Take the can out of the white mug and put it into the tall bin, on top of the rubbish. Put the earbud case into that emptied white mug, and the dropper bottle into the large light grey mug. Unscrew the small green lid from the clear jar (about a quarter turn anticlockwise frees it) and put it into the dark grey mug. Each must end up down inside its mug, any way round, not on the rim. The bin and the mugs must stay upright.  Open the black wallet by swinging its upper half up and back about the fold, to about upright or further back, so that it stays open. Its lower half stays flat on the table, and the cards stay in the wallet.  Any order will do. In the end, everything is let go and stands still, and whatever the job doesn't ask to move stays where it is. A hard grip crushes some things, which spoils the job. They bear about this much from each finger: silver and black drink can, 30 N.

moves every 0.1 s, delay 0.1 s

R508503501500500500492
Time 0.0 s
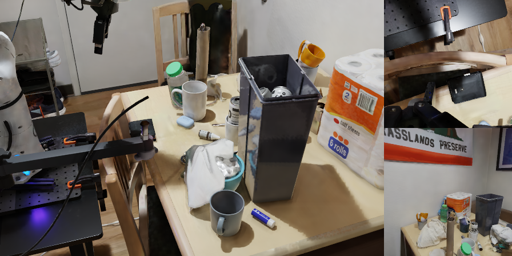C536 R436629516478597508500492600087e340549469

R516505502500500500492
R538511504499502496494
R558515505498505493500
R577518506496507491500
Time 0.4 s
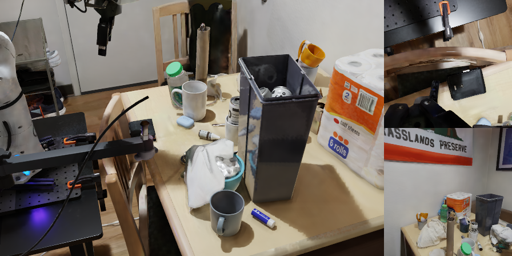C536 R441631517480598508500492600079e343548470

R588519506495508490500
R595520508494509490500
R598520509494509490500
R598520510494509490500
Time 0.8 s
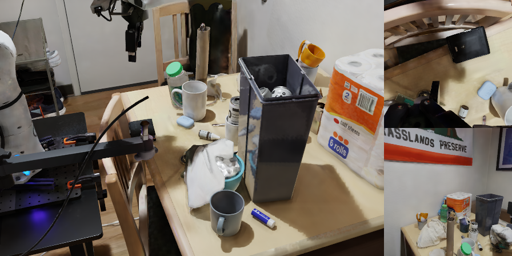C536 R463637518492599507507494600079e358543476

R599521511494509491500
R598522511495509490500
R599523511495509490500
R598525511495509490500
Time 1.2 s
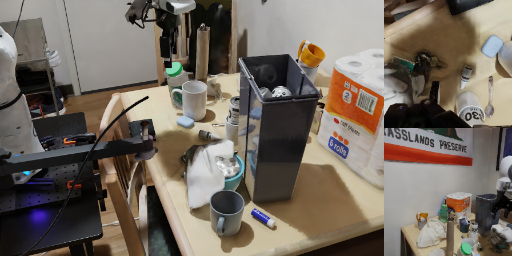C536 R489644521503600503515497599079e379541482

R598526511495510489500
R596529511495510488500
R593531511496510488500
R582531510496509489500
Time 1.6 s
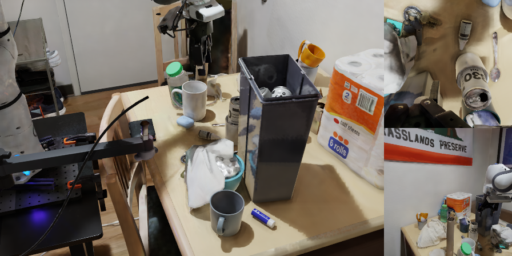C536 R515652523514599497523500597079e400545487

R572529508497509489500
R557526506497508490500
R544523505497507491500
R530516504498505493500
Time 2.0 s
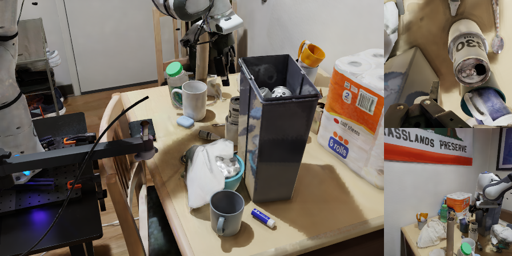C536 R533662524522597492530501595079e415552491

R521511504498504494500
R515504502499503496500
R512499501499502496500
R510496501500501497500
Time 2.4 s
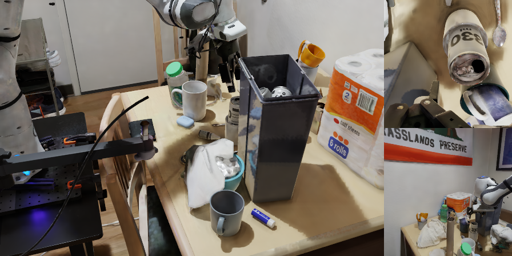C536 R537667525525596490534501594079e420555493

R509495501500501497500
R508496501
R508496501
R506497500
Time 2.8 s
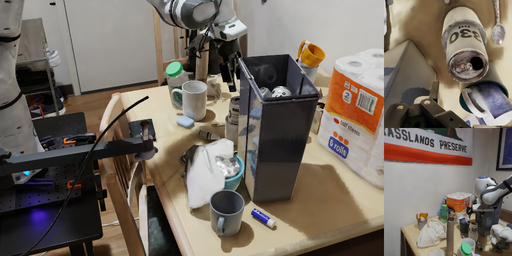C536 R538666525526596490534500594079e420555493

R504499500
R503500500
hold
hold
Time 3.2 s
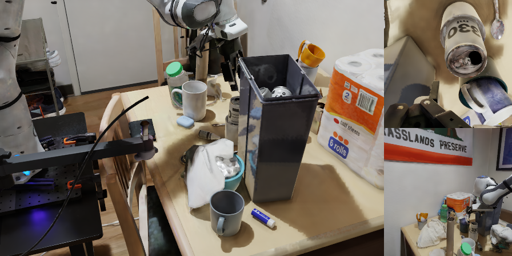C536 R539665525528596490534500594079e420555493

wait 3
R500509498
R501517496
R501531495
R501541495
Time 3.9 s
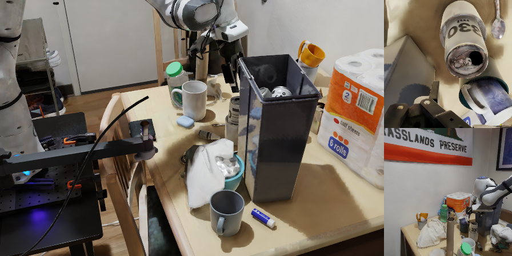C536 R540668525528596490534500594079e422556494

R499543497
R497539498
R496529499
R496520500
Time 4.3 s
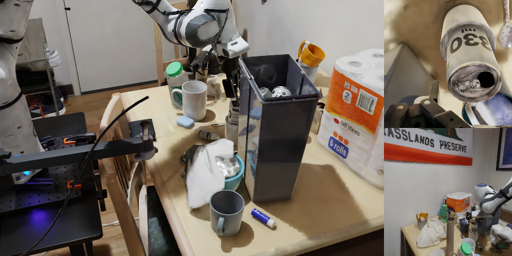C536 R541680524528596490534500594079e427560495

R496509499
R496503499
R496499499
R496499499
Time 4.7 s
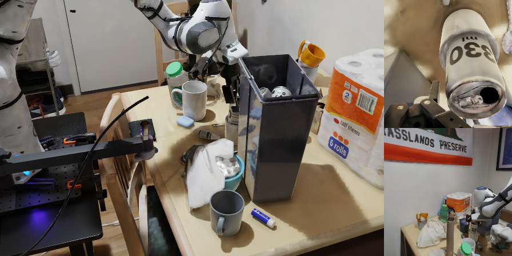C536 R541684524527596490534500594079e429562496

R496499499
R496499498
R496499498
R496499498
R496499499
R497498499
R497497499
R498497499
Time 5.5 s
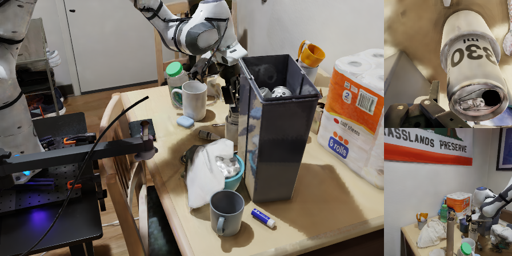C536 R540684524527596490534500594079e428562496

R498498500
R499499500
hold
hold
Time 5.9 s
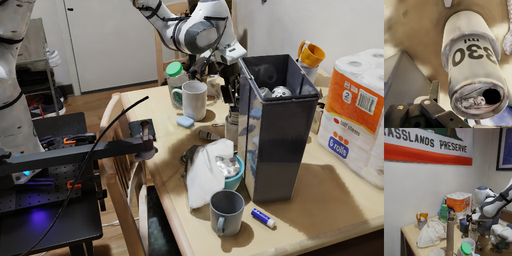C536 R540683524528596490534500594079e428561496

hold
R501500500499500500476
R501500500499500500476
R501500500500500500479
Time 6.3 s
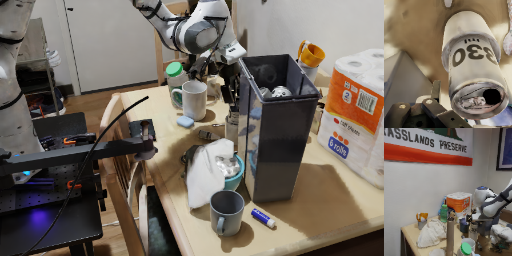C536 R540683524528596490534500594071e428561496

R501500500500500500489
R501492500
R501484500
R500467500
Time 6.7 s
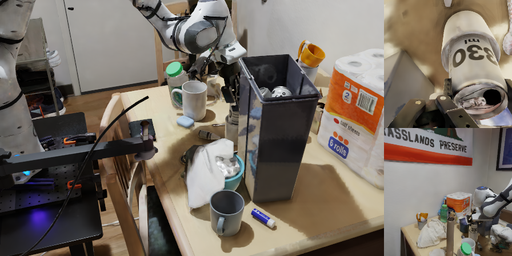C536 R540683524528595490534500594056e427561496

R499453499
R497437500
R495427502
R488417509502501503500
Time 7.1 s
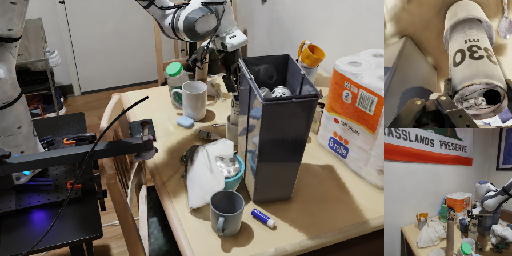C536 R541670523530595489536500593056e422557494

R482412514503502502500
R477409516505510500500
R475409516506517498500
R477409513504525496500
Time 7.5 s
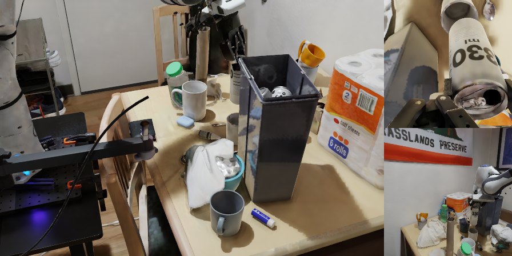C536 R538644526532594489542496591056e411549492

R479409510502530494500
R486409503497534493500
R493409497493536492500
R503411486490538490500
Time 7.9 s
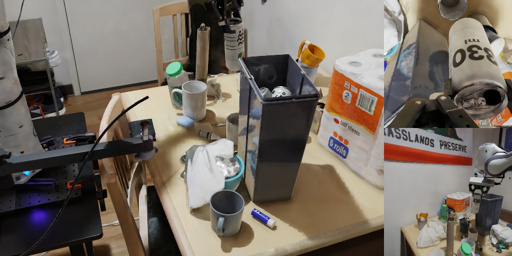C536 R531616527535592480566491574056e400545490

R512414479489540489500
R526426464488541489500
R538439454487541489500
R550464443488541488500
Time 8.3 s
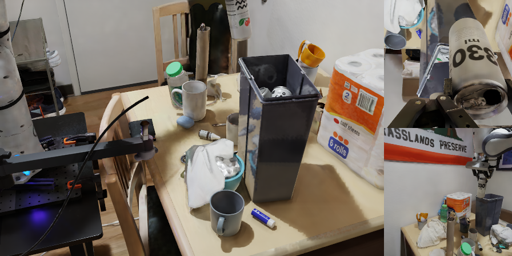C536 R531588517534583456589487544056e403547493

R557484436488541488500
R557505434490539488500
R555517434491537488500
R547525443494531490500
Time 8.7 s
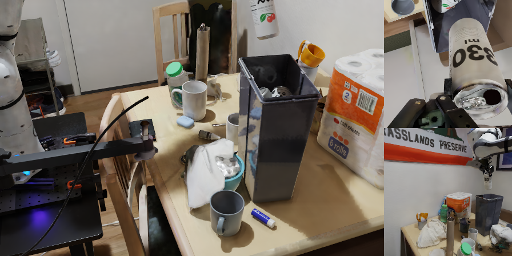C536 R544580495522572434597477507056e419556499

R539527450497526491500
R529525463499519493500e554560501
R522522472501514495500
R514517483503510497500
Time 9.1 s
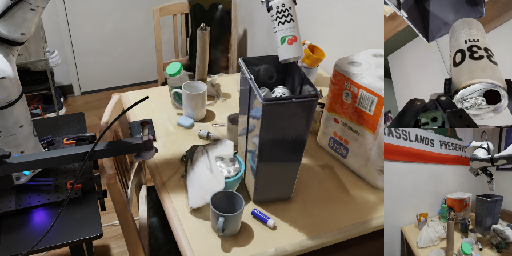C536 R555587478511566426593466484056e435571501

R510514489503507498500
R506512496503504499500e519528499
R503511501504502501500
R501510503504501502500e510516501
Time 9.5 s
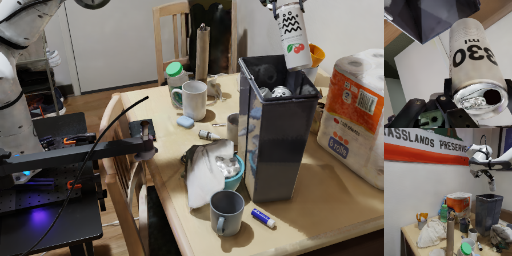C536 R558589473509566425590462477056e441578500

R500509503503500502500
R501510504503500503500
R502510506503498503500e507512500
R502509505502498503500e507511499
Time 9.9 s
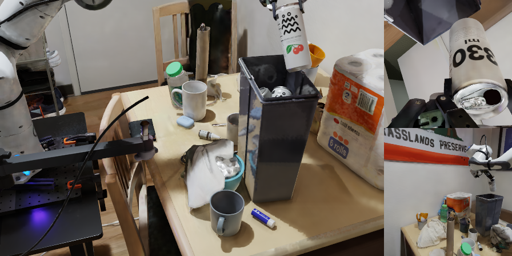C536 R558589473507567426589462475056e442579500

R501506502502499502500
hold
R500495497
R500495498
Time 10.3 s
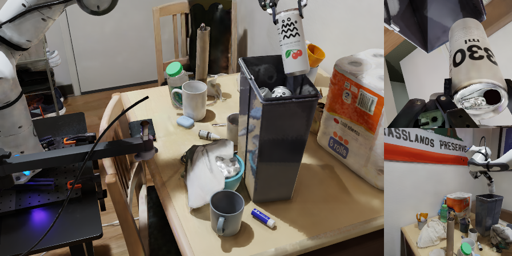C536 R558593475507568427590465475056e443581500

R500497500e499499501
Re498497502
hold
R500501502
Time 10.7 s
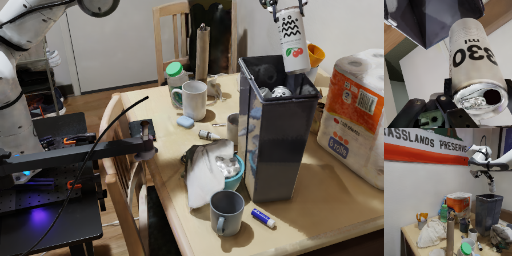C536 R558591474507568427590465475056e444582500

R501501502
hold
hold
hold
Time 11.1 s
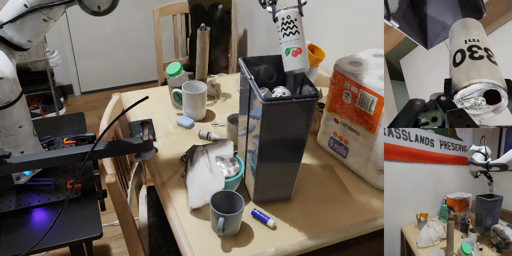C536 R558591474506568427590465475056e444583500

hold
hold
hold
hold
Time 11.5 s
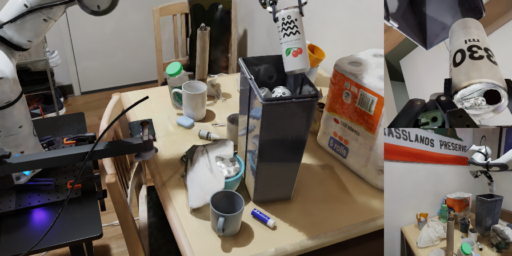C536 R558591474507568427590464475056e444583500

hold
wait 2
R499509499
R499518498
R497537497500500499500
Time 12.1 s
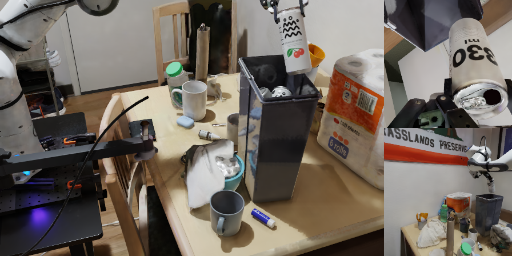C536 R559592474508568427590464476056e443582500

R493551498
R489555499
R485555500
R485545502
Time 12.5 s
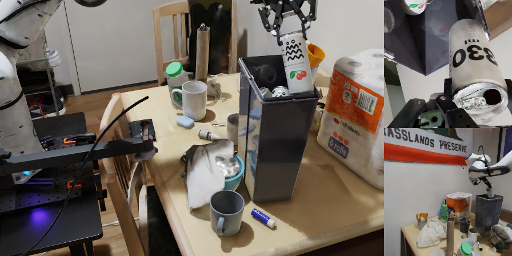C536 R562607473508568427590464477056e440576500

R485536503
R486527503
R488521503
R490515503
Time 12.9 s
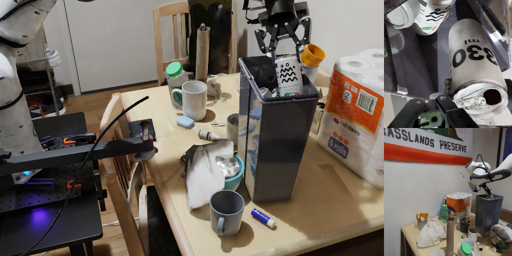C536 R560620473507569428591465476056e438573500

R491510503
R492503503
R493498503
R494495503499500497518
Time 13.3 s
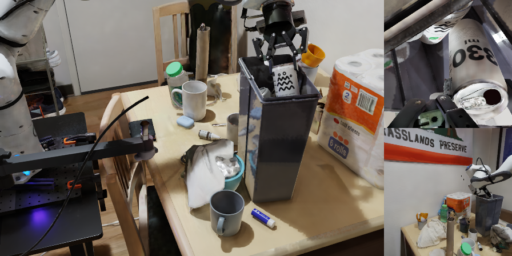C536 R559626473507569428591466476056e437572500

R494495503499500497518
R495496503500500498516
R496497502500500499506
R498499500
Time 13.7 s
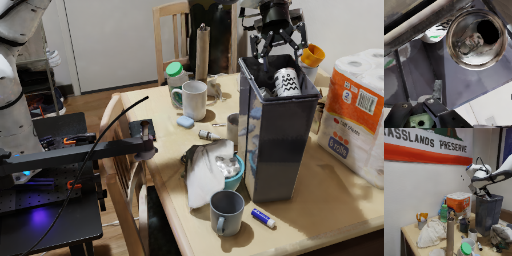C536 R558624474508568427590464476074e435570499

hold
R501502498
R502502498
R502501499
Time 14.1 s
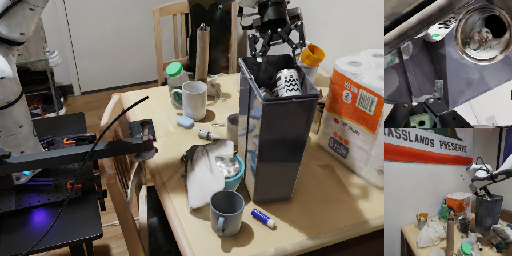C536 R557624474508568427590463476073e434569499

R503500499
R503500500
R502500500
R502500500
R502500501
R502500501
R502495506
R501489512
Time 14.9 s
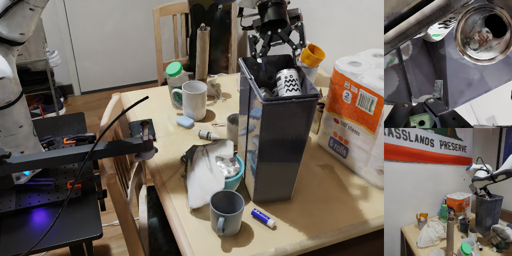C536 R557624473508568427590463476073e434569499

R499478523502499500500
R496469533504499501500
R487469539515495503500
R479473543526491504500
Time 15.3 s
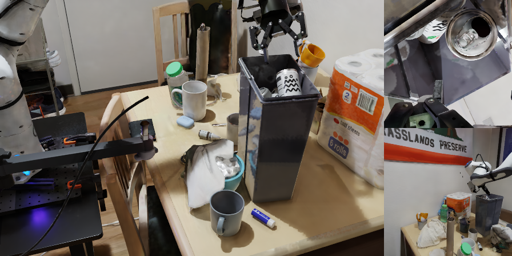C536 R559619480512570430589461477073e433568499

R467482543534487505500
R460487541539484503500
R450497540541482501506
R441505542541481500506
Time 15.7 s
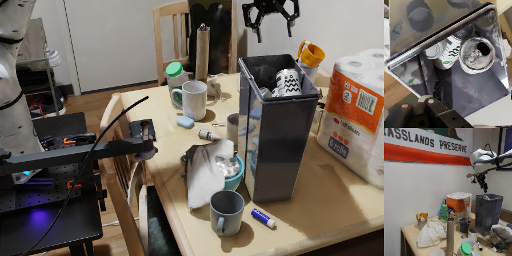C536 R555613493518589457592470476074e426560494

R431513544540481499505
R424519547539481497500
R419526549538481495500
R415530549537481493500
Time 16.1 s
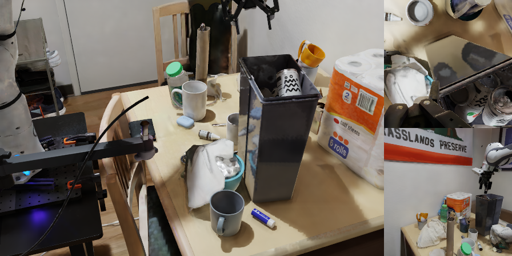C536 R542614508524597501596476484080e407548486

R413534548533482491500
R414536546530483490500
R416538546525485489500
R419538547522486489500
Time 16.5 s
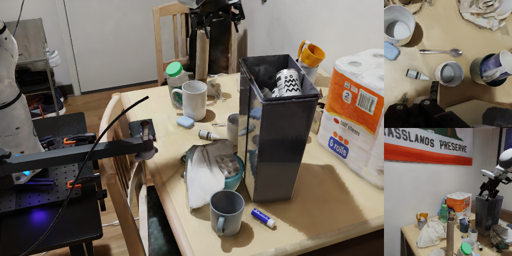C536 R522623525528588539596473493080e389542482

R424540546518488489500
R428541546516489490500
R433543545513490491500
R437544545511491492500
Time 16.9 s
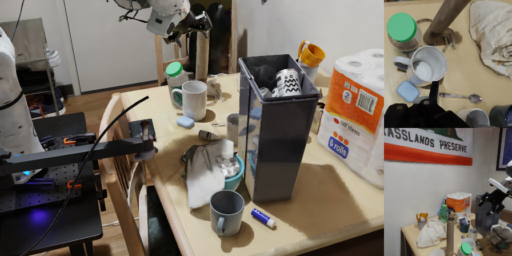C536 R501636541529575559593464500080e378540480

R445546544509493494500
R451547544508494496500
R464544539506496498500
R475542535503498499500
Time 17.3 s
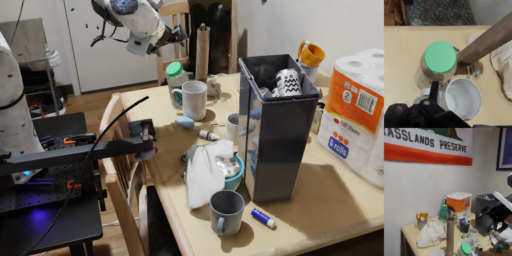C536 R484649556528567569591458504080e377541480

R488537529
R496532525
R503523519
R508516515
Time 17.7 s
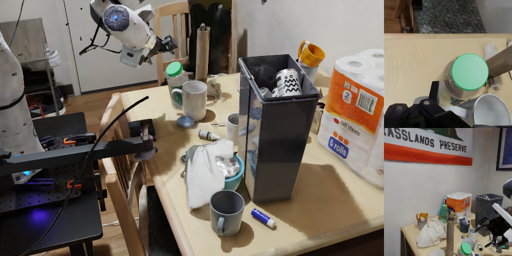C536 R477660563526566570591458505080e383541485

R510509511
R509505508
R508502507
R506500506
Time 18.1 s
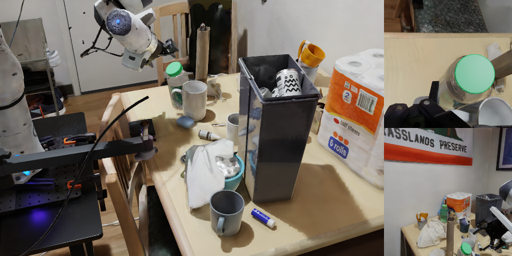C536 R478663565526566570591459505080e386542488

R506500505
R505500505
R504501504
R503501503
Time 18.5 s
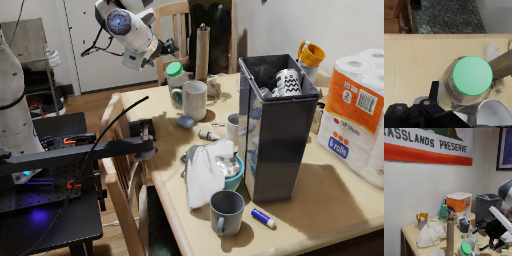C536 R478663566527566570591458504080e387542488

R503501501
R502500499
R502499499
R500499499
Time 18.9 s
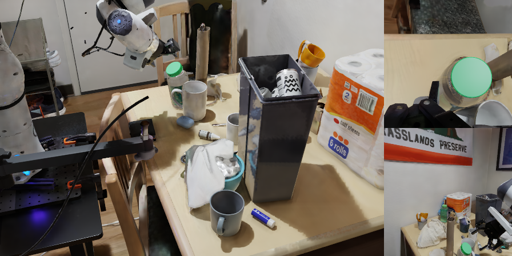C536 R479663567528566570591458504080e388542489

hold
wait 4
R502504503497502498500
R506509506494504496500
R511521514491505495500
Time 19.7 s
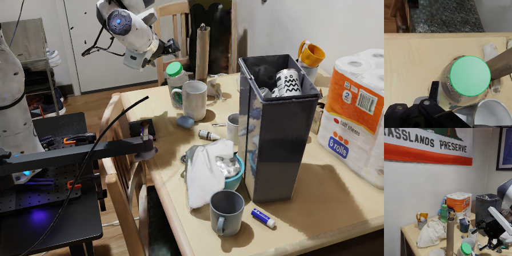C536 R480663567529566569590457503080e389542490

R515532522490505495500
R517537524492503497500
R518538523495501499500
R518532517497501500500
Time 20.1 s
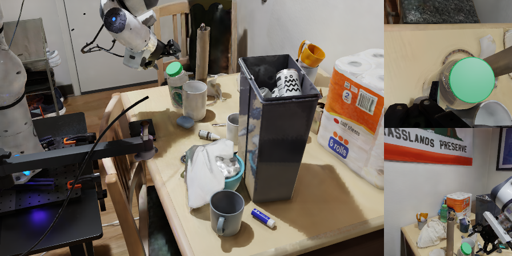C536 R482669571536569563588453502080e394544496

R516524512
R512514507
R509506504
R506501502
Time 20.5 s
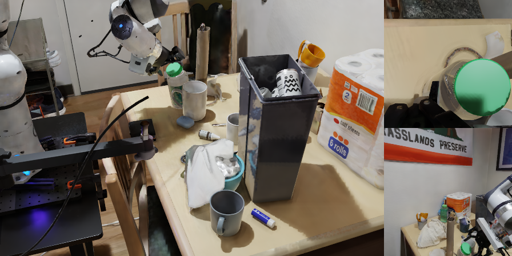C536 R485677575536570561588453503080e401548502

R505499501
R504499500
R504499499
R503500499
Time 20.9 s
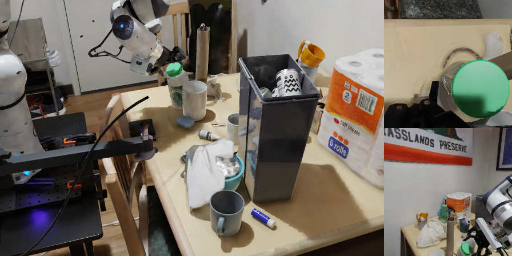C536 R485677575536570561588453503080e401548502

R502500500
hold
hold
hold
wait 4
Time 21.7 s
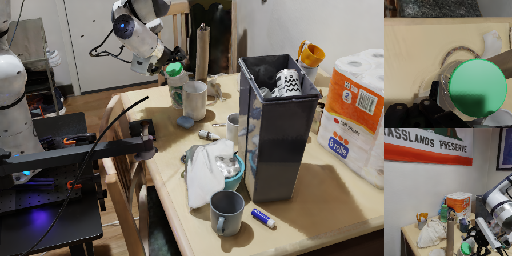C536 R486677575536570561588453502080e402548503

hold
hold
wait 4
R500500499500500500460
R500500499500500500460
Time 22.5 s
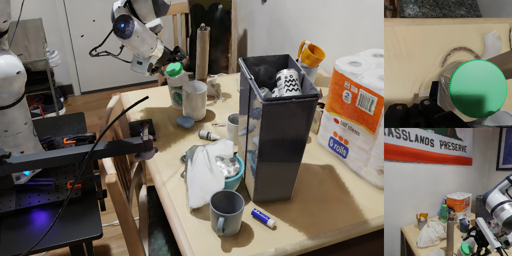C536 R486677575536570561588453502080e402548503

R500500499500500500460
R499499500500500500460
R499502500498496500460
R499504500496493499460
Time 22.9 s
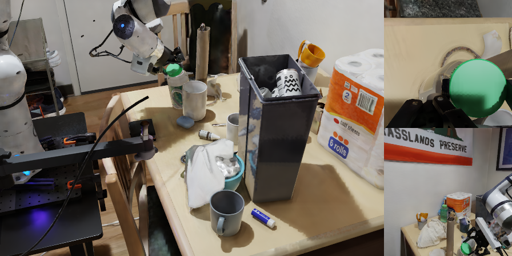C536 R486677575536570561588453502060e402548502

R499504500492485497460
R499504499488479497490
R498504499485474497490
R497505499484472497490
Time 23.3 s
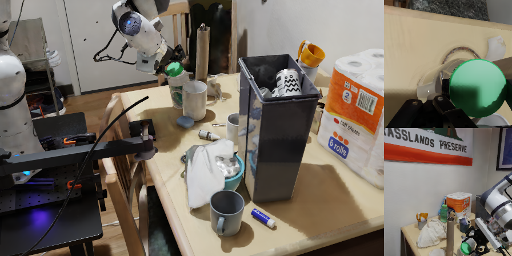C536 R487677575532573561585449517060e402548502

R494505500484471497490
R492506500484470497490
R491506499484470498490
R491507497483470499490
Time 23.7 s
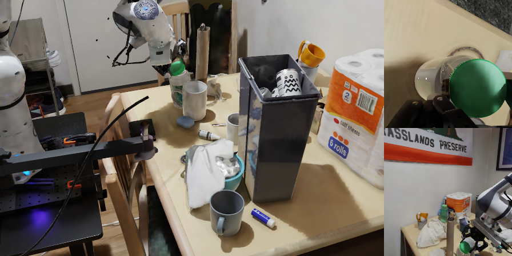C536 R488676576520581554570449550060e402548502

R491507496483470499490
R491506497482469499490
R491506498482469499490
R492506499482470499490
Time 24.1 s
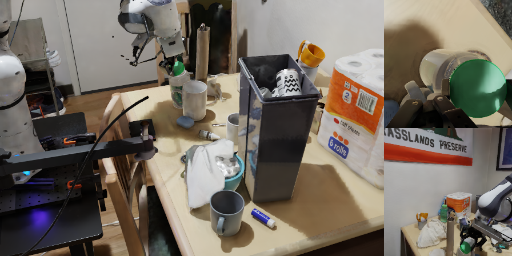C536 R487677575509590543543458580060e403549502

R493507498481470498490
R493507496480470498490
R494507495480470498490
R494506494479471498490
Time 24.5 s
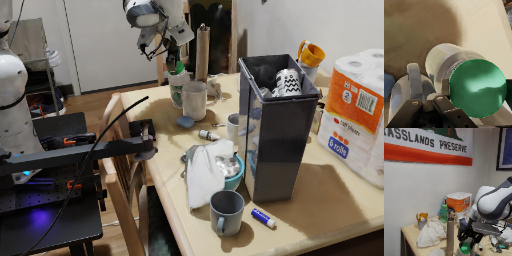C536 R487676576503596529512471595060e404549504

R496505493480472498490
R497504492481473497490
R496501490484478498490
R495499488486483499490
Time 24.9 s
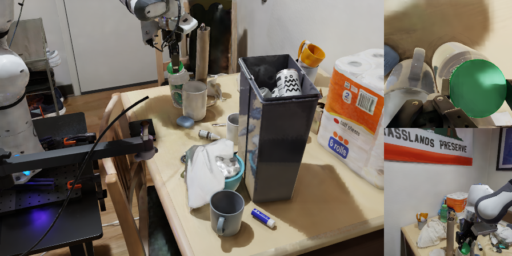C536 R486676577503599514483487598060e404550506

R491492486489489501490
R488485484492494501490
R486482483494497502490
R484480482494498502490
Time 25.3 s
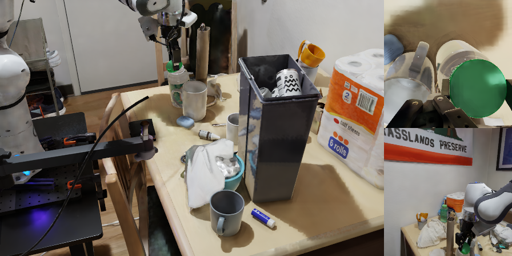C536 R485674578503600509473493596060e404550506

R485484481494499502490
R487490482494499501490
R488496482495499501490
R489500482495500502490
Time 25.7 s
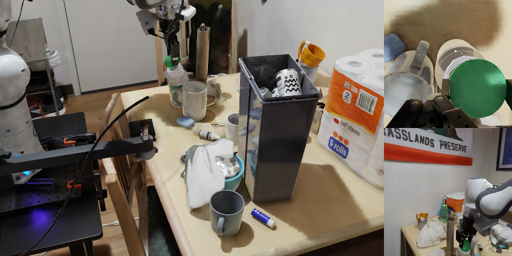C536 R484670577503600508472493596060e402549505

R489501481494500502490
R489501482495500502490
R490500485496500501490
R492499490
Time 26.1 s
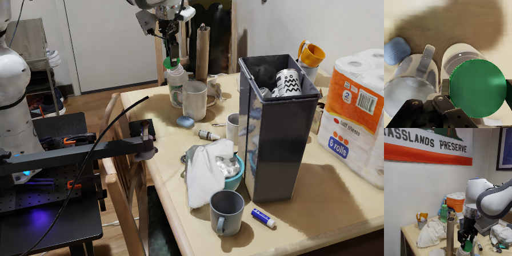C536 R483670575502600506471495596060e401548504

R495498495
R498498498
hold
hold
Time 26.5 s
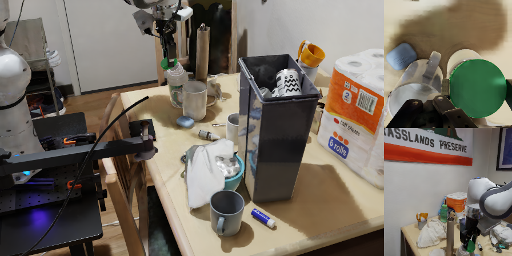C536 R481669573502600504471497596060e400548503

R502502501
R501502501
R501502501
R502502501
R502501501
R502501502
R502501502
R500495496
R498489490
R499482466
R500475444
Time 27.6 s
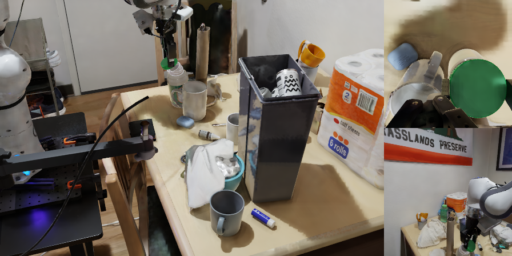C536 R482669572502600504472497596060e399547501

R504473422504503497490
R506474410507505493490
R508479405512512487490
R510483406515517481490
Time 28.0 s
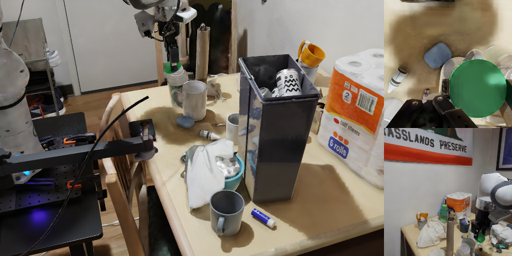C536 R485664555503600504477497597060e395544493

R510488407513521479490
R510491409511523479490
R512492411507525481490
R515494413504526483490
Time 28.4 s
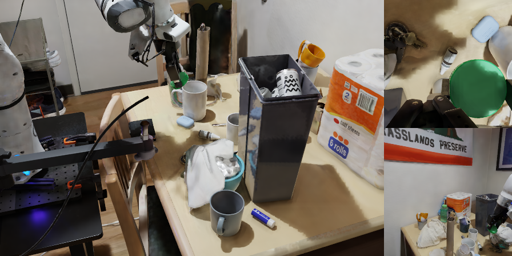C536 R493661522526596512499488599060e382541478

R519495414501527485490
R523497414498527487490
R526501415497527489490
R529504416496527491490
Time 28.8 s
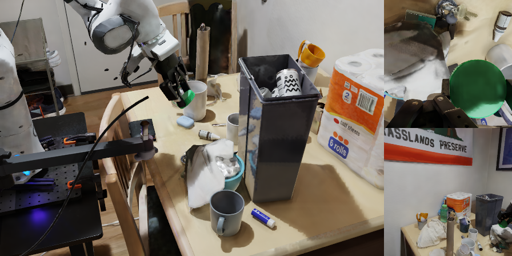C536 R498660494541591502525487596060e378541475

R533510417496526495490
R538514418496525497490
R545518419498524501490
R549522419499523504490
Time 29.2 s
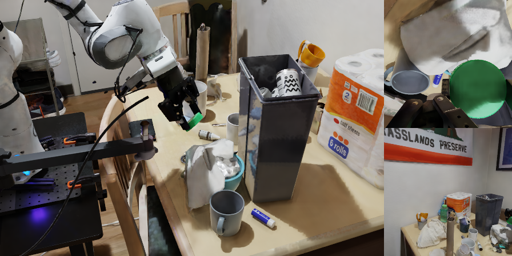C536 R504662467543589485550490586060e384541476

R550530422501521508490
R549536423504521512490
R545541435506517514490
R541544445508513516490
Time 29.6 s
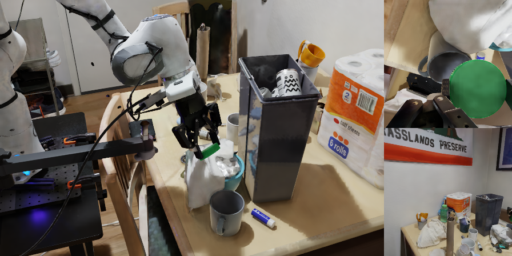C536 R514669444532592478570493571060e400545474

R534542462508508515490
R528539475509506513490e552532478
R522531487508503510490e538526481
R517523493507502507490
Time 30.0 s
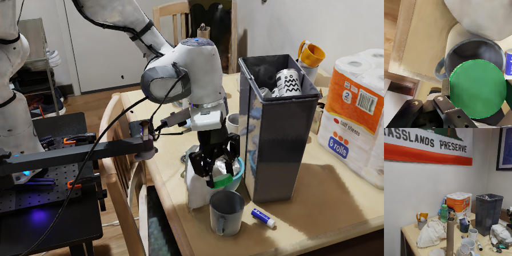C536 R521680431515597481578500562060e416552470

R513513497505500504490
R510506500504499502490
R508502502503498501490
R506501502503498501490
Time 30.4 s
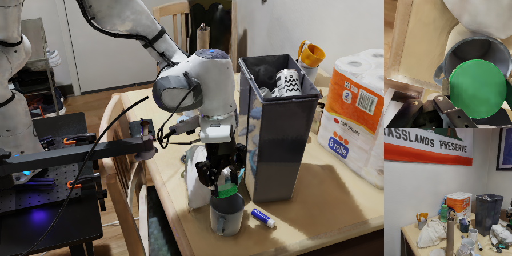C536 R523684429511598483580501560060e422556467

R505501502503498501490
R505501502503498501490
R505501501
R503501500
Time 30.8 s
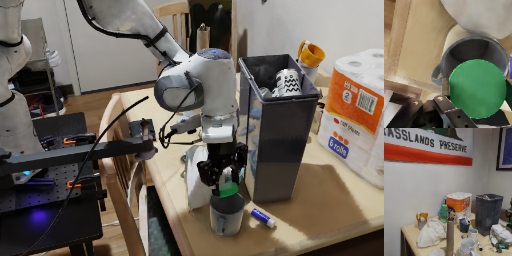C536 R524684430511598485579501561060e422556467

R502501500
hold
hold
hold
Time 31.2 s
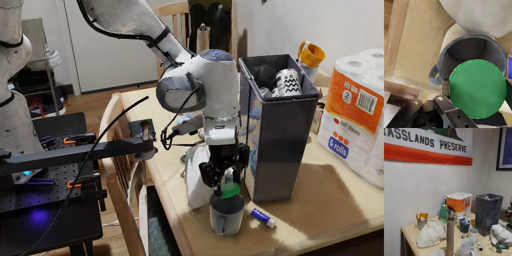C536 R525685430510598486579500562060e423557466

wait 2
R499506501
R499512501
R499519501
R500524501
R502522500
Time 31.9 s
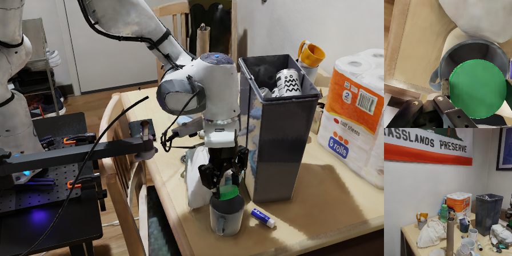C536 R523687430509599487578501562060e424558466

R504517500
R505510499499501497490
R506505498499501497490
R506502498499501497514
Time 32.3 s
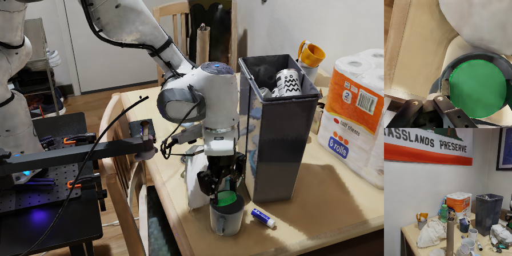C536 R523693431508599487578502562060e426560465

R506501498499501497508
R505501498499501497508
R505501499499501497500
R504502499499501497500
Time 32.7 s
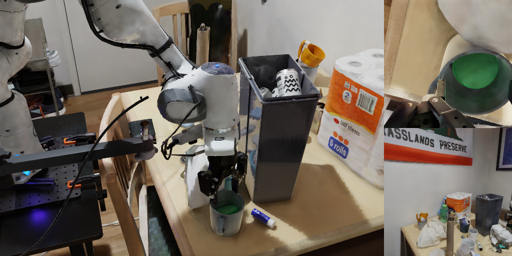C536 R523692431508599487578502562068e426560465

R502502499
hold
R498500499
R497499499
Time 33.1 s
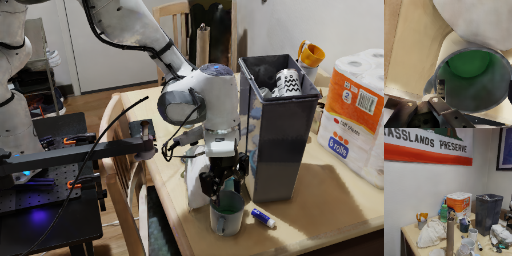C536 R525693430511599487579500562068e427561465

R497499500
R497499501
R497499501
R498499501
R498498501
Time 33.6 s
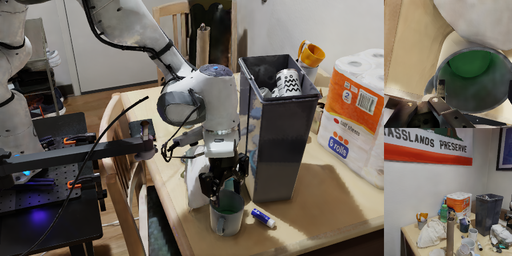C536 R525693430511599487579500561068e427561465

R498498500
R499498500
R499498500
R499497500
R499489500
R499482501
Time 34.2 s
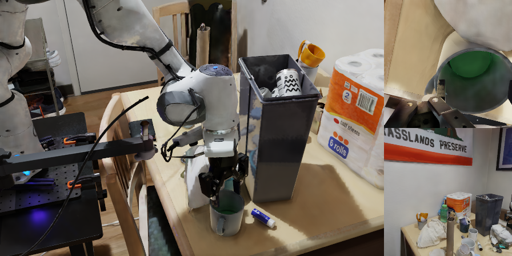C536 R525693430511598486579500562068e427560466

R488468508505507498506
R477458516511515496506
R460454534519523494500
R447453549525528493500
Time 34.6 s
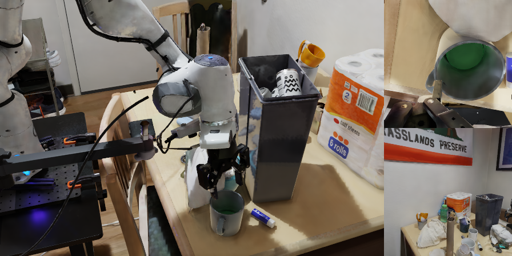C536 R524685432515598489584494555074e421556467

R440460565528530494500
R439467574529531495500
R443476581529530497500
R448483585528530499500
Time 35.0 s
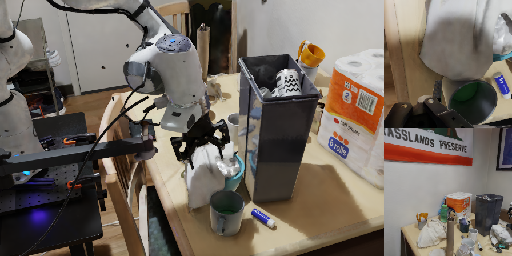C536 R512676445521597507594477527074e406547471

R456491587527529500500
R462495589527528501500
R470501590525527502500
R476504589524526503500
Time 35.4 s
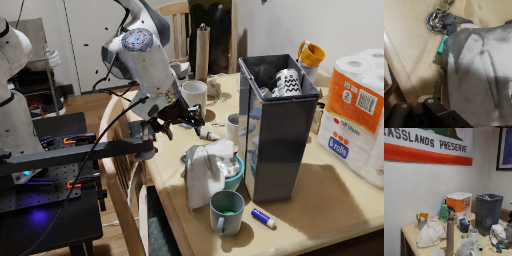C536 R497673474528592529596475486074e391542479

R483509588521525504500
R488513587519524505500
R494519587517522506500
R498523587515521507500
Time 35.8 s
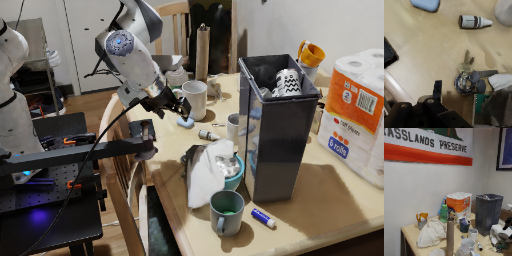C536 R489676500533585540590485458074e388542483

R504531584512518508500
R510536582510516508500
R517538573507511506500
R521539564505506503500
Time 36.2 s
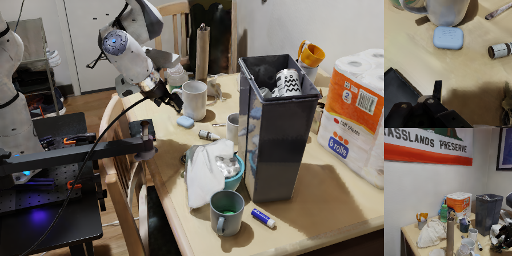C536 R485683522535583543581496442074e395543487

R523537550503503501500
R524534540
R523528529
R522522523
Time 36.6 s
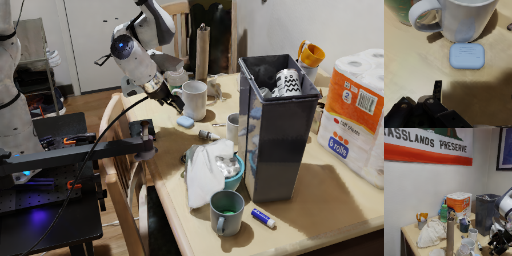C536 R486691534534583543579500439074e407548491

R519514517
R517508514
R515503513
R514501512
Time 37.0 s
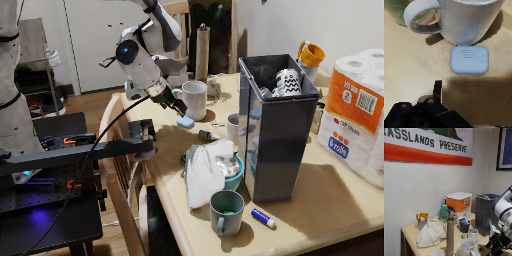C536 R488697536534584543579500439074e414551492

R513501512
R511502510
R508503507
R504503503
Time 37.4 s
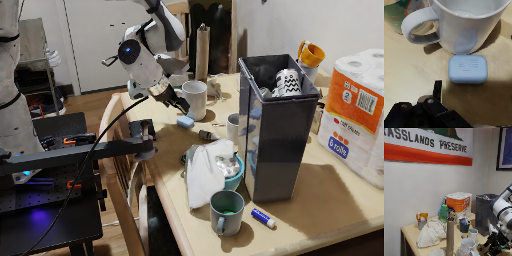C536 R491696539535583544579500438074e415552492

R502501501
hold
R499498499
R499498499
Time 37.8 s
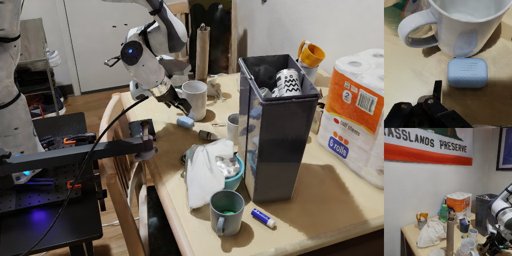C536 R492697540535583544579500438074e417553493

R499498499
R499498499
R499498499
R499498499
R499498499
R499498499
R501506502
R503515505
R507528510
R511541515
R513546518
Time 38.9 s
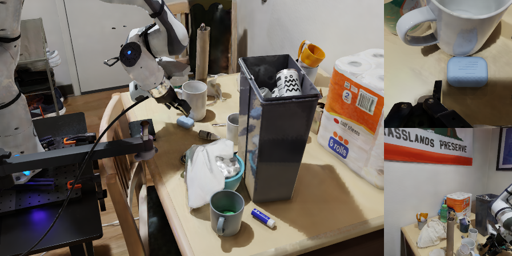C536 R492700540536583543578499438074e419554494

R514547518
R514539514
R513531512
R511520509
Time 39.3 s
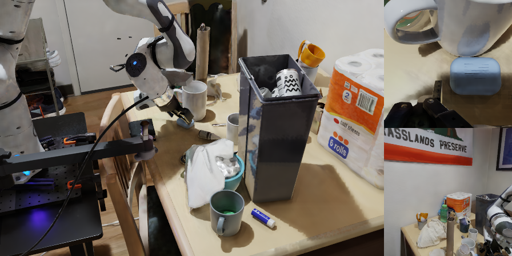C536 R493709543535583543578499438074e426560498

R508512508
R506507507
R505505506
R504505505
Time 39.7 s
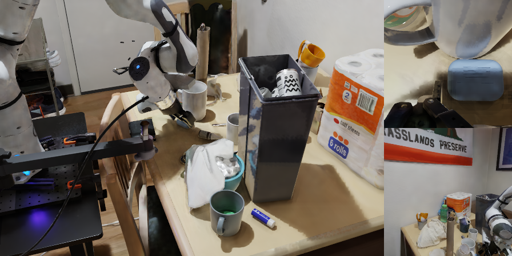C536 R495713544535583543578499438074e429564499

R503505505
R502505504
R502505503
R501503502
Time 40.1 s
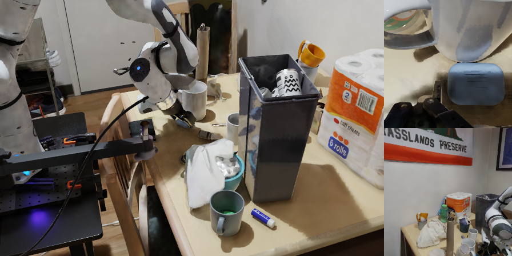C536 R496714545535583544579499438074e429564500

hold
hold
hold
hold
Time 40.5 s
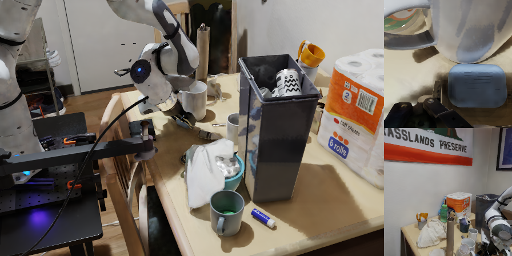C536 R496714545535583544579500438074e430565500

R499499499500500500460
R499499499500500500460
R499498499500500500460
R499498499500500500460
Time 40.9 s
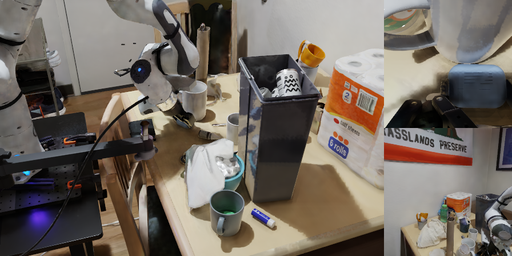C536 R496714545535583544579500438060e430565500

R498490497500500500460
R496483495500500500460
R494470491499495498460
R490458485498490497490
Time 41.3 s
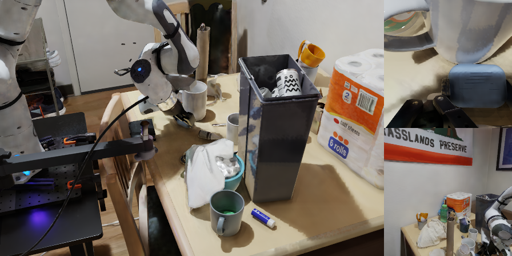C536 R496714545535582544579500438060e430565500

R492453480494480494490
R495453476491472491490
R500457475487466489490
R502463477484464488490
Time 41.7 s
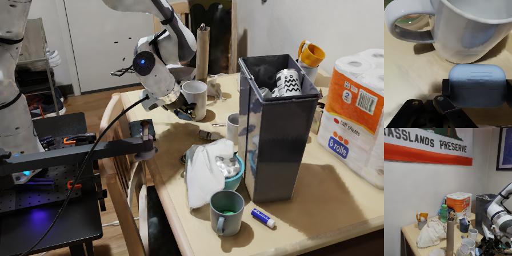C536 R498703541532582547590489458060e424558495

R505469482482463489490
R507473485481463489490
R510477486480464490490
R513479485479465490490
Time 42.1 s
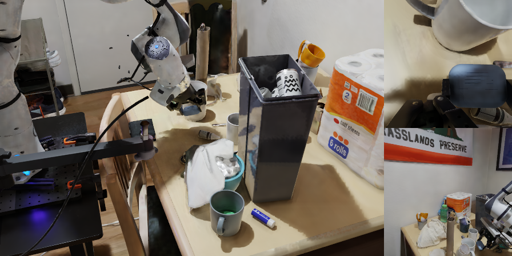C536 R503695536525587542596472500060e419554492

R515481486477465490490
R516482488477465490490
R518483490476466491490
R522483492475466492490
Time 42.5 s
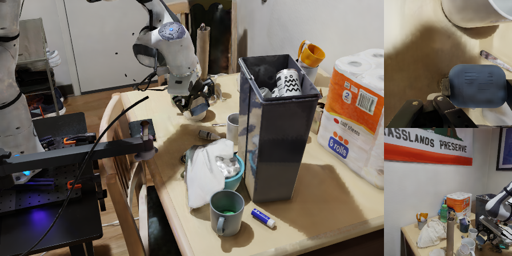C536 R509691531522593529584467543060e417553493

R528484492474467492490
R532485493474468493490
R538487492472469495490
R544491491471471496490
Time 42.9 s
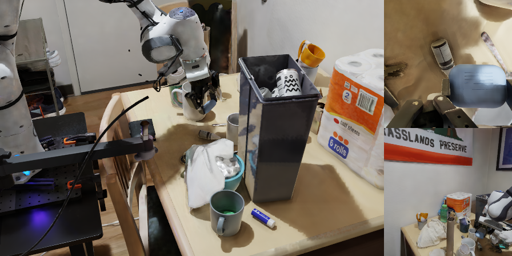C536 R516687528523597512559476577060e416553496

R551496492475479498490
R555501492479486500490
R552506494486493501490
R548509494491496500490
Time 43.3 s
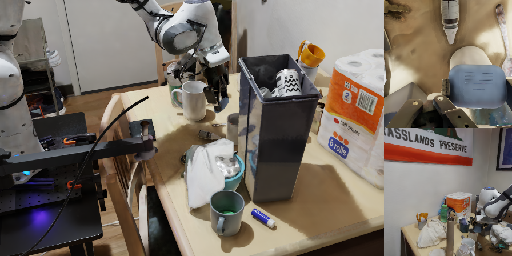C536 R528684525524597495540495591060e419556501

R537511496494497500490
R528512496496498500490
R518509497497498500490
R512505498
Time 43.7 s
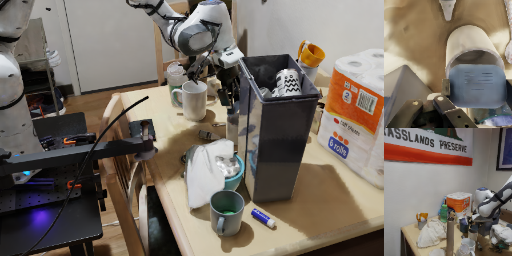C536 R537686524524597491539499592060e425562504

R508502499
R506500500
R505499500
R504500500
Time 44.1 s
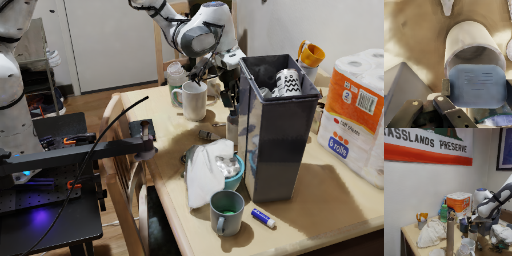C536 R539687524524597491538499592060e427563504

R502501500
hold
hold
hold
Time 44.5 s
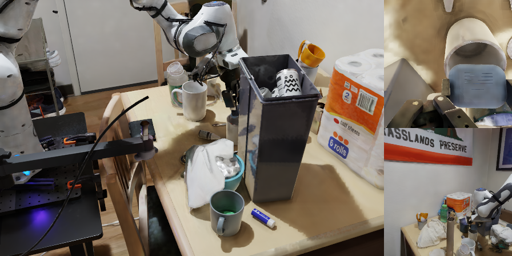C536 R540687523524597490537500593060e427564504

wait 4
R501504500
R503509501
R504515501
R504519501
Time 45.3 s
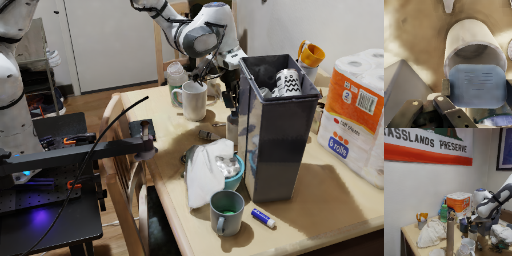C536 R540688523524597490537501593060e428564504

R504518501
R505515502
R506509503
R506505503502501498490
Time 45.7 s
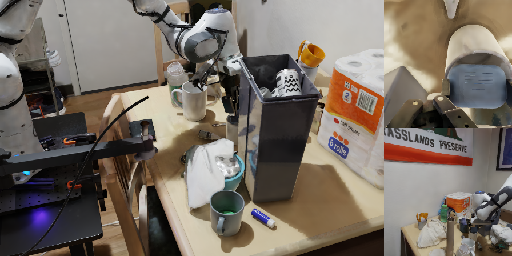C536 R540693523522597489537503593060e430567505

R505502502502501497490
R505501502502501497490
R504501502502501497490
R504501503502501497490
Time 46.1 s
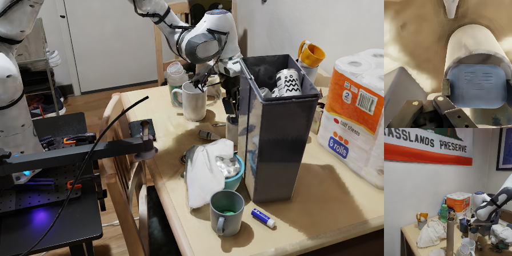C536 R540694523522597489537502593060e431567505

R503501502
R501502501
hold
hold
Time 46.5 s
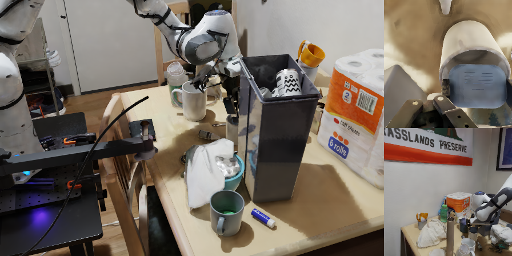C536 R541694524524597490537501593060e431568505

R498500500
R497499500
R497499500
R497499500
R498499500
R498499500
R498498500
R498498500500500500514
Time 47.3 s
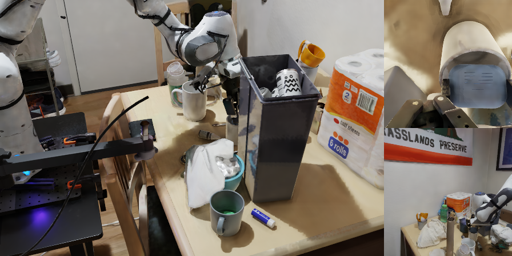C536 R541694524524596490538500593060e431568505

R499498500500500500508
R499497500500500500508
R499498500
R498498500
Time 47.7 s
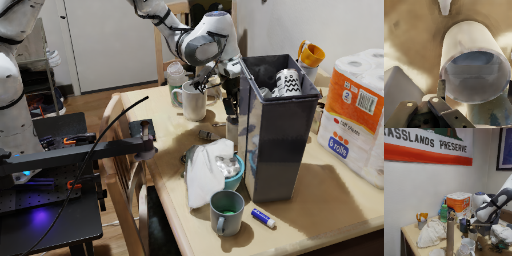C536 R541694524524596490538500593067e431568505

R498499500
hold
hold
hold
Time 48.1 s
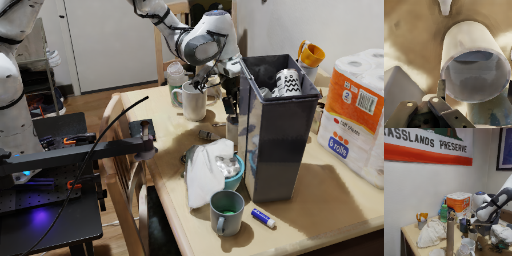C536 R541694524524596490538500593067e430567505

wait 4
R500492499
R500484499
R485479500501500503500
R468476501502500506500
R444484503503499508474
R426491505503498509474
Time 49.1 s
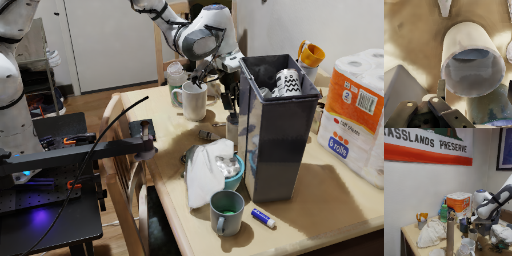C536 R538689524523597491539499592066e427564504

R423502505503497509477
R427509505503498508486
R444514504503499505500
R461516503504499502500
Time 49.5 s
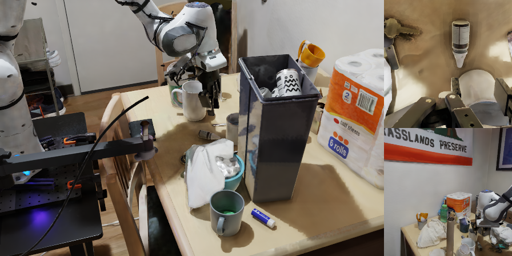C536 R518690526515599494538500593041e419556501

R478515502504500501500
R489513502503500500500
R498507501
R503503501
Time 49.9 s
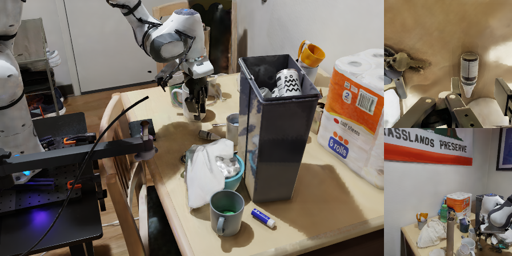C536 R509695527512599496538499592041e417555500

R505502501
R505501502
R505501502
R504501501
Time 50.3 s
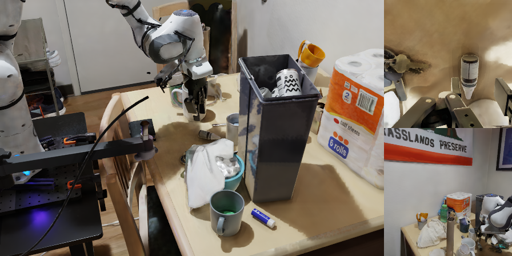C536 R508695527513599497538498592041e417555500

R503502500
R503502500
R502502501
R501502501
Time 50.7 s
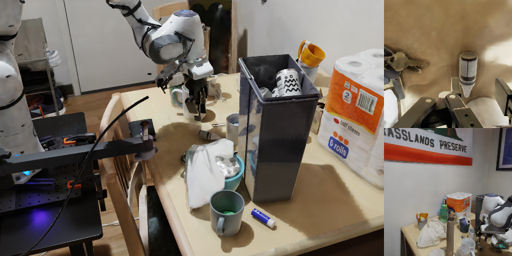C536 R509695527513599498538497593041e417555499

R501502501
R501502501
R502501500
hold
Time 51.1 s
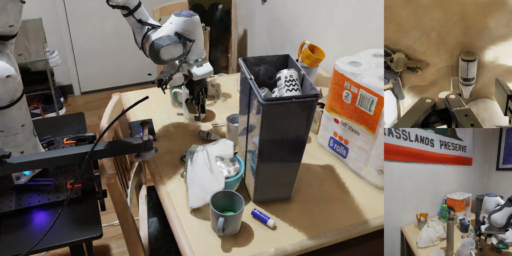C536 R509695527513599498537497593041e418555499

hold
R502499500
R502499500
hold
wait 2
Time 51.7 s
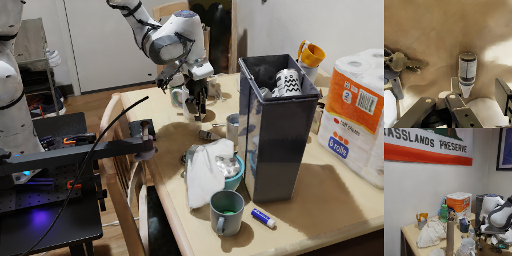C536 R509695527513599498537497593041e418555500

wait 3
R500510499
R501519499
R503533499
R505543499
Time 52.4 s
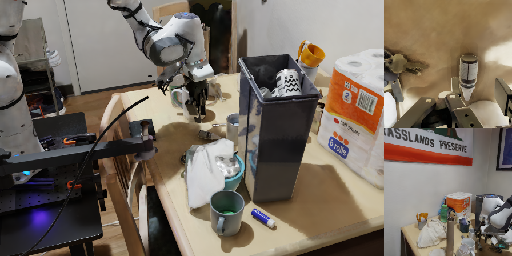C536 R509698527513599498537497593041e419557500

R506544500
R507541502
R506531503
R506522504
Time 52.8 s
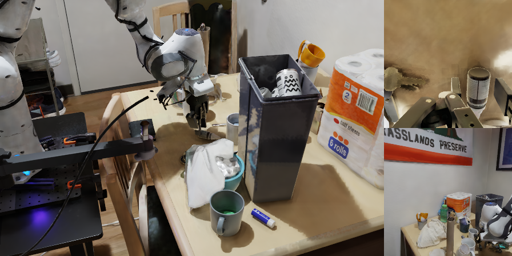C536 R510709526513599497538498593041e426562503

R504512504
R503504504
R502500504
R501498503
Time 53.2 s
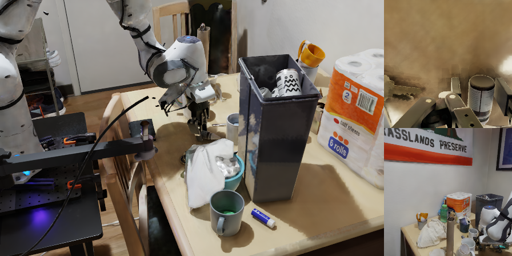C536 R511715526513599497537498593041e429566505

R500498503
R500499503
R500499502
hold
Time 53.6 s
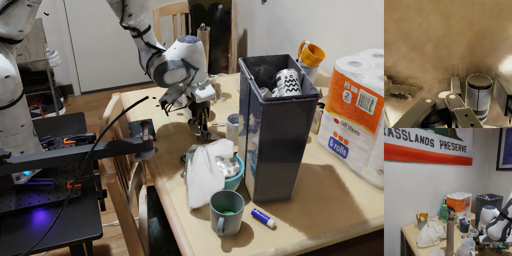C536 R511714526513599497537498593041e429566505

hold
hold
hold
hold
R499499500500499500460
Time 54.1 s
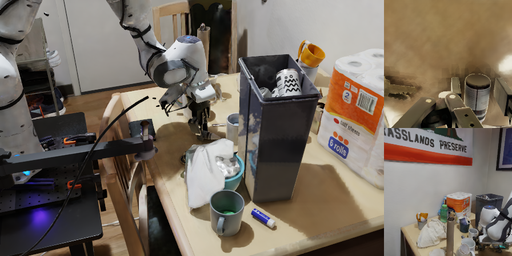C536 R511714527513599498537497593041e429566504

R499499500500499500460
R499499500500499500462
R499498500500500500471
R498490500500500500475
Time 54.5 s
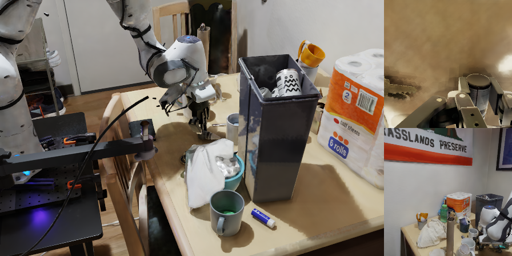C536 R511714527513599498537497593025e429566504

R497481500500500500475
R493457502503503504475
R488435504506505509490
R480416511509508516490
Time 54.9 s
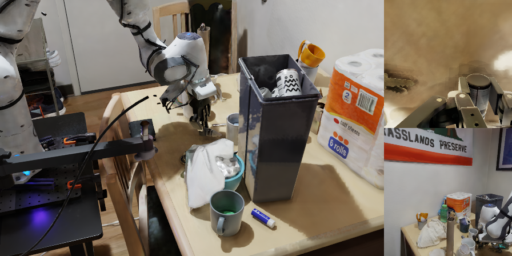C536 R512710528513599500538495592025e427563503

R477404518511510521490
R476404533512509526490
R477410545514508529490
R481430557515505534490
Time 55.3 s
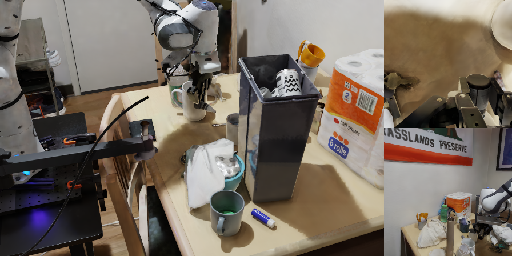C536 R507684534493599511548493587025e418554495

R486448564517503537490
R494474557516501536490
R501495550514500534490
R506512536511500529490
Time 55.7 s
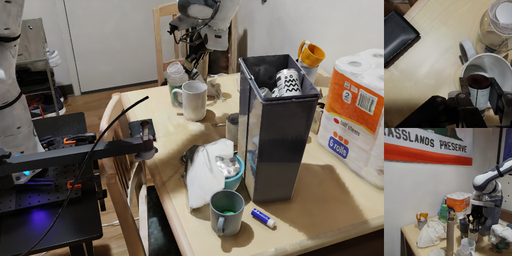C536 R500665552463588529553495585025e422557494

R507518527509499524490
R507516517506499518490
R505511511504499514490
R504504506501499509490
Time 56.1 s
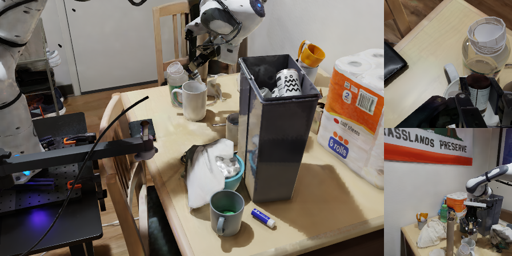C536 R501669560445575538554497584025e435568496

R502499503500499506490
R500497501498499505490
R499497500498500504490
R498498499498500504490
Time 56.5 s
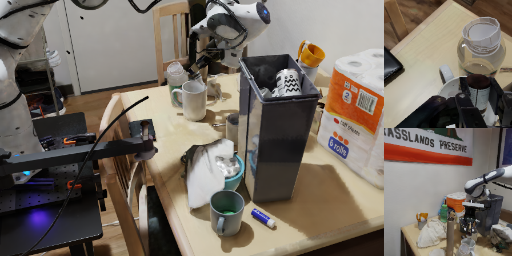C536 R502670561443572539553497585025e438573496

R497499498498500504490
R498500498497500504490
R500501499497501503490
R501502499498501501490
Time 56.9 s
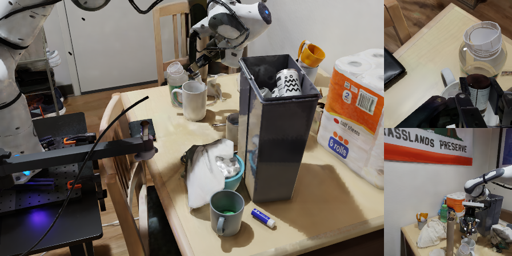C536 R501669561440570538552498585025e439573496

R501502499
R500501498
hold
hold
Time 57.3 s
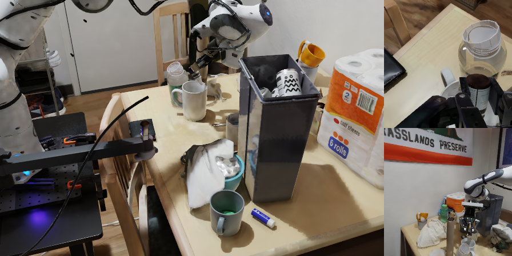C536 R502670561440570538553499585025e440575496

R499500498
R499509498
R499519498
R500532498
R500543499
R501546500
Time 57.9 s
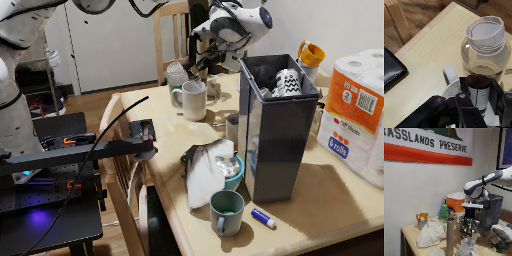C536 R501673561439570538553501585025e441576496

R501545501
R502535502501499497490
R502526502501499497490
R503516502501498496490
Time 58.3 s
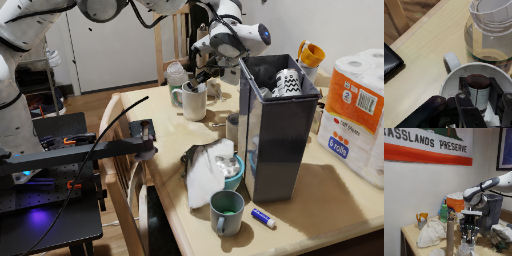C536 R501685560438569538554503584025e444581497

R504510501501498496490
R504507502501498496514
R504506502501498496505
R504506502501499496505
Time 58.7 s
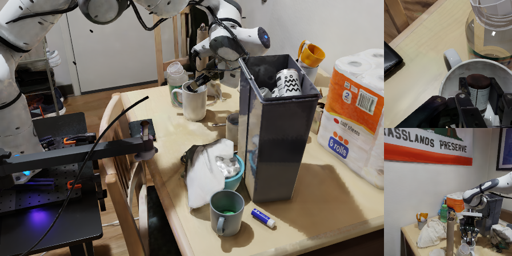C536 R500687560438569537554503584028e444582497

R504506501501499496500
R503506501501499497500
R501505500
R499504499
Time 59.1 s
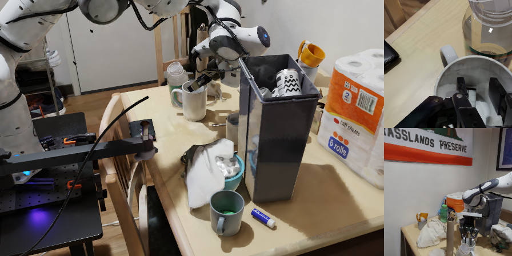C536 R502687561440571537553501585030e444582498

R499502499
R498501499
R498500499
R498499499
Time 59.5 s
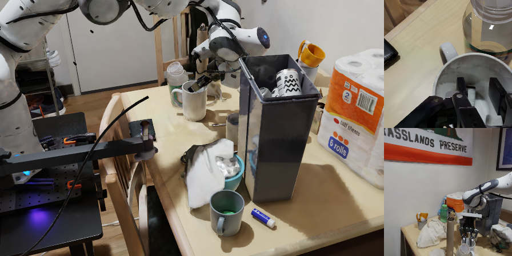C536 R502688561440571537553500585030e444582498

R498499499
R499499500
R499498500
R499498500
R499498500
R499498500
R499490500
R499482500
R498468499502497496500
R495457497503495493500
R482454488507488484500
R470455479510483476500
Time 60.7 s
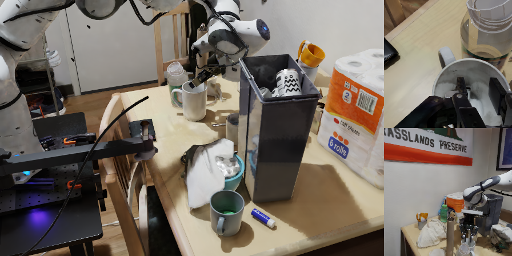C536 R503682561443573537550495586030e441577497

R452466464513479471540
R437475452514478469540
R426492441515480472540
R416507435515482476537
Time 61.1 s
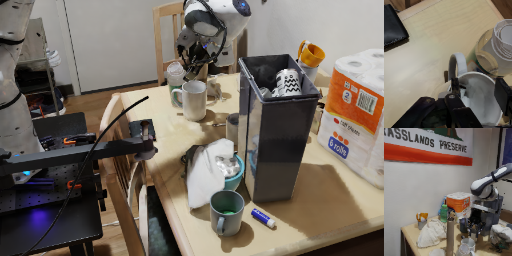C536 R496671553459583538526471592046e425559492

R412527435515486482528
R417538439514489486519
R430545449514492489510
R441549457514493491500
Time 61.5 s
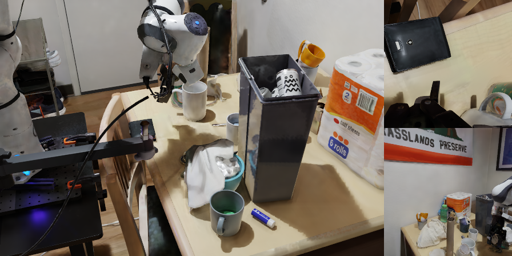C536 R473679534467583544505455589079e406547486

R456549469512494493500
R467549478511495495500
R481542489509496496500
R490538496508496497500
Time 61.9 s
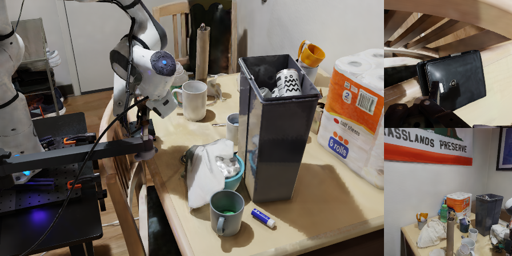C536 R456694522469580551496445584079e405546483

R498532502507497498500
R502527505507498498500
R506521506506499499500
R508516507505500499500
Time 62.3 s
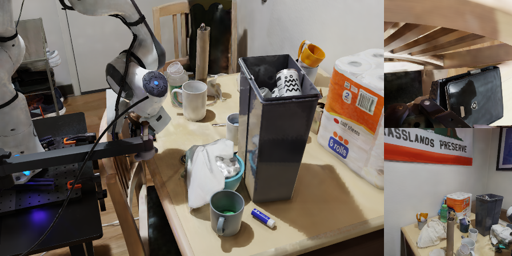C536 R452702520468579553491442581079e411549482

R511510508504500499500
R514505509503501499500
R515502510503501499500
R516501510503502499500
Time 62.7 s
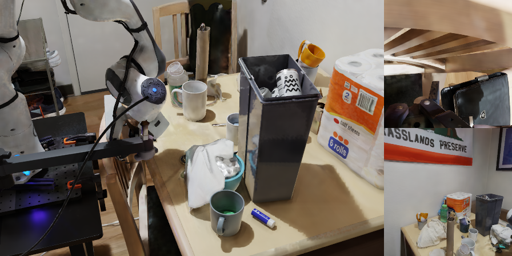C536 R450706519468578554490441580079e415551482

R515501510503502499500
R515501510503502500500
R512502508
R508502506
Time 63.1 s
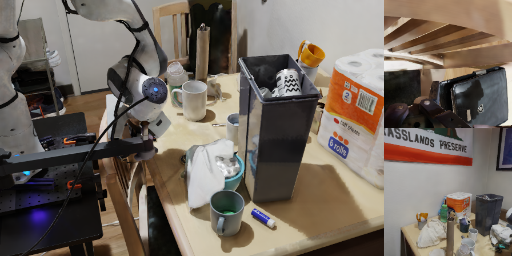C536 R452706521469578555490440579079e415551482

R504502504
R501501502
hold
R498498500
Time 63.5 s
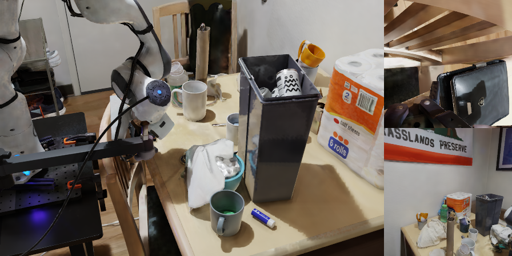C536 R454707522469577556491439579079e418552482

R498497500
R498496500
R498496500
R498496500
R498497500
R499497500
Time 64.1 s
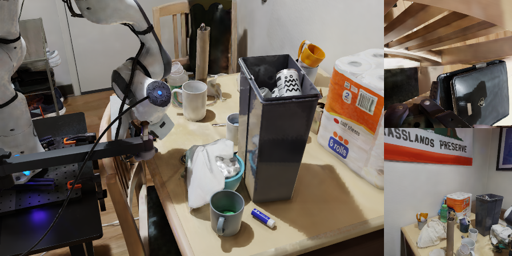C536 R454707522469577556491439578079e418553482

R499497500
R499497499
R499498499
R499499499
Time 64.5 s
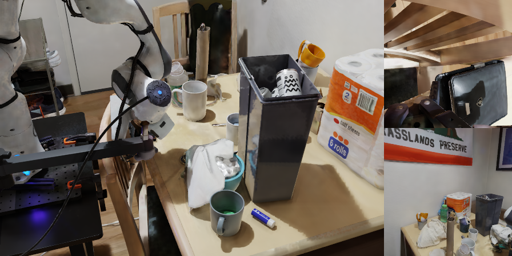C536 R454706522469576557491438578079e418552482

R498499499
R498500499
R498500499
R498500499
hold
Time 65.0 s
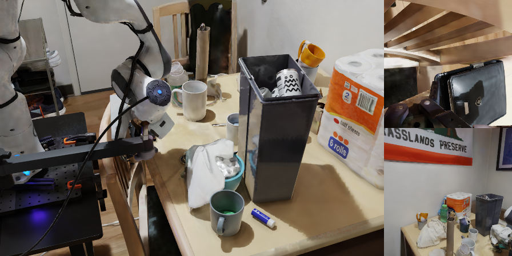C536 R454706522469576557491438578079e417552482

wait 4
R499501504
R497501509
R497501513
R497501516
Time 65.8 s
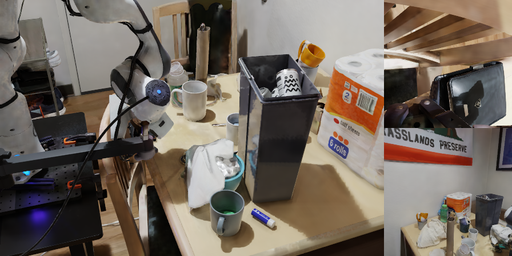C536 R453706523469576557491438578079e417552482

R498501513
R499502509
R500502506
R501503504
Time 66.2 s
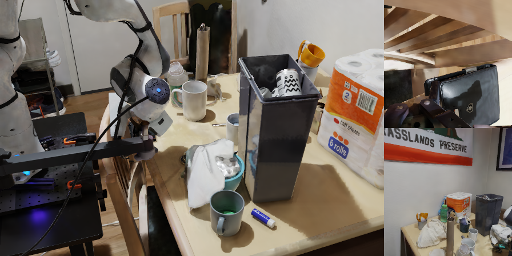C536 R452706525468576557491438578079e417552482

R501502504
R501502504
R501503504
R501503503
R501502501
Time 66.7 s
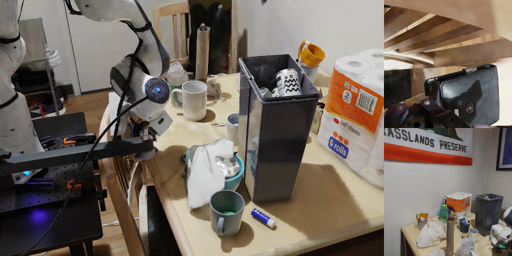C536 R452706526468576557491438578079e417552483

R501502500
hold
hold
hold
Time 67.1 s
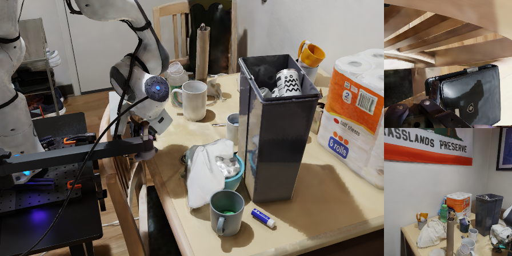C536 R453706527469577556491439578079e417552483

R500502499
R500504500
R500503501
R500502503
R500502503
R500502503
R500502502
R500502502
R500502502
R500502501
R500502501
R500502501
hold
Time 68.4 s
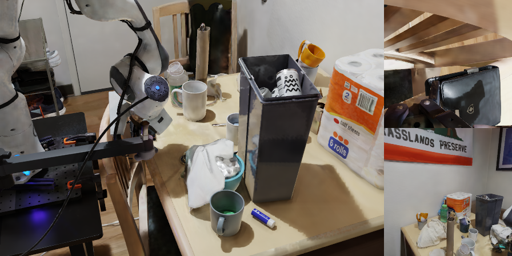C536 R452706527469577556491439579079e417552483

hold
R502500500
R503500500
R503500500
R502495502
R501490504
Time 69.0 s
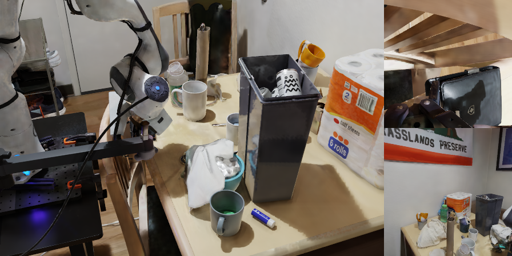C536 R452707527469577556491439579079e418552483

R500483506
R499476508
R497468512
R495461516
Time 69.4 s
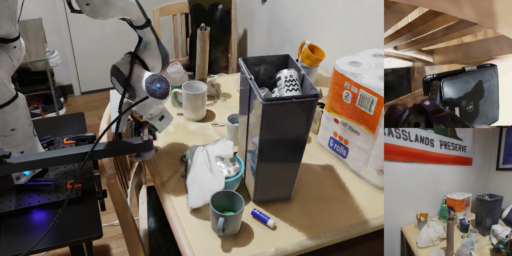C536 R453705529470577556491439579079e416551484

R491459518499499500500
R488459519497499500500
R486465517491500500500
R484472515486500500500
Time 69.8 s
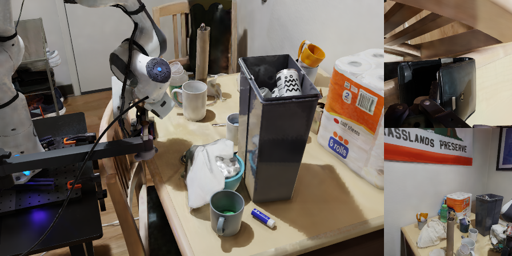C536 R455697535471578555491440580079e409548486

R485479512482500499500
R487484510480501498500
R488488509480501498500
R490490508479502498500
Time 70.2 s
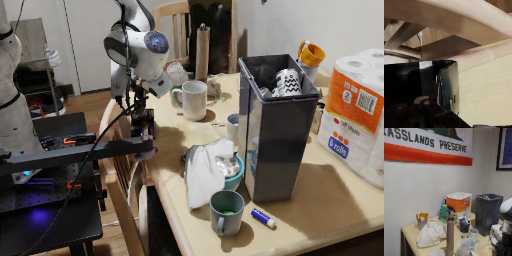C536 R453691543471585543492453588079e400545489

R492493508479502498500
R494494509479502498500
R497495511480502498500
R499496513480502498500
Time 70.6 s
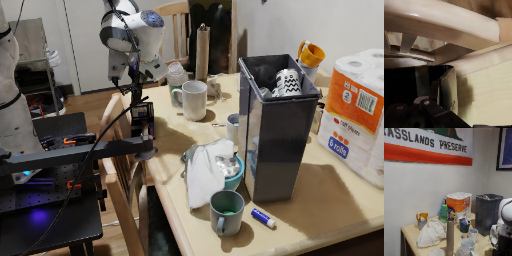C536 R451690547473593526493471596079e396544492

R500499513480502498500
R500502514480503499500
R499506514480503500500
R498508514480503501500
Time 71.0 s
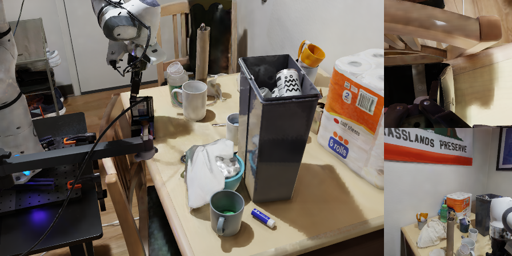C536 R450689553478597508494490599079e397545494

R498509513479502502500
R499510512479501503500
R501509514480501503500
R503508516482501502500
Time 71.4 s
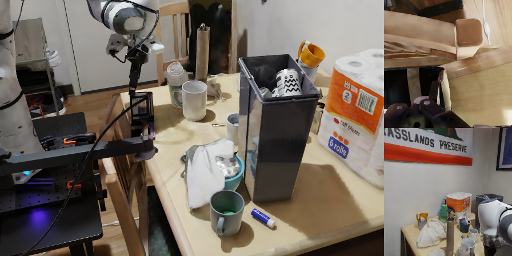C536 R448691560478597492496507600079e403548499

R505493514486501502500
R507478510490500501500
R508467501493500501500
R508462493494500500500
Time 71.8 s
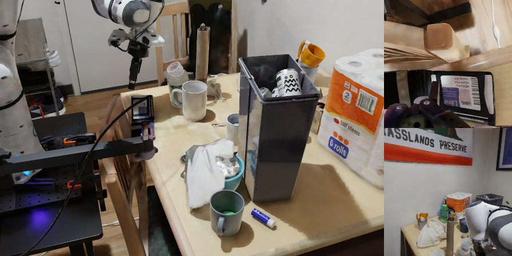C536 R448690568477596483497516599079e408551503

R505466488495500500500
R501471486495500500500
R499479486496500501500
R497486486496500501500
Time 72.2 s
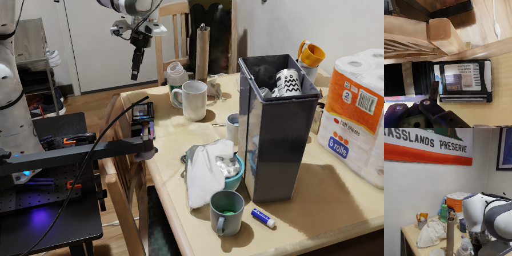C536 R450683569478596482496518598079e406550503

R497490486496500502500
R497492486496500502500
R497492486496501502500
R498492486496501502500
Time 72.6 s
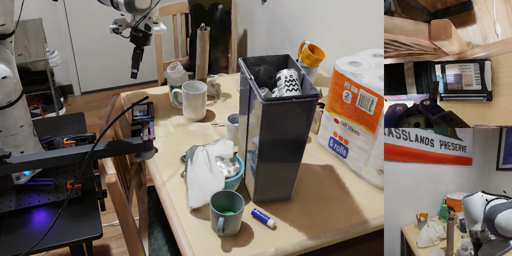C536 R450681569478596481496518598079e405549502

R499493488497501501500
R501494492
R501496495
R500499497
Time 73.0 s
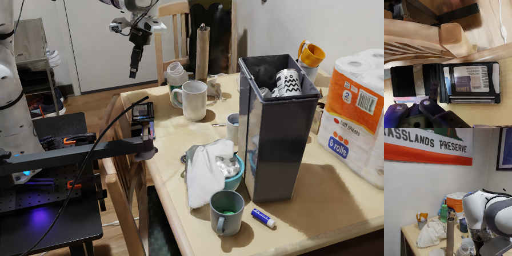C536 R449679566477595479497521598079e404549502

hold
R500502500
R500502500
R500502500
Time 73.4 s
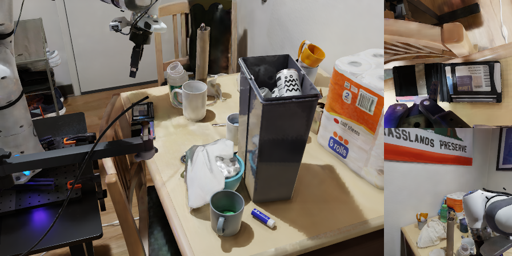C536 R450679566477595479497521598079e403548501

R500502500
R500502500
R500502500
R500502500
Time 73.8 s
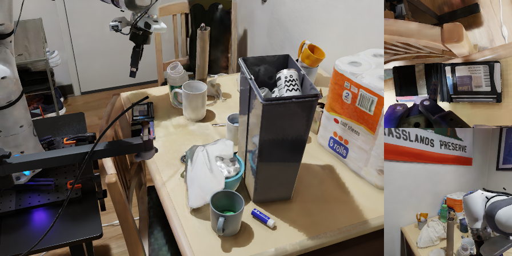C536 R450679566477595479497521598079e403548501

R500502500
hold
hold
hold
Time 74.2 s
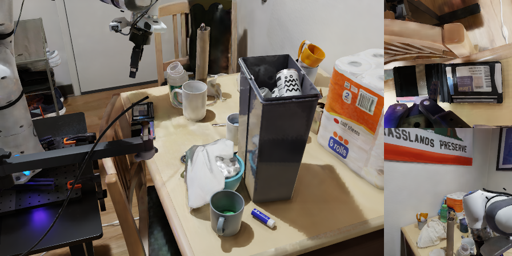C536 R449679565477595479497521598079e403548501

hold
hold
hold
hold
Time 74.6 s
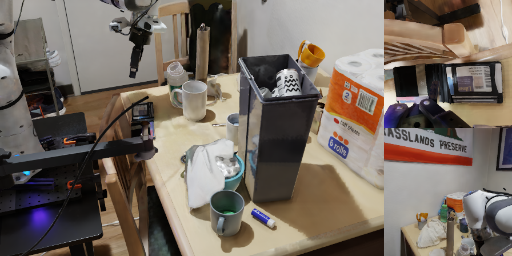C536 R449679565476595478497521598079e403548501

done
